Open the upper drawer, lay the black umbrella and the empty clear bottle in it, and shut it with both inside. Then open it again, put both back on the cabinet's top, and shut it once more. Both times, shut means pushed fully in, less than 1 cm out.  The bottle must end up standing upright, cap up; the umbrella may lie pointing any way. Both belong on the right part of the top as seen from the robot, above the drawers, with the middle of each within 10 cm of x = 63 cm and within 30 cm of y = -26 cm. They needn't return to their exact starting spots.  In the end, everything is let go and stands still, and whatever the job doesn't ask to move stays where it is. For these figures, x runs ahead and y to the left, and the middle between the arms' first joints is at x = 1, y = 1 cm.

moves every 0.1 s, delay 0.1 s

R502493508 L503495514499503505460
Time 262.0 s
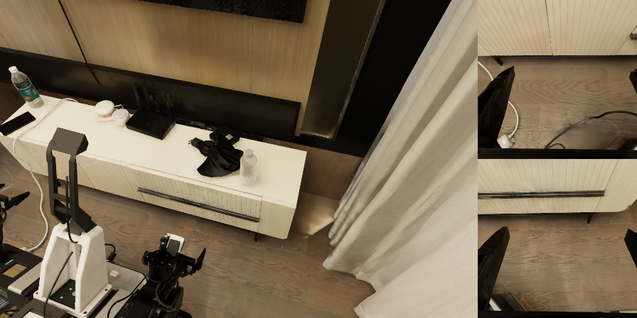C551 R462727345527547584595502469102 L304727397524547585596502473101

R504486516502500500500 L507489527499506510460
R506484519 L510490530497507509460
R506486520501500500500 L510494531497506510460
R506485522 L512498534497508511462
R505488519501500500500 L507500531498504510478
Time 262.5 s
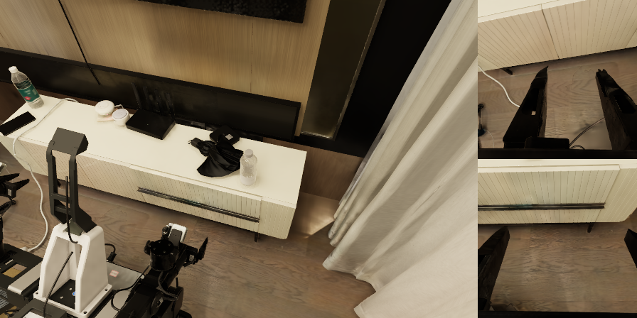C551 R464721353526544586595502470102 L307724409524553581591517462033

R506489520 L512504529497506509492
R507489523501500500500 L519506529497510509500
R508489521 L518507526498509508500
R507493522500499500500 L517510525498508509500
R507492524 L520512526498509510500
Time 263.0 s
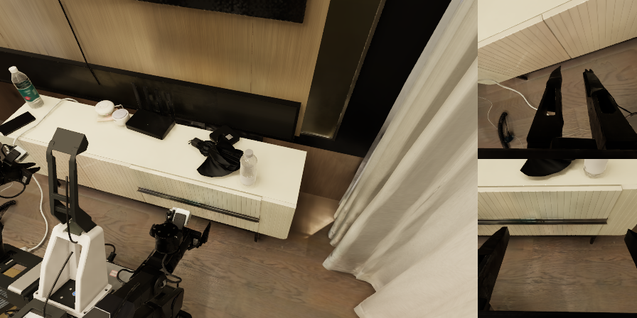C551 R466715363524542588596503472102 L313727424522561576580533450018

R507494522500499500500 L520512524498508508500
R505495524501497501500 L522514521499508508500
R509495524 L525516520499509509500
R511496522500500499500 L526516518499509508500
R509497523501498500500 L526518516499508508500
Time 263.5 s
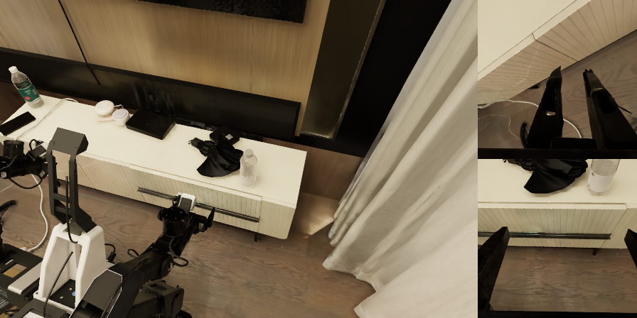C551 R469712373521540589597504475102 L322734434522567571567543439018

R510498524 L528519515499509508500
R512499524500500499500 L529519513499509508500
R510501524501497500500 L530519511500509508500
R511502523 L532520509500509508500
R515504522500499499500 L533521507500509508500
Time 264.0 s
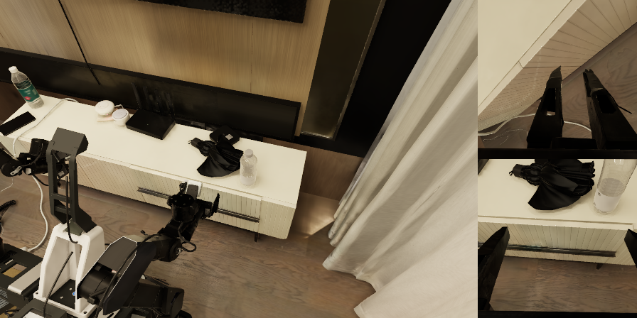C551 R472710384517537591598505480102 L334744440520571567549552430018

R509502514 L522512504500506504500
R511504513 L522512502500506504500
R512503517500499499500 L527515503501507506500
R514502522501497499500 L534521502500509507500
R512504514 L523514500500506504500
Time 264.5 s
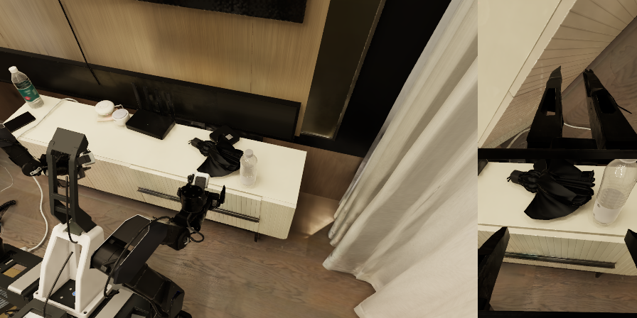C551 R476711392514536592598505483102 L346753442519574564534557425018

R513506512500500500500 L523512499501505503500
R514506515501498499500 L527514499502507505500
R517505519 L534520497501509506500
R514507512 L522514497500505504500
R514507511500499500500 L523512496501505503500
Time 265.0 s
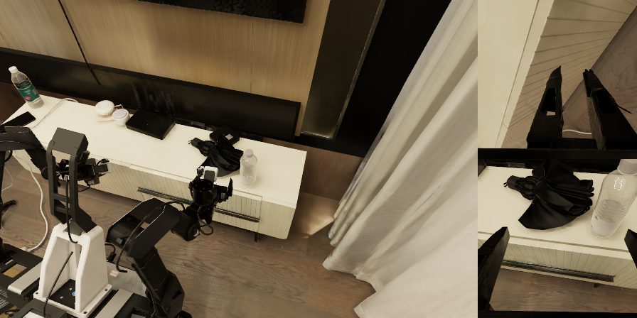C551 R482714400512536593599505486102 L359763441519576562517559422018

R515507513501497499500 L527514496502506505500
R520508515501498498500 L534520493501508506500
R515508509 L523514494500505503500
R516508509500499500500 L522513494501505503500
R517508511500498499500 L526515494502506504500
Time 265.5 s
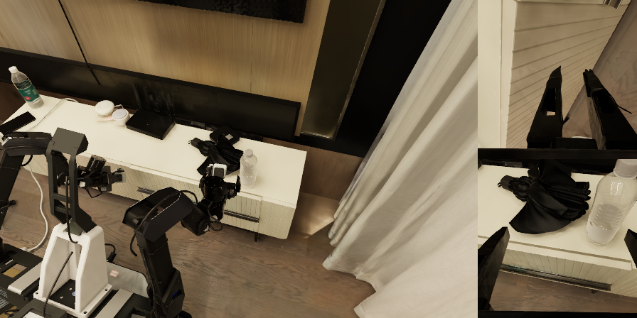C551 R487716405507534594600504491102 L369770439517576562505562422018

R521509513501498498500 L533520490501507505500
R515509508 L522513492500505503500
R516511507 L522512493501505502500
R518511508500499499500 L526515493502505503500
R521510510501498499500 L531520490502506504500
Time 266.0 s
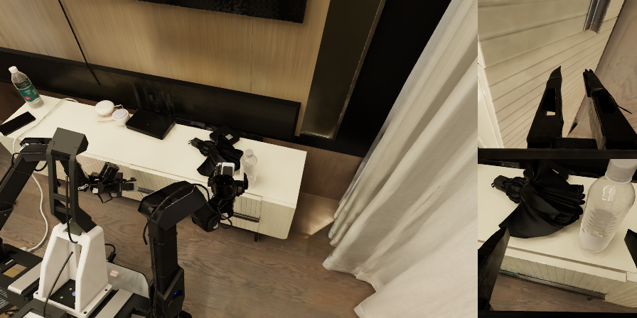C551 R494720410504533594600503495102 L381779437518576562493564423018

R517510506 L522514491501505503500
R516511506500499499500 L521514494501504502500
R517511508 L525517495501504503500
R520511509501499498500 L529519494501504503500
R515511505 L521515492501504502500
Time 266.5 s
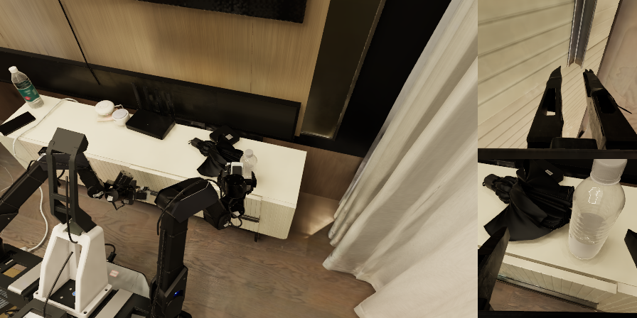C551 R500724413502532595600502498102 L390788434517577562484564425018

R513509504 L517511498
R511507504 L515511502501501500500
R511505505 L515509504
R509505504501499499500 L512508502
R508503503 L509507501500501501500
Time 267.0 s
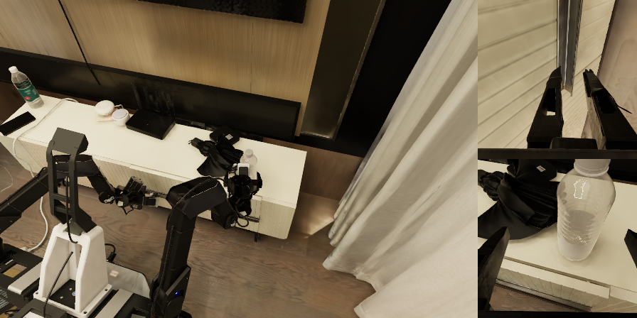C551 R505728416501532595600502499102 L398795433517577562480564426018

R508503502 L508504501
R507502502 L508502501
R506501502 L508502501
R505501502 L507503501
R505500502 L507503501
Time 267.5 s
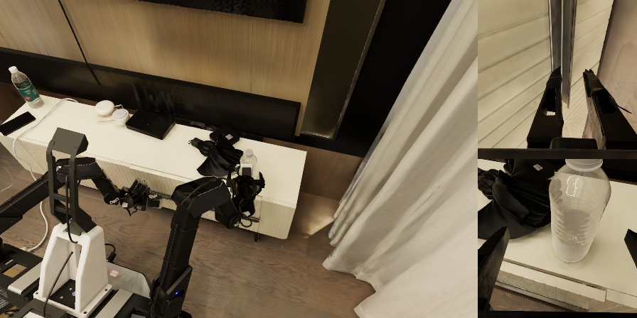C551 R507730417500532595600502499102 L400798433517577561478564426018

R504499501 L505501501
R503498501 L503499500
R503497500 L502497500
R502497500 L502497500
R502498500 L502497500
R502498500 L502497500
R502498500 L502497501
L502498500
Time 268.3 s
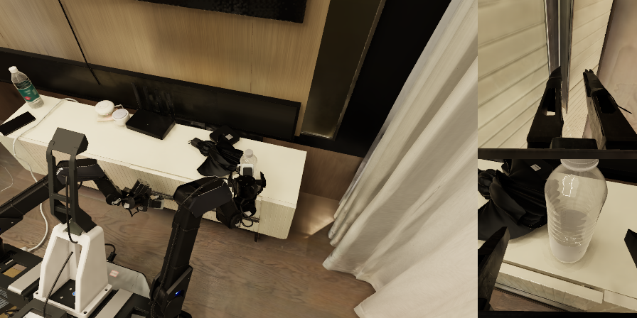C551 R509730417501531595600501499102 L401799433517577561478564426018

L502498500
hold
hold
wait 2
R502508510 L501506505
R505516520 L502513509
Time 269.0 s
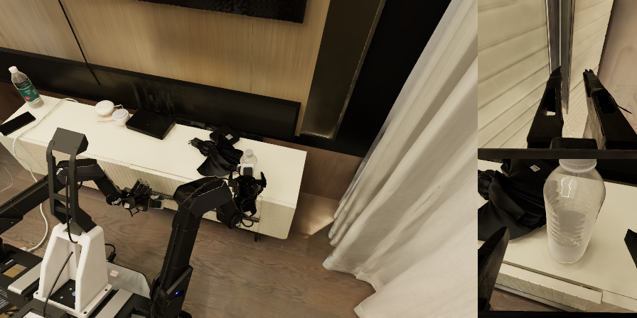C551 R509730418501531595600501499102 L402799434517577562479564426018

R504522528 L502513509
R502524530499500501500 L498512507
R500520528 L499508506
R497515525 L500506506
R497510516 L499504504
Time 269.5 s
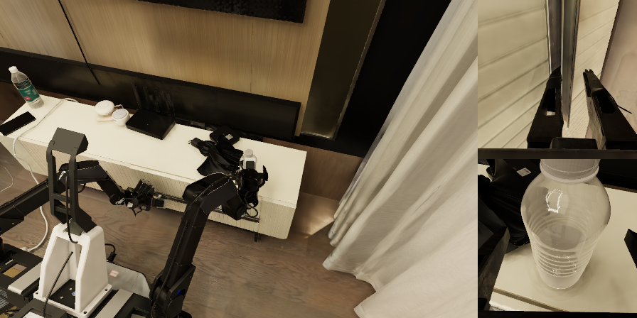C551 R512737431502530595600499498102 L404803437518577562479564426018

R497506509 L498503502
R498504503499500501460 L498502501500501501483
R498503501499500501460 L498502501500501501483
R498502501499500500460 L498502502500500501494
R498501501500500500460 L498502501
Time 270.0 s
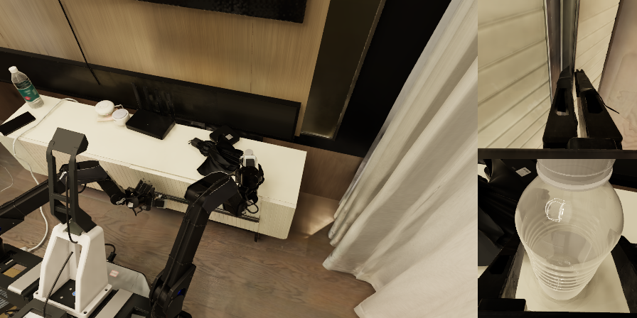C551 R511738433502531595600500498064 L404803437518577561478564426003

R498501501500500500460 L499501502
R498501500500500501460 L499501501
R499501500499500501460 L499501501
R499501500500500500460
R499493499
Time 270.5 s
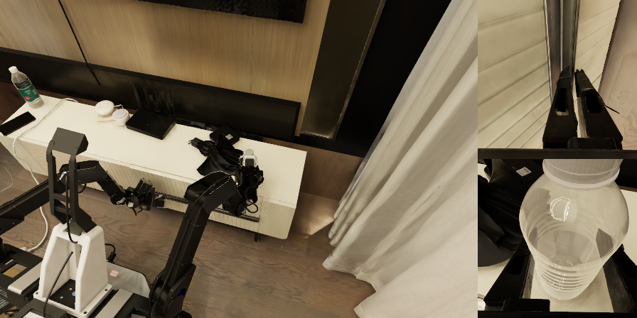C551 R511738433502531595600500498050 L404803437518577561478564426003

R499487498
R500484498
R500482498
R501484498
R502486498
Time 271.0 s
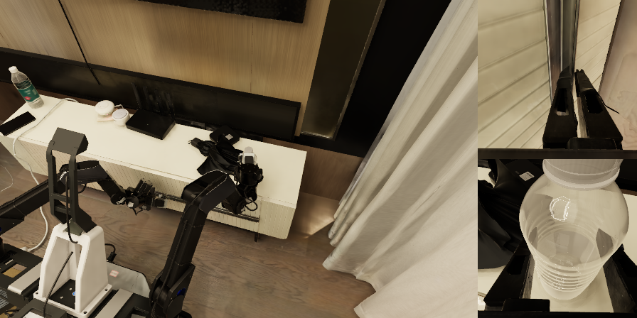C551 R510734433501531595600500498050 L404803437518577562478564426003

R502488498
R502488498
R501488498
R501490498
R501493499
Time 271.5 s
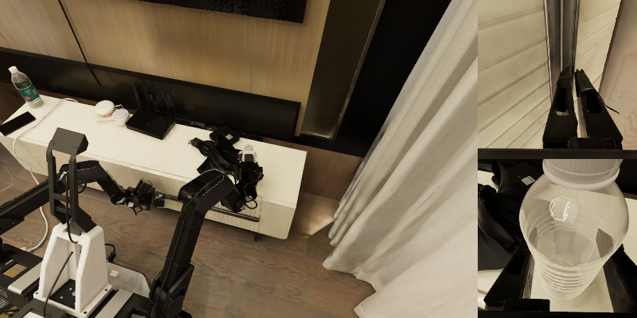C551 R510730432501531595600501498050 L404803437518577562478564426003

R502496499
R502498499
R502498499
R502498499
R501498499
hold
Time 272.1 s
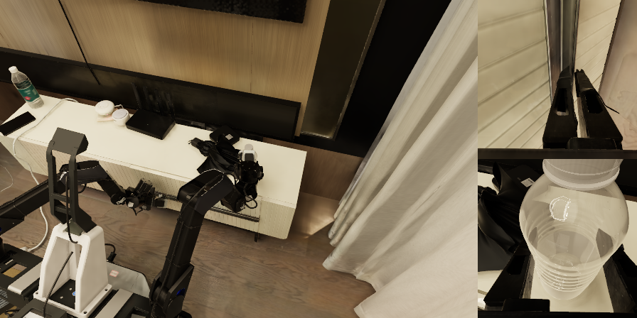C551 R510730432502531595600500498050 L404803437518577562478564426003

hold
hold
hold
R497501494494496496490 L499500499
R493502489488492492490 L498500497
R492497488487491490490 L498500494
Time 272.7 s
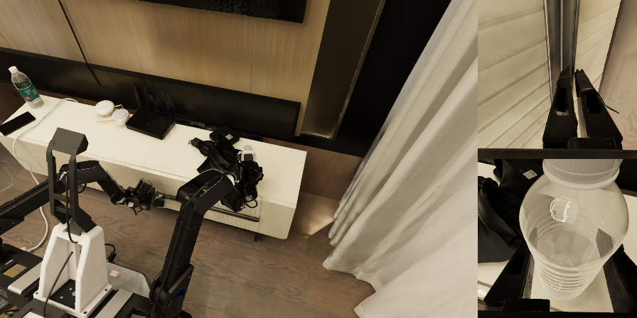C551 R509732430499538593600497502050 L404803437518577562478564427003

R492492489488490489490 L497499491
R492493488488490490490 L495500484
R492495488488490490490 L494500479
R491496489488490490490 L493500475
R491497489488491490490 L492499473
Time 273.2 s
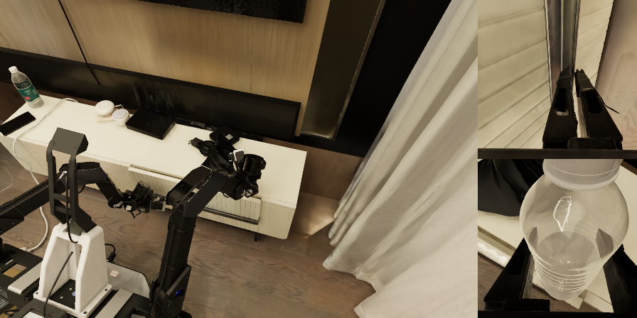C551 R505732423492559580596482523050 L403803433519576562479565427003

R491499489487491490490 L491500470
R489500490487490491490 L491500468
R488501491487489491490 L490500466
R488503491487490491490 L490499465
R488505492487490491490 L489500464
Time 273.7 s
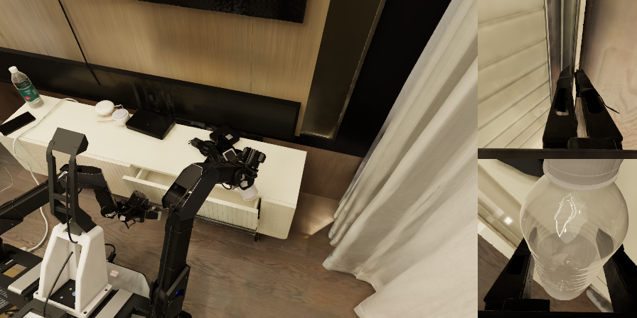C551 R501734415492579560585473546050 L399803420519576562479565427003

R487506492487489491490 L489500463
R487506492487489491490 L490500464
R486507492487489491490 L490500464
R486509492486489491490 L490500465
R486509492486489492490 L490500466
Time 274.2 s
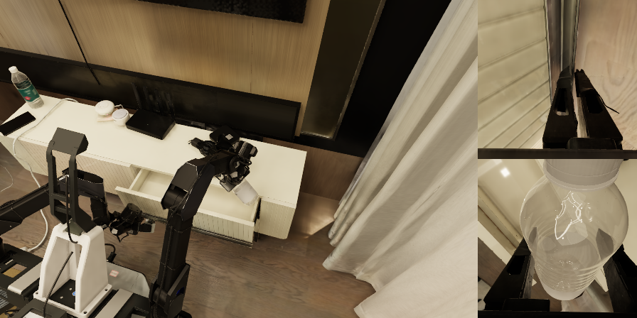C551 R496736410500592539570472566050 L395803406518576562479565427003

R486510493487489492490 L491500468
R486511492487489491490 L491500470
R485511492486489491490 L492500473
R484511492486488492490 L493500475
R485511493486488492490 L494500479
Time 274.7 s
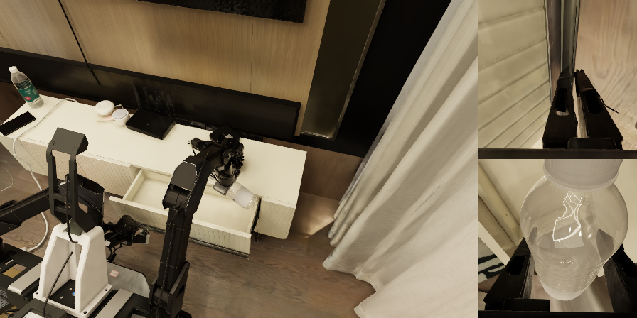C551 R492740405512598517552480583050 L391803395518576562479565427003

R485512492486489492490 L495500481
R489508497491493496490 L496500486
R489508497492493496490 L497500489
R492507496492492494490 L498500491
R489508495491492496490 L498500491
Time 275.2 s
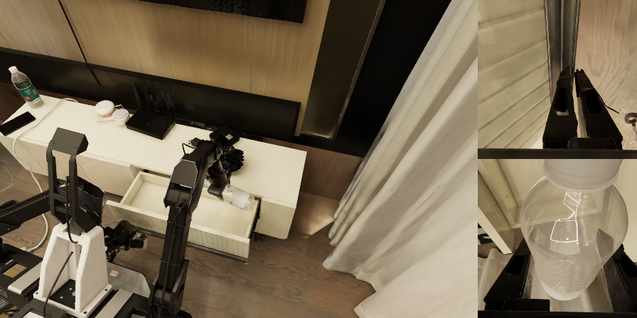C551 R488743401523597502539489591050 L390803392518576562479565427003

R492506497494495498490 L498500491
R493506498495495498490 L497500492
R494505497494495496490 L498500492
R493505496493494496490 L498500493
R492506496493494496490 L498500495
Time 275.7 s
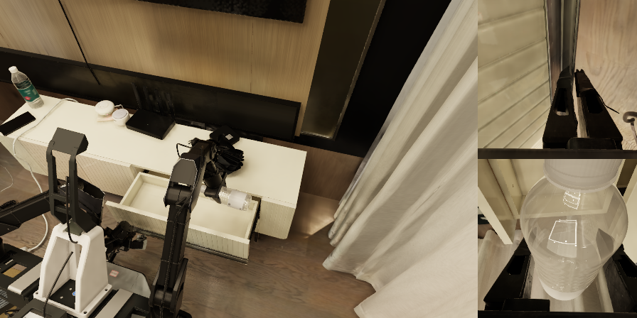C551 R486745399529596494532496595050 L390803391518576562479565427003

R493506497495495497490 L499500497
R495504499497497499490
R497502500
R498502500
R498502500
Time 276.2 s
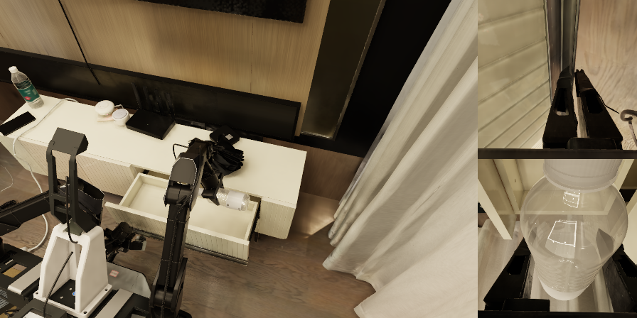C551 R485746398532594491529500596050 L390803390518576562479564427003

hold
hold
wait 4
R500515501
R500530500
R500540498
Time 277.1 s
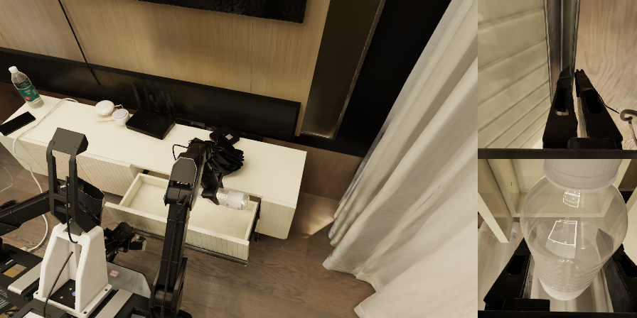C551 R484749400532594493528498596050 L390803390518577562478564427003

R500528496
R501528497
R502533498
R502539498
R501529495
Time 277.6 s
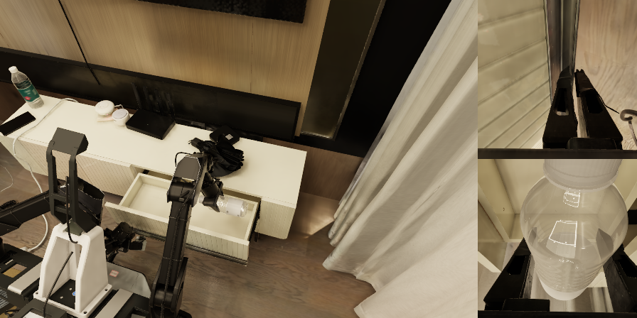C551 R484765400532594493528498596050 L390803390518577562478564427003

R501528496
R502529498
R502530498
R501528495
R501520496
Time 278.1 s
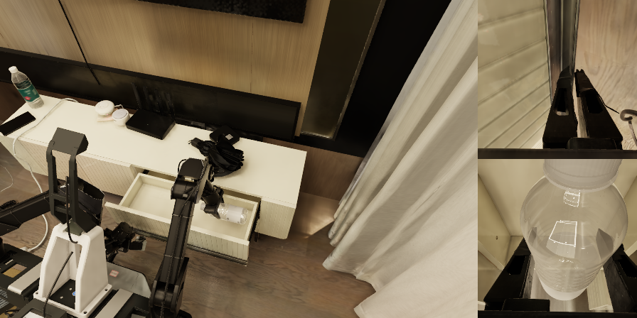C551 R484777400532594492528498596050 L390803390518577562478564427003

R501516497
R502514498
R502512498
R502510498
R501509497
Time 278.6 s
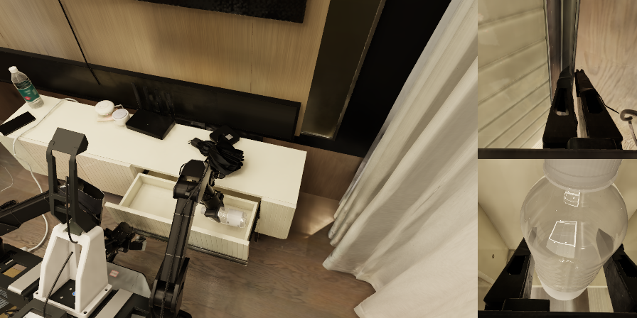C551 R484783400532594492528499596050 L390803390518577562478564427003

R502509498
R502509498
R502508498
R502504498
R502502499
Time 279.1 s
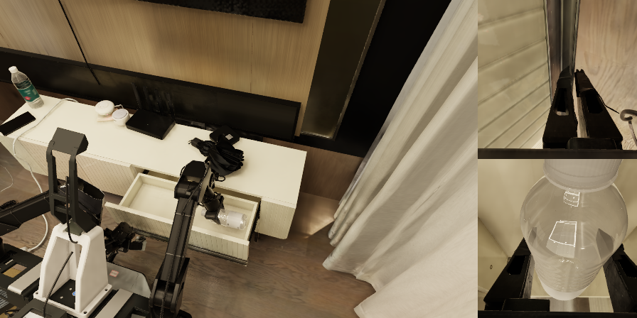C551 R483787399532594491527500596050 L390803390518577562478564427003

R502501499
R502500499
hold
hold
hold
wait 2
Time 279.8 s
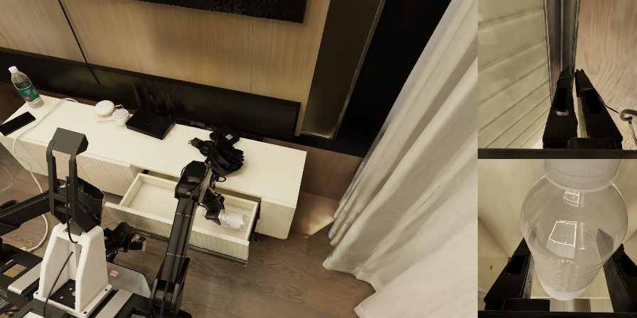C551 R484787399532594491528500596050 L390803390518577562478564427003

hold
R500500500500500500531
R500500500500500500531
R500500500500500500526
R500500500500500500508
hold
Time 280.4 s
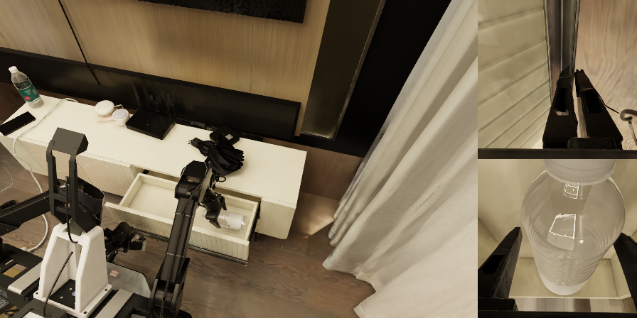C551 R484787399532594491528500596080 L390803390518577562478564427003

hold
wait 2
R499483500
R499466500501501501500
R497447503504502502500
R495436506507502502500
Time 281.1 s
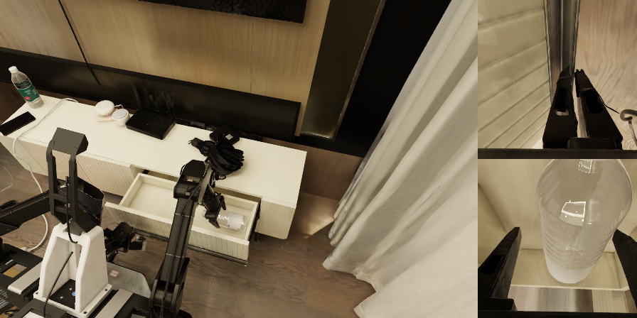C551 R484781397531594489528502596080 L390803390518577562478564427003

R495434515511503504500
R494435521515504507500
R497448528517506508500
R500460531518507508500
R502473533518508509500
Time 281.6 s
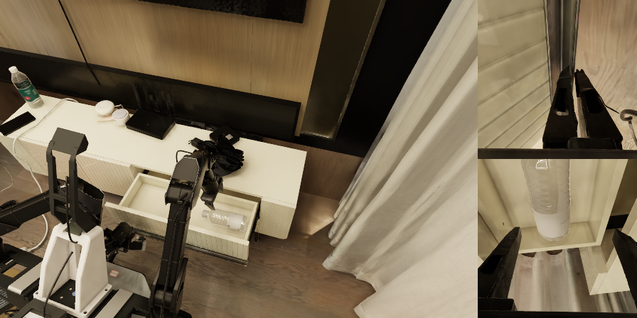C551 R481754407518598509537485592080 L390803390518577562478564427003

R502481531517508509500
R503484532517507509500
R502485532517507509500
R503485532517508509500
R502485532517507509500
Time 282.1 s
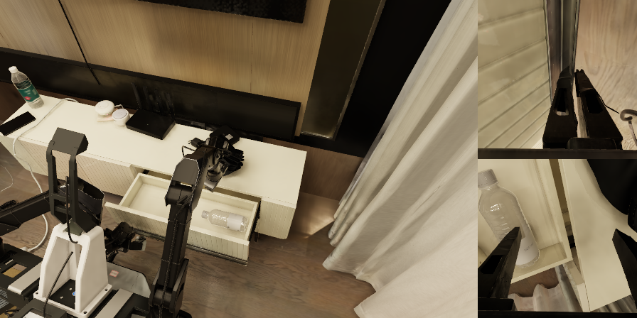C551 R480748420504595532551471581080 L390803390518577562478564427003

R502486534517507509500
R502487535516507509500
R501493537513506507500
R501500538510505506500
R498505536508503506500
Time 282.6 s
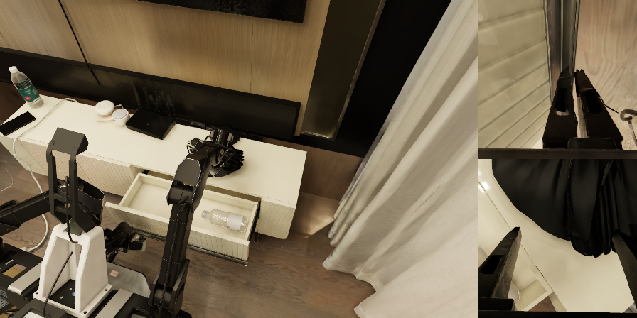C551 R481740438497583556565459564080 L390803390518577562478564427003

R497507522505501503500
R496510518
R496510518
R496510519
R496512515
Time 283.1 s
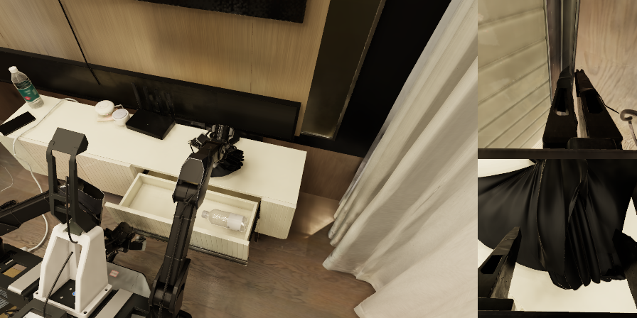C551 R481742449496578563568456559080 L390803390518577562478564427003

R496511512
R496508510
R496507508
R497506508
R497506507
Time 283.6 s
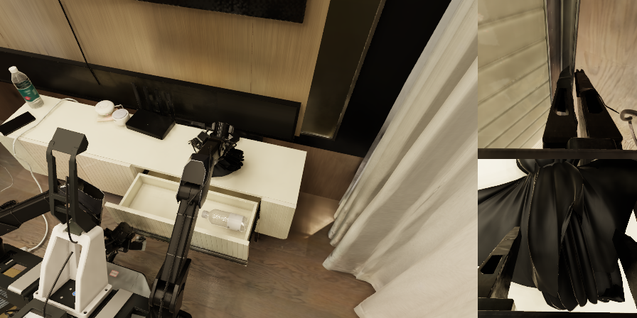C551 R481744454495578562568457560080 L390803390518577562478564427003

R497506508
R496506505
R497505503
R497503500
R497501500
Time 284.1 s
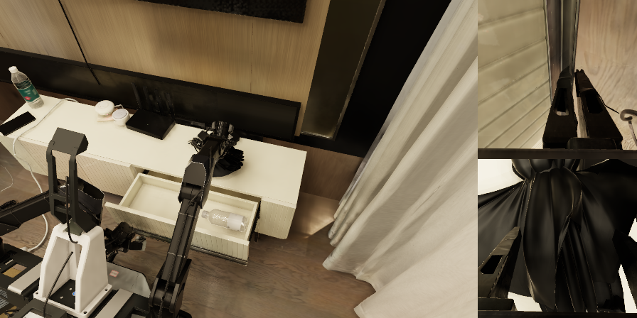C551 R481746456495579562568457560080 L390803390518577562478564427003

R497500500
R497500501
R498500501
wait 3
R498513507501499501500
R496526514502499500500
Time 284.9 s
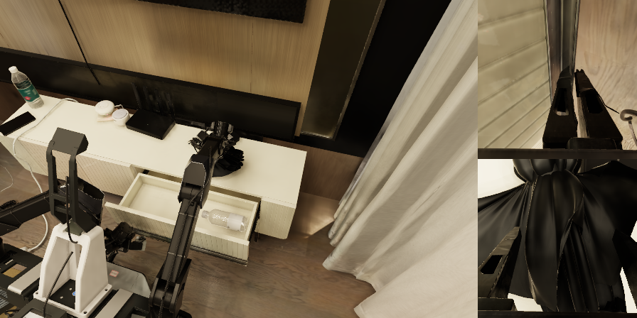C551 R480746457495578562568457560080 L390803390518577562478564427003

R495535515501498500500
R495533510
R498526507
R499518504500500500495
R499511501500500500494
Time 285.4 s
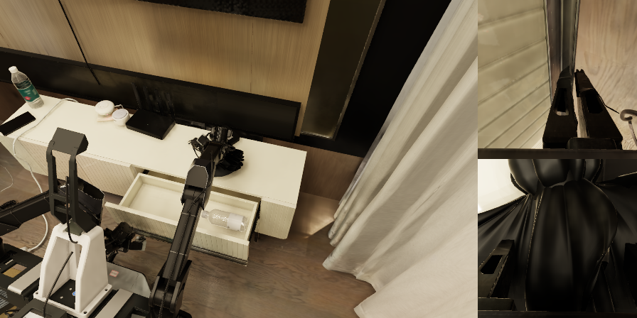C551 R479758462494578563567457560079 L390803390518577562478564427003

R499504501500500500486
R500502499500500500489
R500501500500499500494
hold
hold
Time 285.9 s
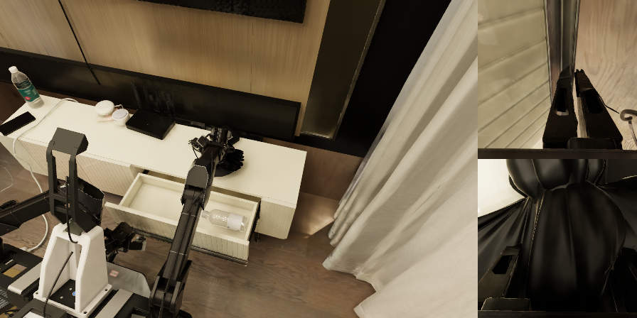C551 R479759463494577563567456560066 L390803390518577562478564427003

hold
R500501499500500500460
R500500500500500500460
R501499500500500500460
R501499500500500500460
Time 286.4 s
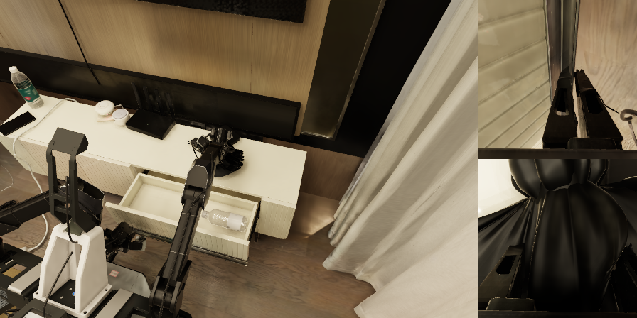C551 R478759462493577563567457560062 L390803390518577562478564427003

R500500500500500500460
R500500500500500500460
R501480493
R502461486
R502463490
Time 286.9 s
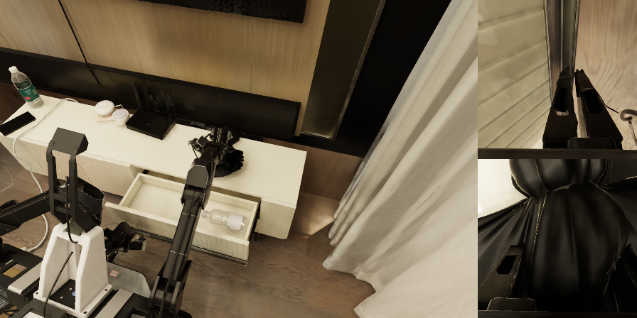C551 R478759460493579561567459562062 L390803390518577562478564427003

R504469500504501499490
R503479505505500499490
R502489503503500499490
R502491503
R502490504503500499490
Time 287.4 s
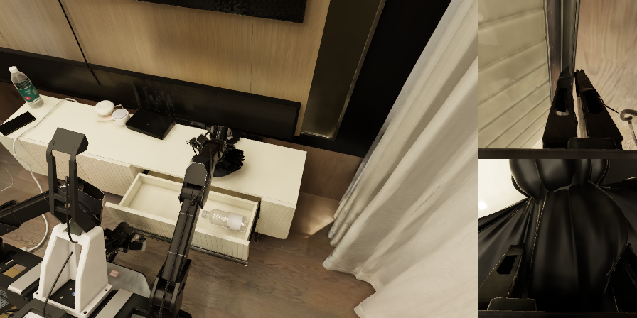C551 R478753457492580560567459562061 L390803390518577562478564427003

R502490504503500499490
R502492503
R501496501
hold
hold
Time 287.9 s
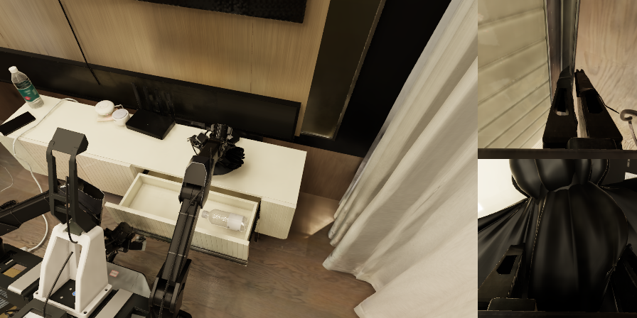C551 R479750459493578562567457561061 L390803390518577562478564427003

hold
hold
R487501491499499501490
R474500483498497501490
R465495478498495501490
R461491480499494502490
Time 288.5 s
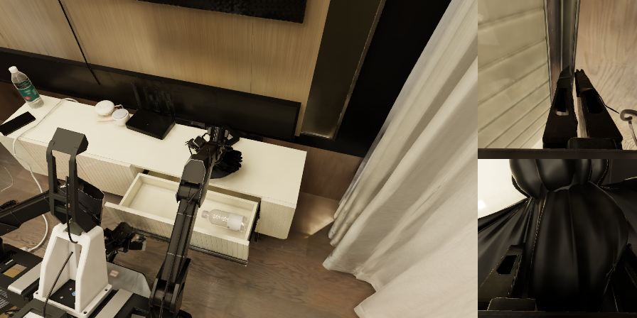C551 R472753453491580559565460564061 L390803390518577562478564427003

R463488481501494501490
R464489480500494501490
R464493479499494502490
R464493480499494502490
R464493479499494501490
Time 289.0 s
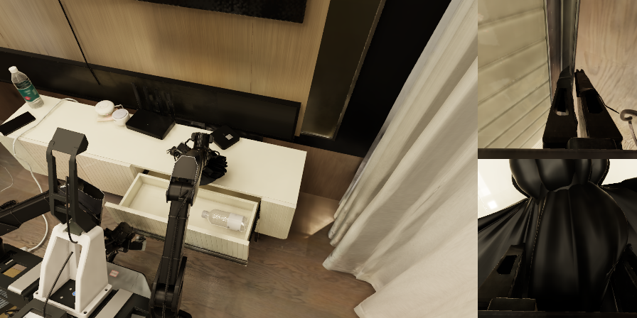C551 R458751444486581557561462569061 L390803390518577562478564427003

R463494479499494501490
R462494479499494502490
R463495479499494502490
R463497479499494502490
R463500479499495502490
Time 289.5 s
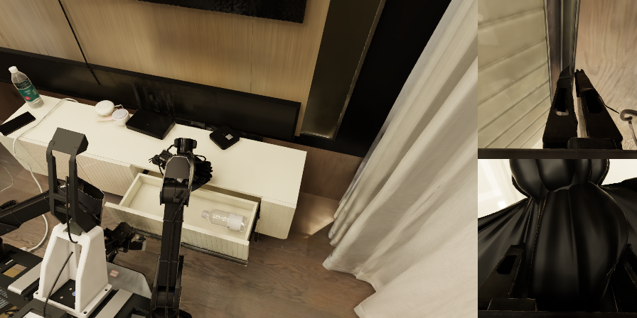C551 R441750433480582553554464576061 L390803390518577562478564427003

R463501478498495502490
R466512481498495501490
R470522485499495501490
R474529486498496501490
R482538489497497501490
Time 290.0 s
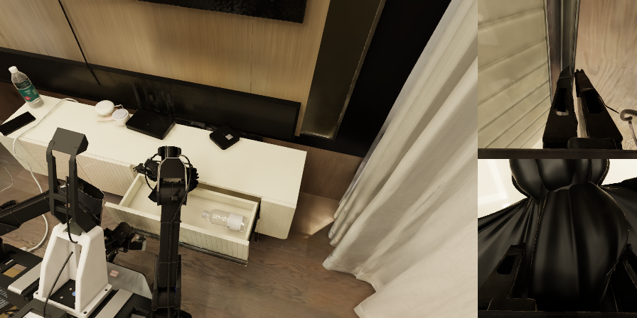C551 R428755426476582552550465579061 L390803390518577562478564427003

R488542494498498501490
R492544497
R494547496497499500490
R495548496497499500490
R495548496497499500490
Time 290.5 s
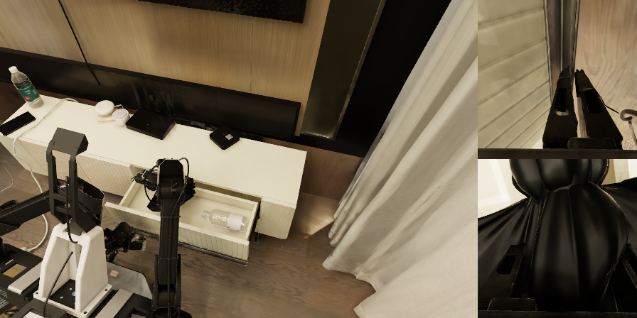C551 R425770426474581552549465580061 L390803390518577562478564427003

R496548495497499500490
R497548495497500500490
R498537494497500500490
R498526493497499500490
R497512496498499500514
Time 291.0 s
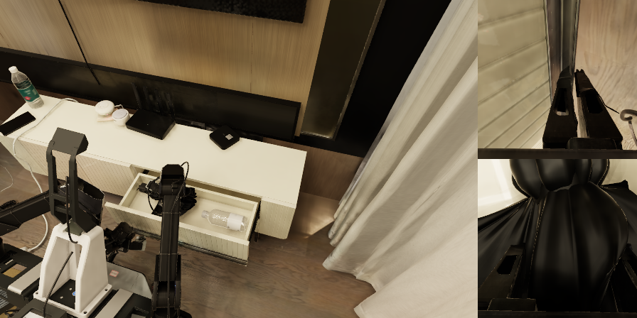C551 R424787426474582551549466580061 L390803390518577562478564427003

R498507497498500500513
R498507496498500500511
R498507494
R498507494
R498507493497499500500
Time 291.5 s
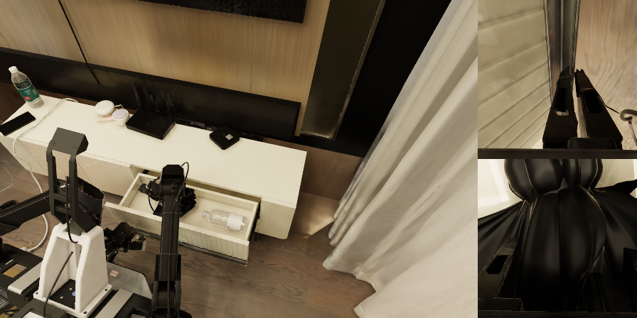C551 R424787427474581552549464579073 L390803390518577562478564427003

R498506494
R500494493498500500507
R503481491499500500507
R503460492498499498505
R501444495498499496500
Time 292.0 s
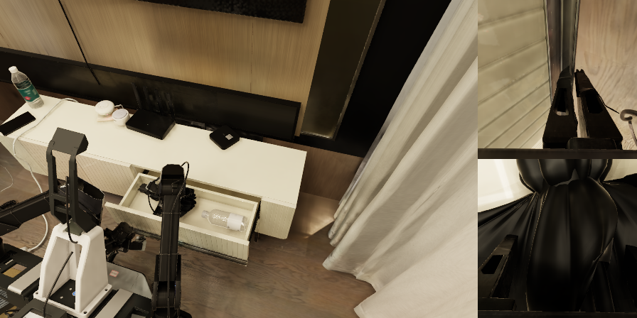C551 R425785424475584549548467581079 L390803390518577562478564427003

R497434501498498494500
R495430505498497493500
R493430506497497493500
R492432505496497492500
R493456505499498496500
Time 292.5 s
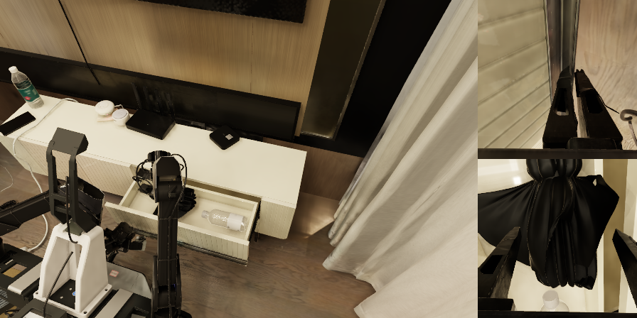C551 R425756421488592537540471587080 L390803390518577562478564427003

R494479504
R499496500
R500501498
hold
hold
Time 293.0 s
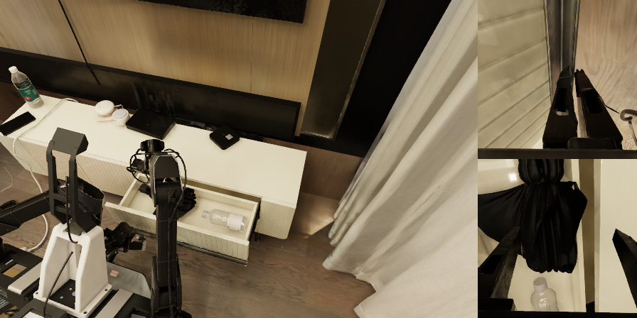C551 R424750423487591539540468586080 L390803390518577562478564426003

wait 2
L501500503
L502500506
L504500514
L506499523
L509500534
L511500542
L512500545
L512500545501498498498
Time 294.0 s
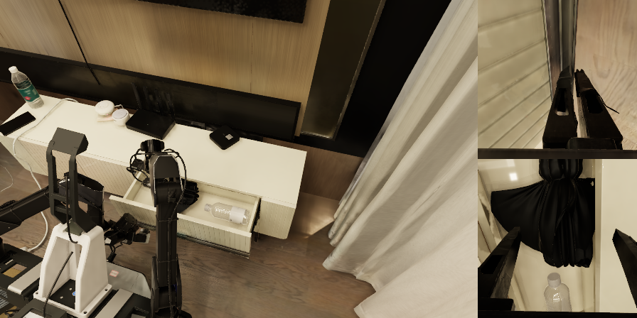C551 R424750423487591539540469586080 L393803401518577561476563426003

L509500535
L509500535
L510500538
L509500535
L510500538
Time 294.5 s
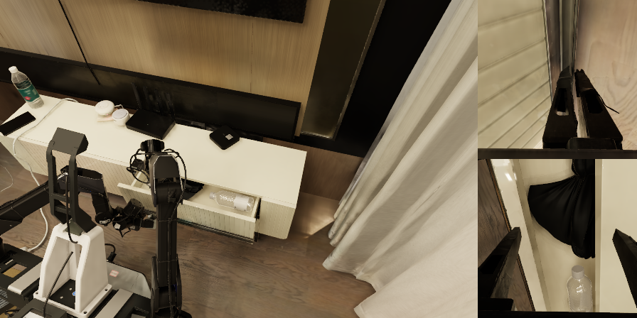C551 R424750423487591539540469586080 L397803415518577561477564426003

L510499539
L508500533
L507500531
L507499528
L506500526
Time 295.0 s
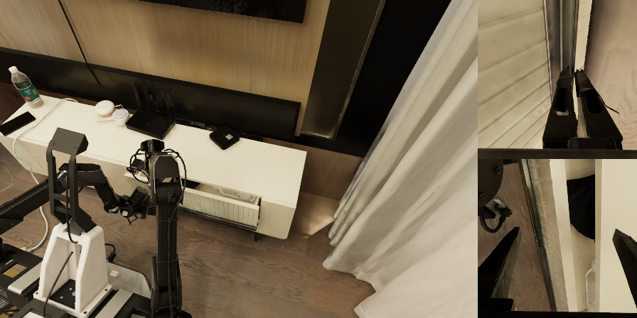C551 R424750423487591539540469586080 L401803427518577561477563426003

L505500521
L504500518
L503500516
L503500516
L503500515
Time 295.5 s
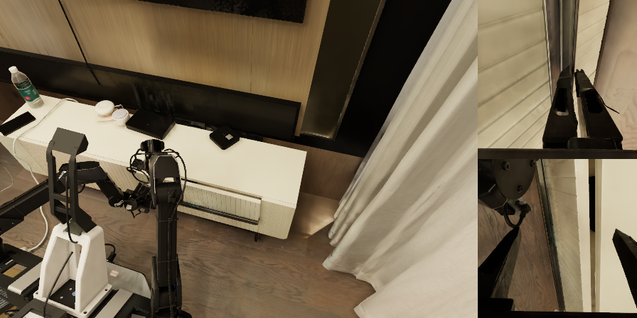C551 R424750423487591539540469586080 L403803434518577561477563426003

L503500515
L502500511
L502500511
L502500512
L502500511
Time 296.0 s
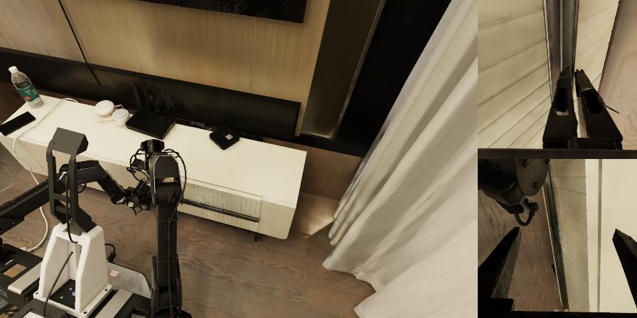C551 R424750423487591539540469586080 L404803437518577561477563426003

L501500508
L500500507
L500500507
L501500507
L500500507
L500500507
L500500507
L501500507
L501500507
L500500507
L500500507
L500500507
L500500507
L500500504
L499500501
L497499493
L494499485
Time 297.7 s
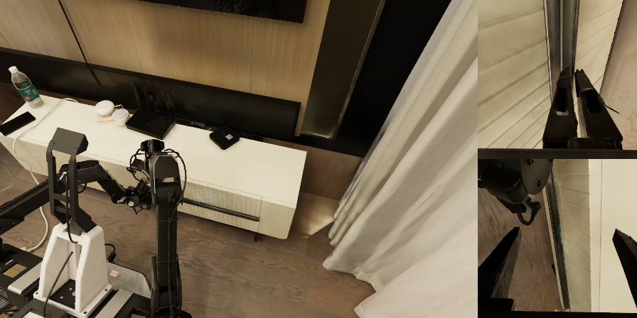C551 R424750423487591539540469586080 L404803438518577562478564427003

L491500475
L489500469
L488500465
L487500464
L490500473
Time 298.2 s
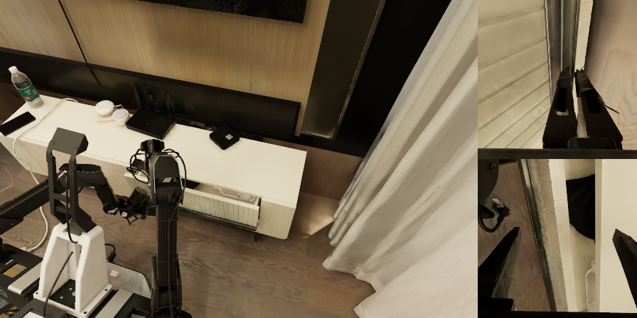C551 R424750423487591539540469586080 L399803423519576562479565427003

L491500473
L491499470
L491500473
L489500470
L491500467
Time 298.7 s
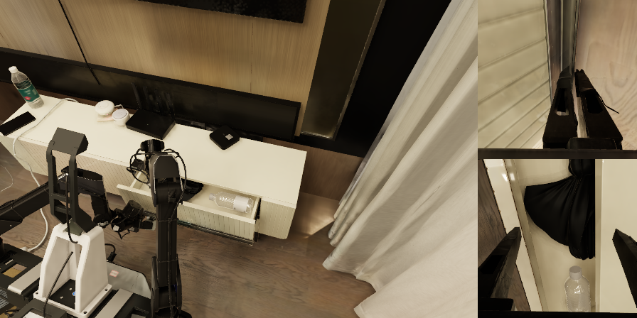C551 R424750423487591539540469586080 L395803409519577562478564427003

L492500474
L491500474
L492500471
L491500472
L491500474
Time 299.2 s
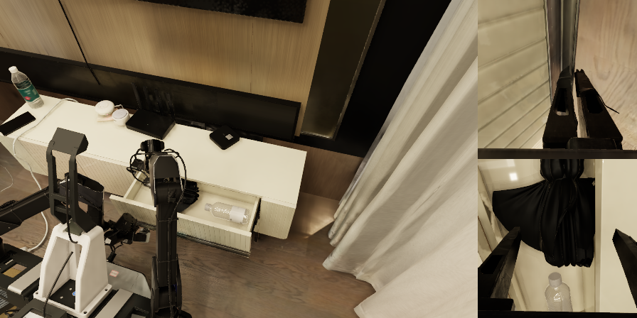C551 R424750423487591539540469586080 L392803397518577562478564427003

L494500482
L497500489
R501515500 L499500496
R502530501
R503530499
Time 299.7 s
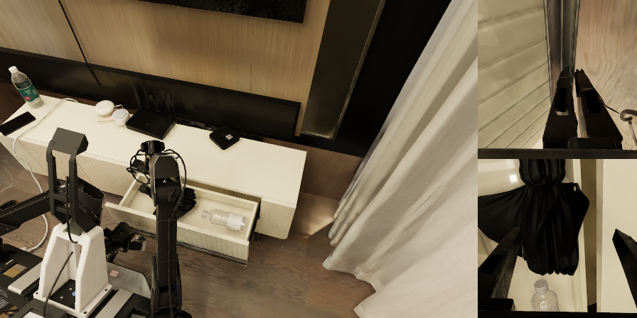C551 R423752423486591540540468586080 L390803390518577561478564426003

R504531498498501499500
R502529501
R503528501500502499500
R503519499
R502516499
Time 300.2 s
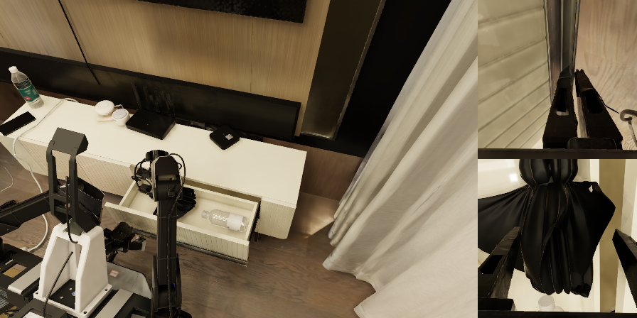C551 R424765423487591539541469586080 L390803390518577562478564427003

R502514501
R502513502
R502513501
R502511500
R502510500
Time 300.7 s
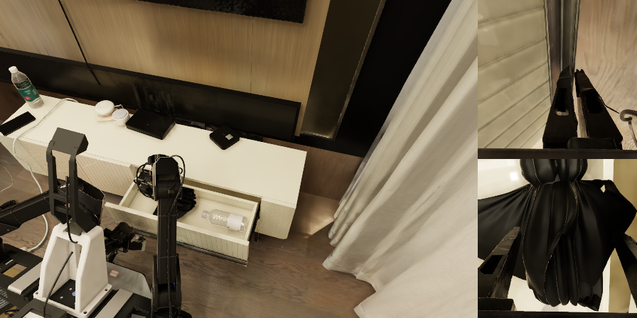C551 R424771423488591539542469586080 L390803390518576562478564427003

R502509500
R502509501
R502507501
R502504501
R501502501
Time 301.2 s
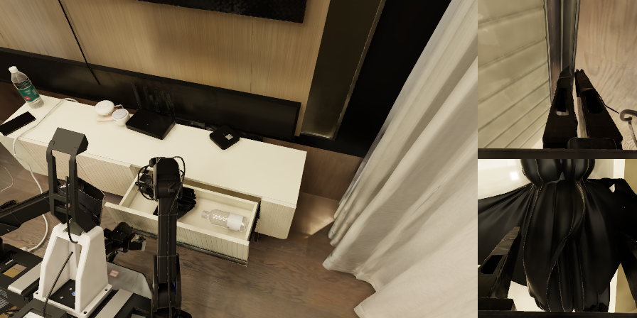C551 R425775423488591539542469586080 L390803390518576562478564427003

hold
hold
hold
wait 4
R501514503
R500529506
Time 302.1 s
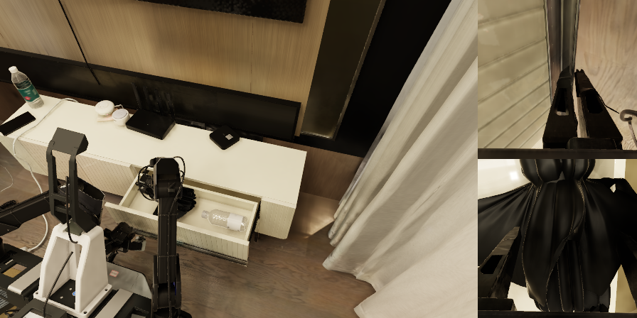C551 R425776424488591540541468585080 L390803390518576562478564427003

R500537505
R499533502
R499524503
R499515502500501500494
R500509501500501500494
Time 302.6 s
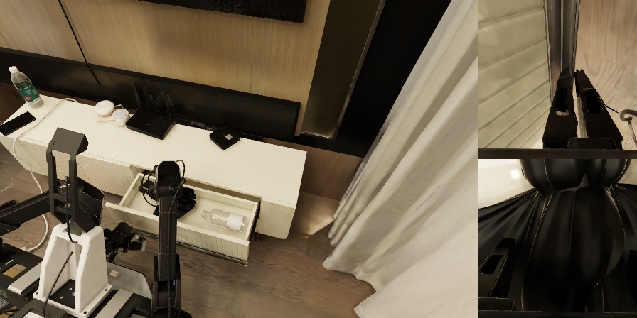C551 R425789425488592538541470586079 L390803390518576562478564427003

R500504501500500500486
R500502500500500500489
R499501500500500500494
R499501499
hold
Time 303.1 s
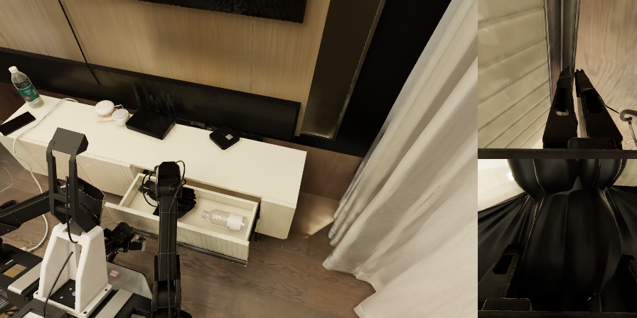C551 R425789426489591540542468585066 L390803390518576562478564427003

hold
R499501499499500500460
R499501499499500500460
R499501499499500500460
R500501499500500500460
R500501499500500500460
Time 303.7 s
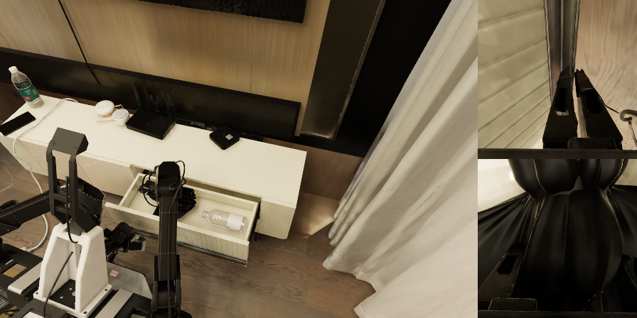C551 R425789426488591539542469585061 L390803390518576562478564427003

R500500501500500500460
R501479497
R502459491
R502462496
R499471508505501502490
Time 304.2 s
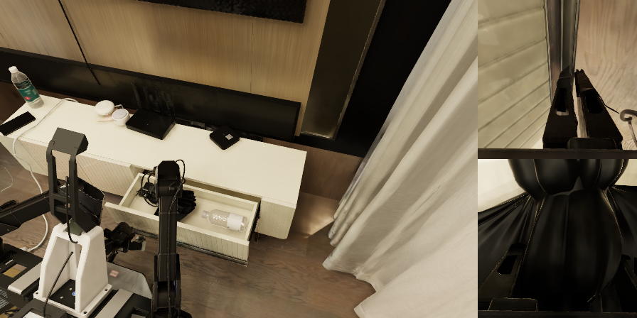C551 R425785420489594533540474588061 L390803390518576562478564427003

R500483511505502502490
R500490507503501501490
R499491506503500501490
R499491506503501501490
R499493506503501501490
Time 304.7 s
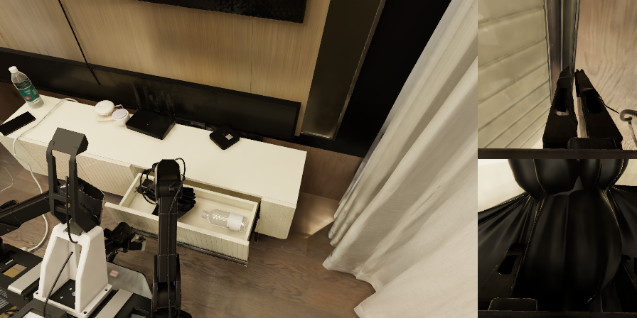C551 R426782422489593536541472587061 L390803390518576562478564427003

R500496503
R500498501
hold
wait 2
R502476499
R505452498
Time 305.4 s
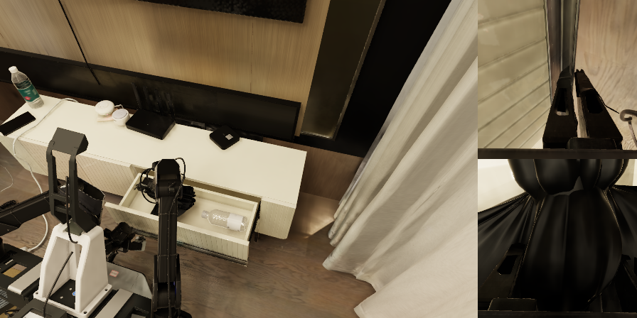C551 R426780422488592537542471586061 L390803390518576562478564427003

R509433504
R512425511505502500490
R526436516505506499490
R537447519504508499490
R543469521503510499490
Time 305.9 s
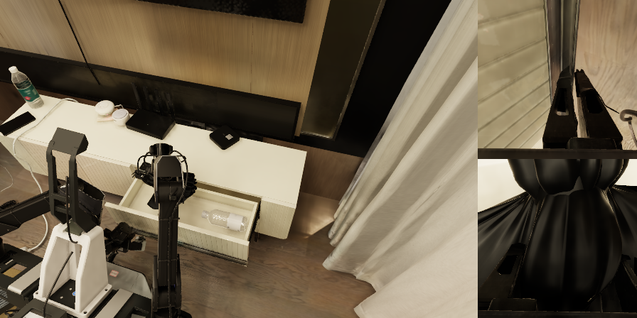C551 R433752424490592538544470585061 L390803390518576562478564427003

R543486521503510499490
R541498519502510498490
R530502512500507498490
R529504512500507499490
R532504515500508499490
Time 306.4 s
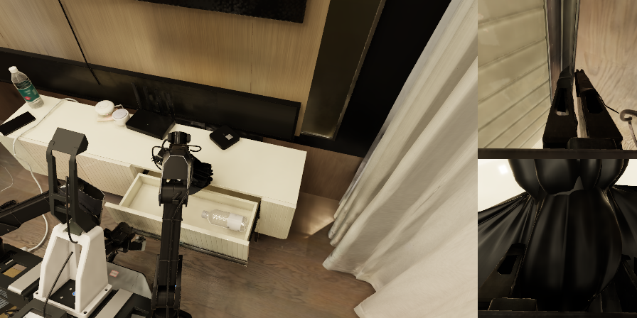C551 R448748432496591541554467577061 L390803390518576562478564427003

R539504519501509498490
R530504514501507498490
R529506512501507499490
R532506514500508499490
R539505518501509498490
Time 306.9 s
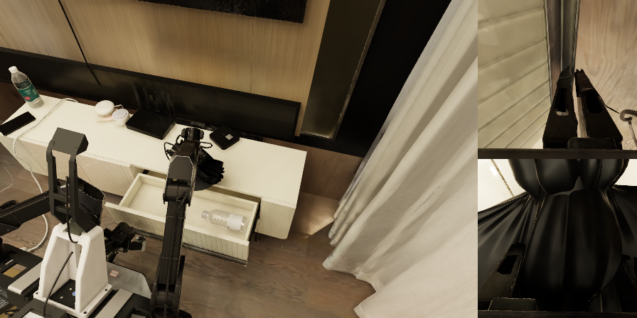C551 R462749439502590543563465569061 L390803390518576562478564427003

R531505513501507498490
R528511512500507499490
R527514513499507499490
R528515515500506498490
R525516512500505499490
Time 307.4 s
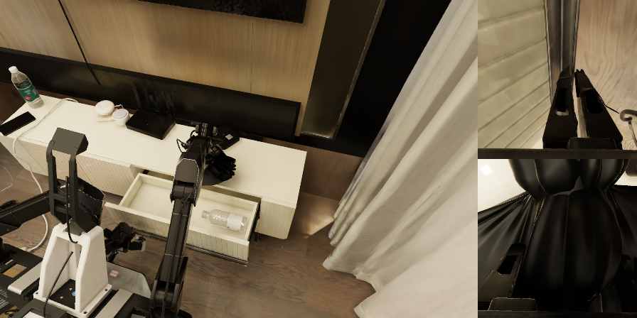C551 R474750446508589545569462562061 L390803390518576562478564427003

R517513507499504499490
R510514504
R505514503
R504514502
R504511502
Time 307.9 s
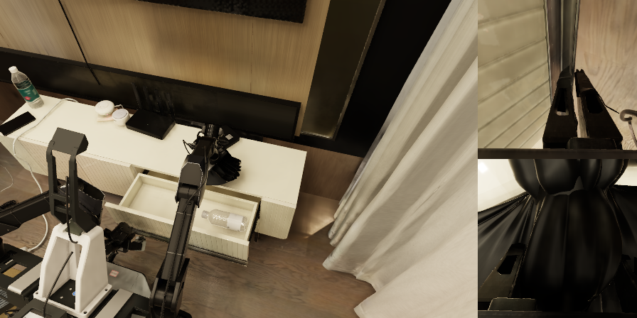C551 R478756449510589544570462560061 L390803390518576562478564427003

R504510501
R505509501
R505509501
R505509501
R504505502
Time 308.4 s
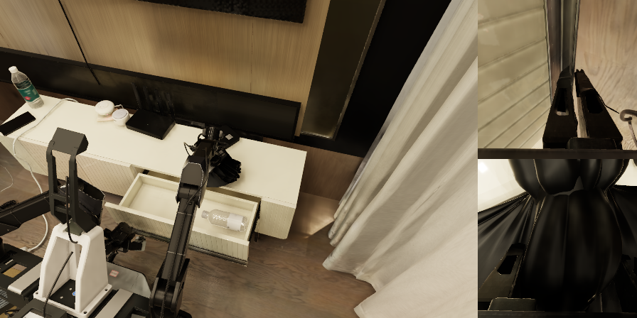C551 R479760450511589544571462560061 L390803390518576562478564427003

R504504500
R504504499
R504505499
R504504499
R504505498
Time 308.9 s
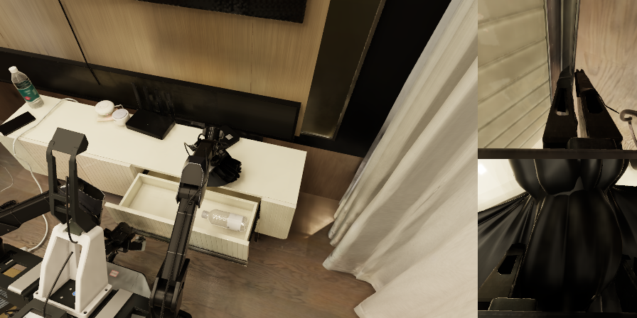C551 R479760451511589545571462560061 L390803390518576562478564427003

R503504498
R503503499
R502502499
R501502499
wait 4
R501500499500500500514
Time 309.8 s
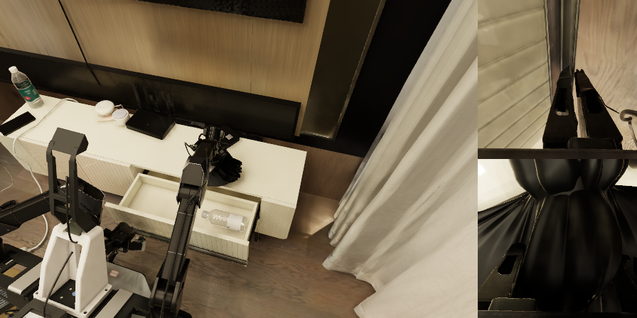C551 R480760451511589545571461559061 L390803390518576562478564427003

R501500499500500500514
R500499500500500500511
R497500500
R497500501
R497500500
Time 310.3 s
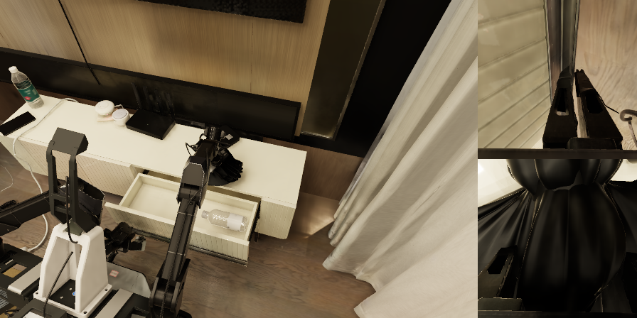C551 R481760450512589545571461558072 L390803390518576562478564427003

R498500500
R498490498500500501508
R497480495500500501508
R496462490500499500505
R496445487501499499500
R495452478496495497500
R495465472491492494500
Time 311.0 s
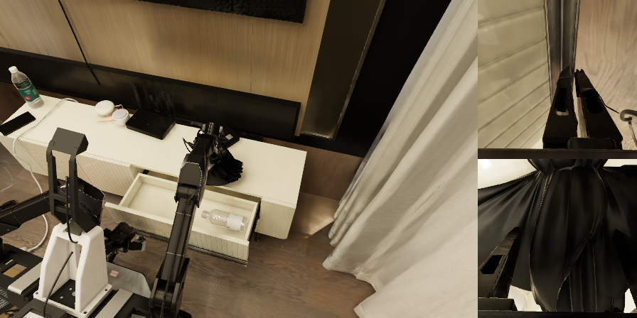C551 R479746443511591540569464563079 L390803390518576562478564427003

R496482480493494496500
R494494479492494496500
R495500472488492494500
R493502465485490494500
R493500467486490494500
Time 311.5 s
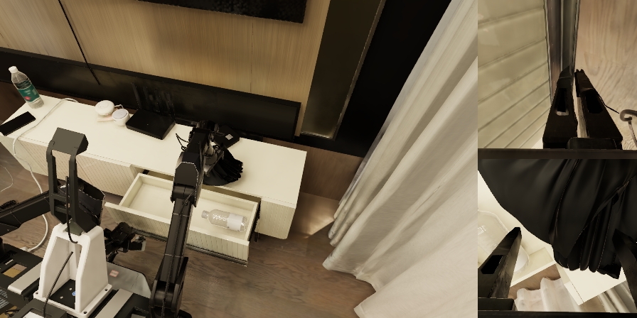C551 R478743432516595526557470576079 L390803390518576562478564427003

R493501466486490494500
R492502466485489494500
R493505465485490494500
R493507466486490494500
R493515468487490495500
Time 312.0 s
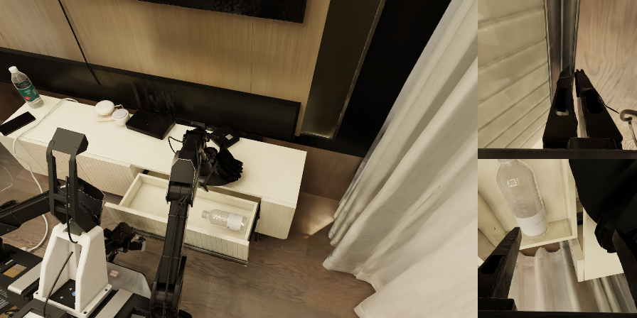C551 R475746415524597504540486590079 L390803390518576562478564427003

R493522472488491495500
R495521478491494496500
R496526486494496498500
R497533492497498499500
R498535493498499499500
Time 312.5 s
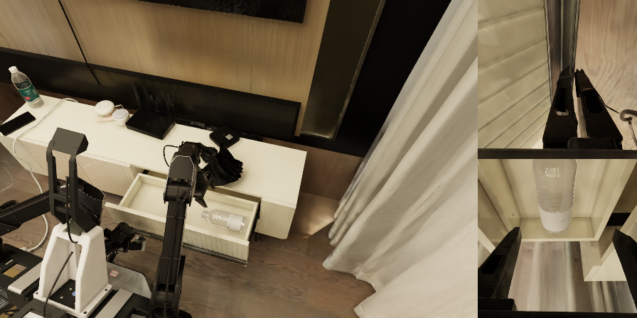C551 R473756404531595493530498595079 L390803390518576562478564427003

R499526494497499500500
R500521496
R501520499
R501520498
R501518498
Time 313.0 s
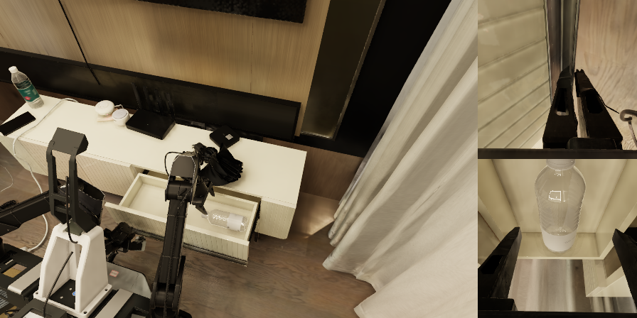C551 R472767403531595492528499596079 L390803390518576562478564427003

R501515498
R501511499
R501510499
R501510499
R501510499
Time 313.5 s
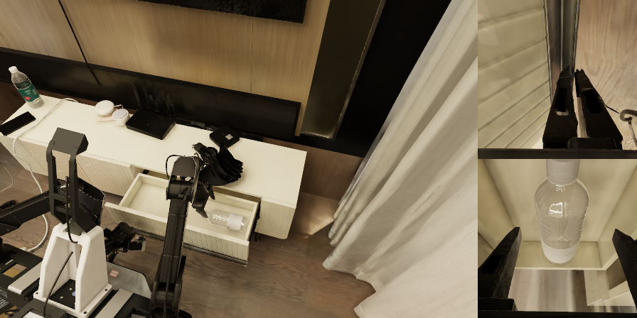C551 R472772403531595491528499596079 L390803390518576562478564427003

R501509499
R501506499
R501504499
R501502500
hold
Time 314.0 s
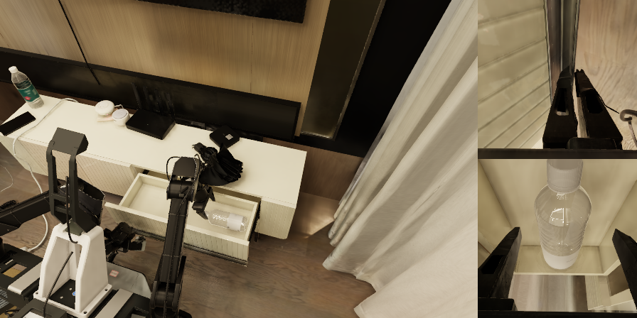C551 R472775402531594491528500596079 L390803390518576562478564427003

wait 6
R513506495
R525511490
R531517485
R528521487
R518525491
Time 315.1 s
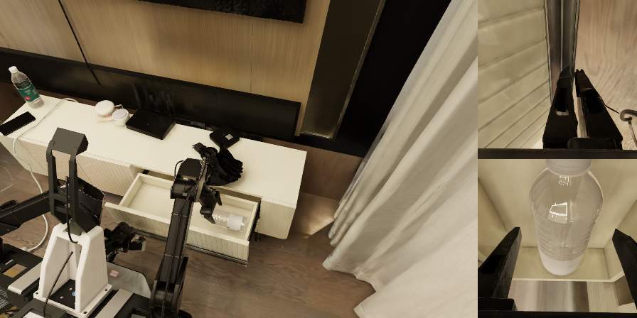C551 R481780400531595492527499596079 L390803390518576562478564427003

R510528493
R503519495
R501510496
R500505498
R500503499500500499460
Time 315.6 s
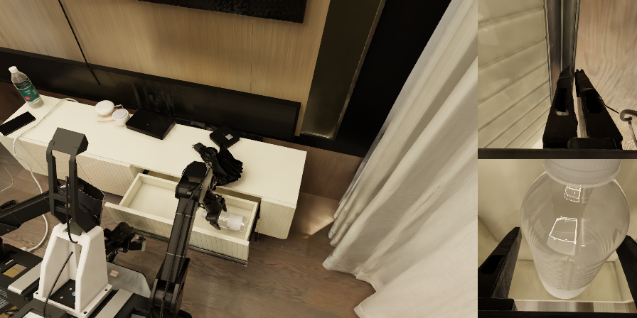C551 R484788398531594490528500596079 L390803390518576562478564427003

R500501499500500499460
R499500499500500500460
R499500500500500500460
R499500500500500500460
R499500500500500500460
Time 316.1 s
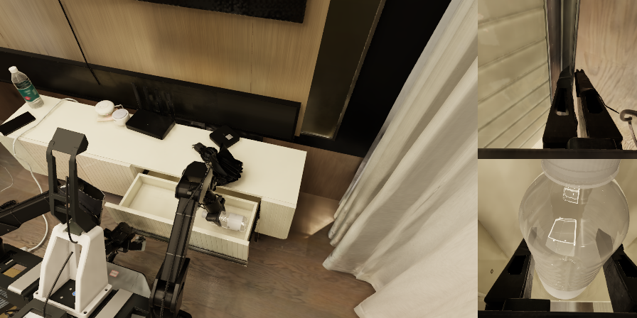C551 R485788398532594491528500596050 L390803390518576562478564427003

R499500500500500500460
R498481500
R496462501
R497467504
R499482507
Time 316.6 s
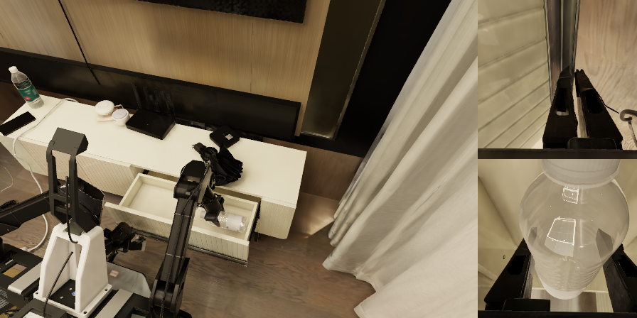C551 R483781396531594489528502596050 L390803390518576562478564427003

R500493505
R499498501
hold
R497485502502501501490
R495470503503501503490
R494459505504501504490
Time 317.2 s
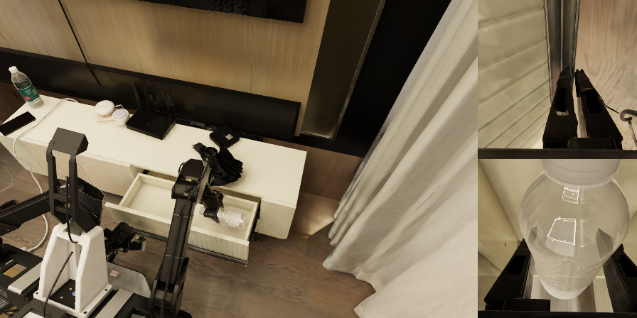C551 R483778396530595489529501596050 L390803390518576562478564427003

R497467508505501502490
R494468510506503503490
R489466510507504506490
R487462511507503507490
R492470510506502504490
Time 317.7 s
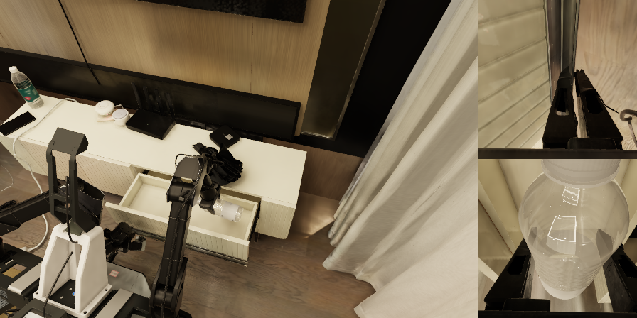C551 R479763399522597495534498594050 L390803390518576562478564427003

R489473513508504506490
R483472515510506509490
R485475514509504508490
R484473517510504509490 L501499502
R480473519511506511490 L501500504
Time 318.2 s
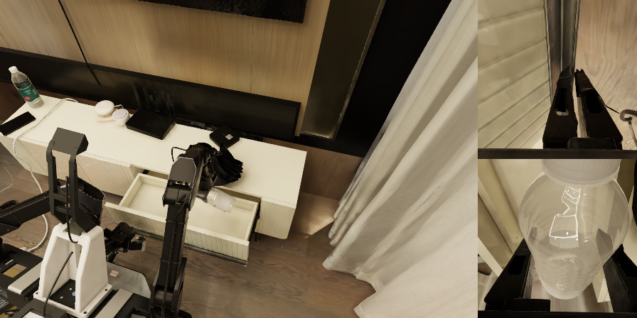C551 R471750406508599507543490590050 L390803390518576562478564427003

R485478515509505508490 L501500504
R484480517510505508490 L503499510
R480479521511506511490 L504499516
R485483517509503508490 L503500515
R486484519510504508490 L505500521
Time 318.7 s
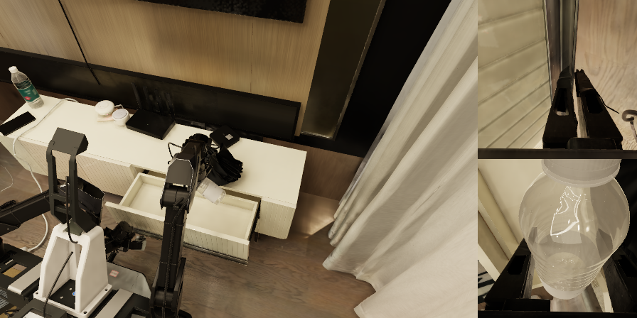C551 R463741414493597522553484583050 L390803391519577561477564427003

R481484523511507512490 L507500526
R485488517508504508490 L505500523
R485489519509504507490 L507500527
R480488525512506511490 L508499531
R485491518509503508490 L506500526
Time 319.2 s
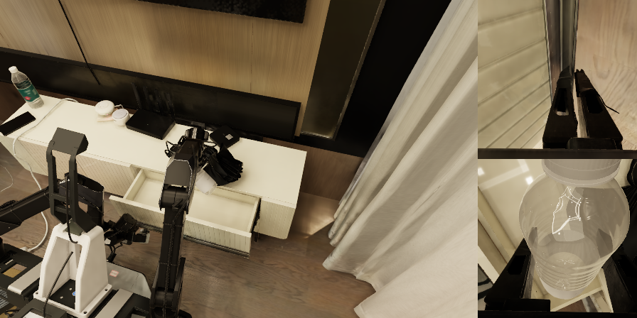C551 R455735426481589541565481573050 L393803400518577561477564427003

R486494517507504508490 L507500530
R481493525510507512490 L509499534
R485495519508503508490 L507500527
R485498517507503508490 L508500532
R481498525510506511490 L510499535
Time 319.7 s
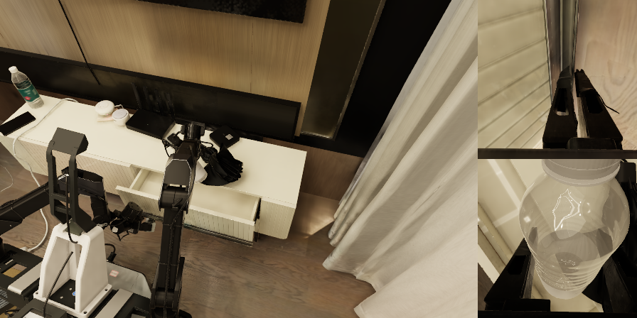C551 R449732434473580554573481565050 L396803410518577561478564427003

R485499518508504508490 L507500528
R483501518507503508490 L507500531
R481499525509506511490 L509499533
R484500519507503508490 L506500527
R483503518507503508490 L507500528
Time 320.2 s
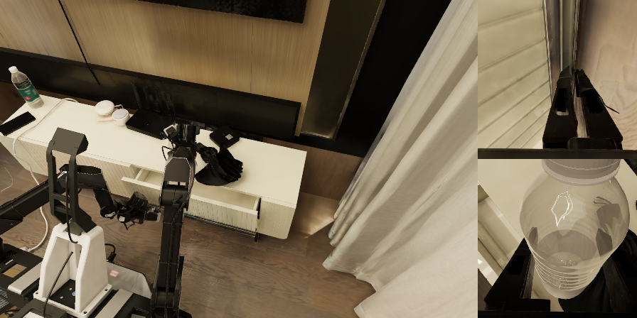C551 R441729446467565568582484555050 L399803422518577561477564426003

R481501525510506512490 L508499530
R484501519507503508490 L505500524
R483505518506503508490 L506500525
R481501524509505511490 L506499524
R484501519508504508490 L504500520
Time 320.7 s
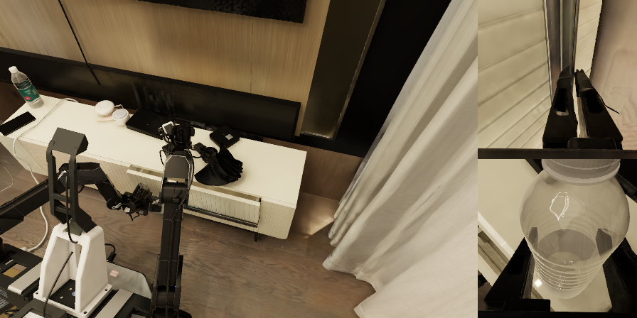C551 R434727457464546581589492544050 L402803432517577561477564426003

R486511515506503507490 L503500517
R487514514506504508490 L503499515
R488516513505503507490 L503500514
R490516508503502505490 L502500512
R494515504502501502490 L501500509
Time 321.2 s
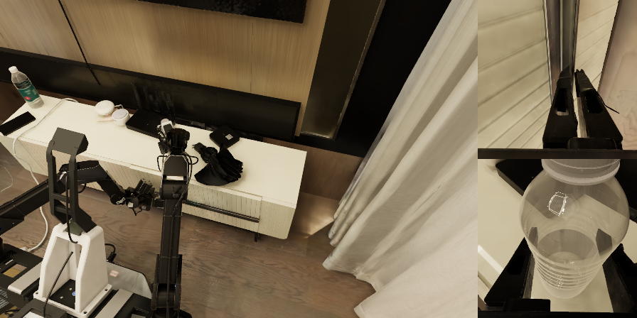C551 R429731464465533587592499538050 L404803437518577561478564426003

R497515501 L501500508
R499512500500500501490 L501500507
R500510500 L501500507
R500510500 L500500507
R500509500501501501490 L500500507
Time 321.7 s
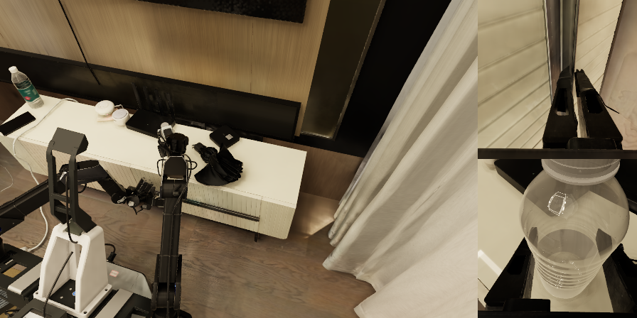C551 R427736465464531588593499538050 L404803438518577561478564426003

R501510499 L501500507
R501509499 L501500507
R502505500 L500500507
R502501500 L500500507
R502500500 L501500507
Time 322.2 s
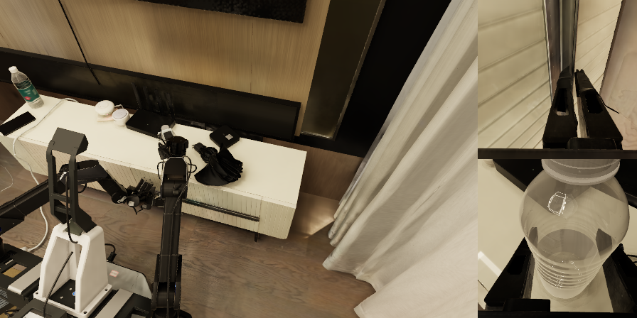C551 R427739464465531588593500537050 L404803438517577561477563426003

R502500500 L500500507
L500500507
L501500507
L501500507
L500500507
L500500507
L501500507
L500500507
L500500507
R500500500500500500540 L501500507501499499515
R500500500500500500540 L500500507501499499515
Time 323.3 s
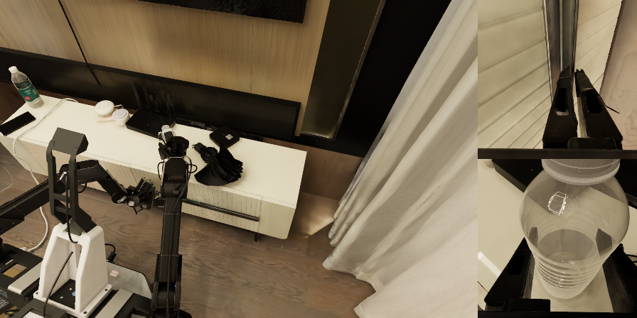C551 R427739464465531588593500537055 L404803438517577561477563426005

R500500500500500500535 L500499507501499498511
R500500500500500500516 L503493506
L503494504
L503494503
L502495502
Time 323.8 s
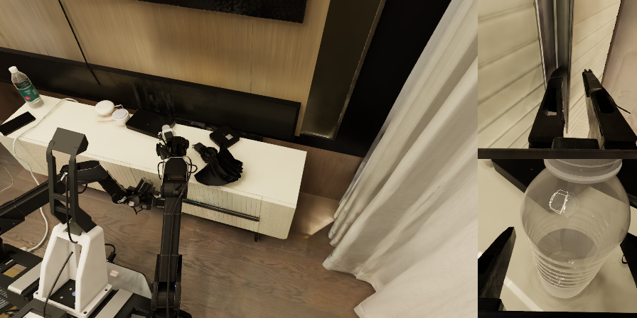C551 R428739464465531588593500537090 L403805439517578561477563426016

L502496502
R504494490 L500492496
R508487479 L498488490
R514473468 L494473479
R518460462 L493461468
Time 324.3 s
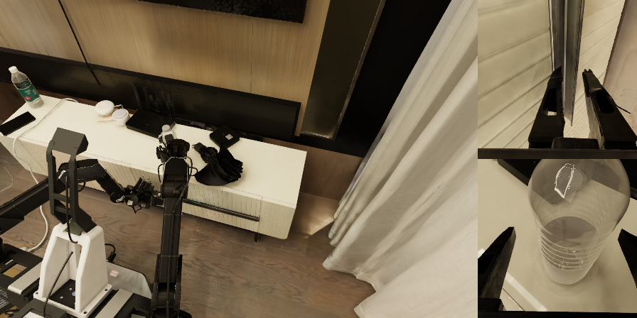C551 R429739459464533587593501537090 L402801438517577562478564426016

R517461469 L497471476
R513467479503501500500 L500488490
R508476487 L498501498
R505485489 L497504499
R504489491 L498503499
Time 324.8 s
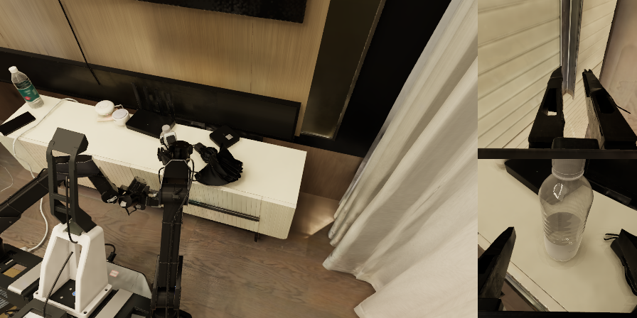C551 R434726447465531588593500537090 L402791431519576562478565427016

R504492492 L498503499
R503492493 L498502499
R503492494 L499502499
R503493494
R503493494
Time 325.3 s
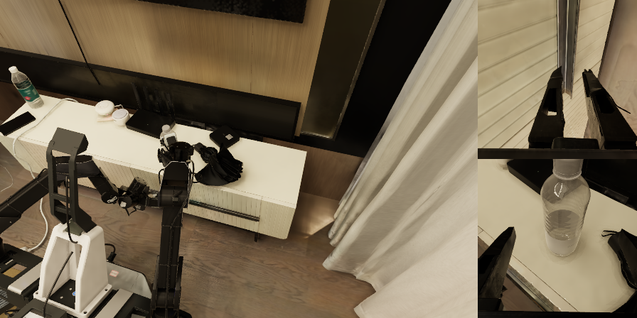C551 R436723444465531588593500537090 L402792430519576562478564427016

R502495496
R501497499
hold
hold
hold
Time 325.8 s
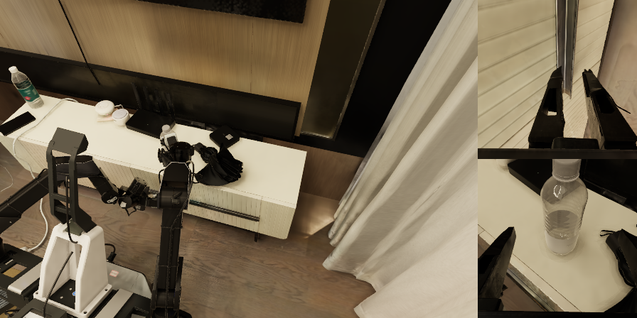C551 R436722443465531589593500537090 L402792430518577562478564427016

hold
hold
hold
hold
hold
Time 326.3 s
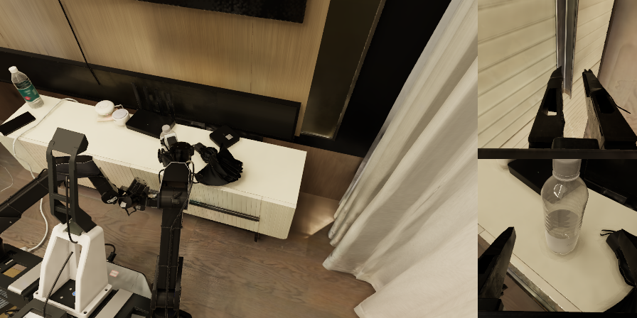C551 R436722443465531588593500537090 L402792430518577562478564427016

hold
hold
hold
hold
hold
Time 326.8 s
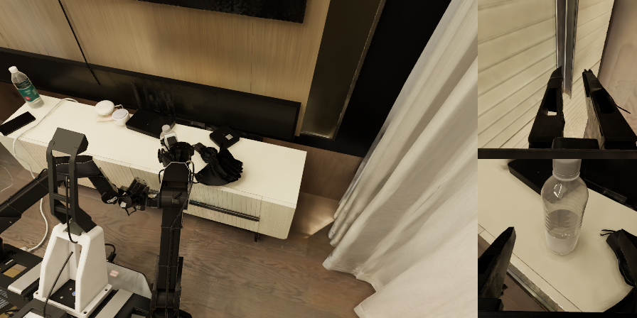C551 R436722443465531588593500537090 L402792430518577562478564427016

done
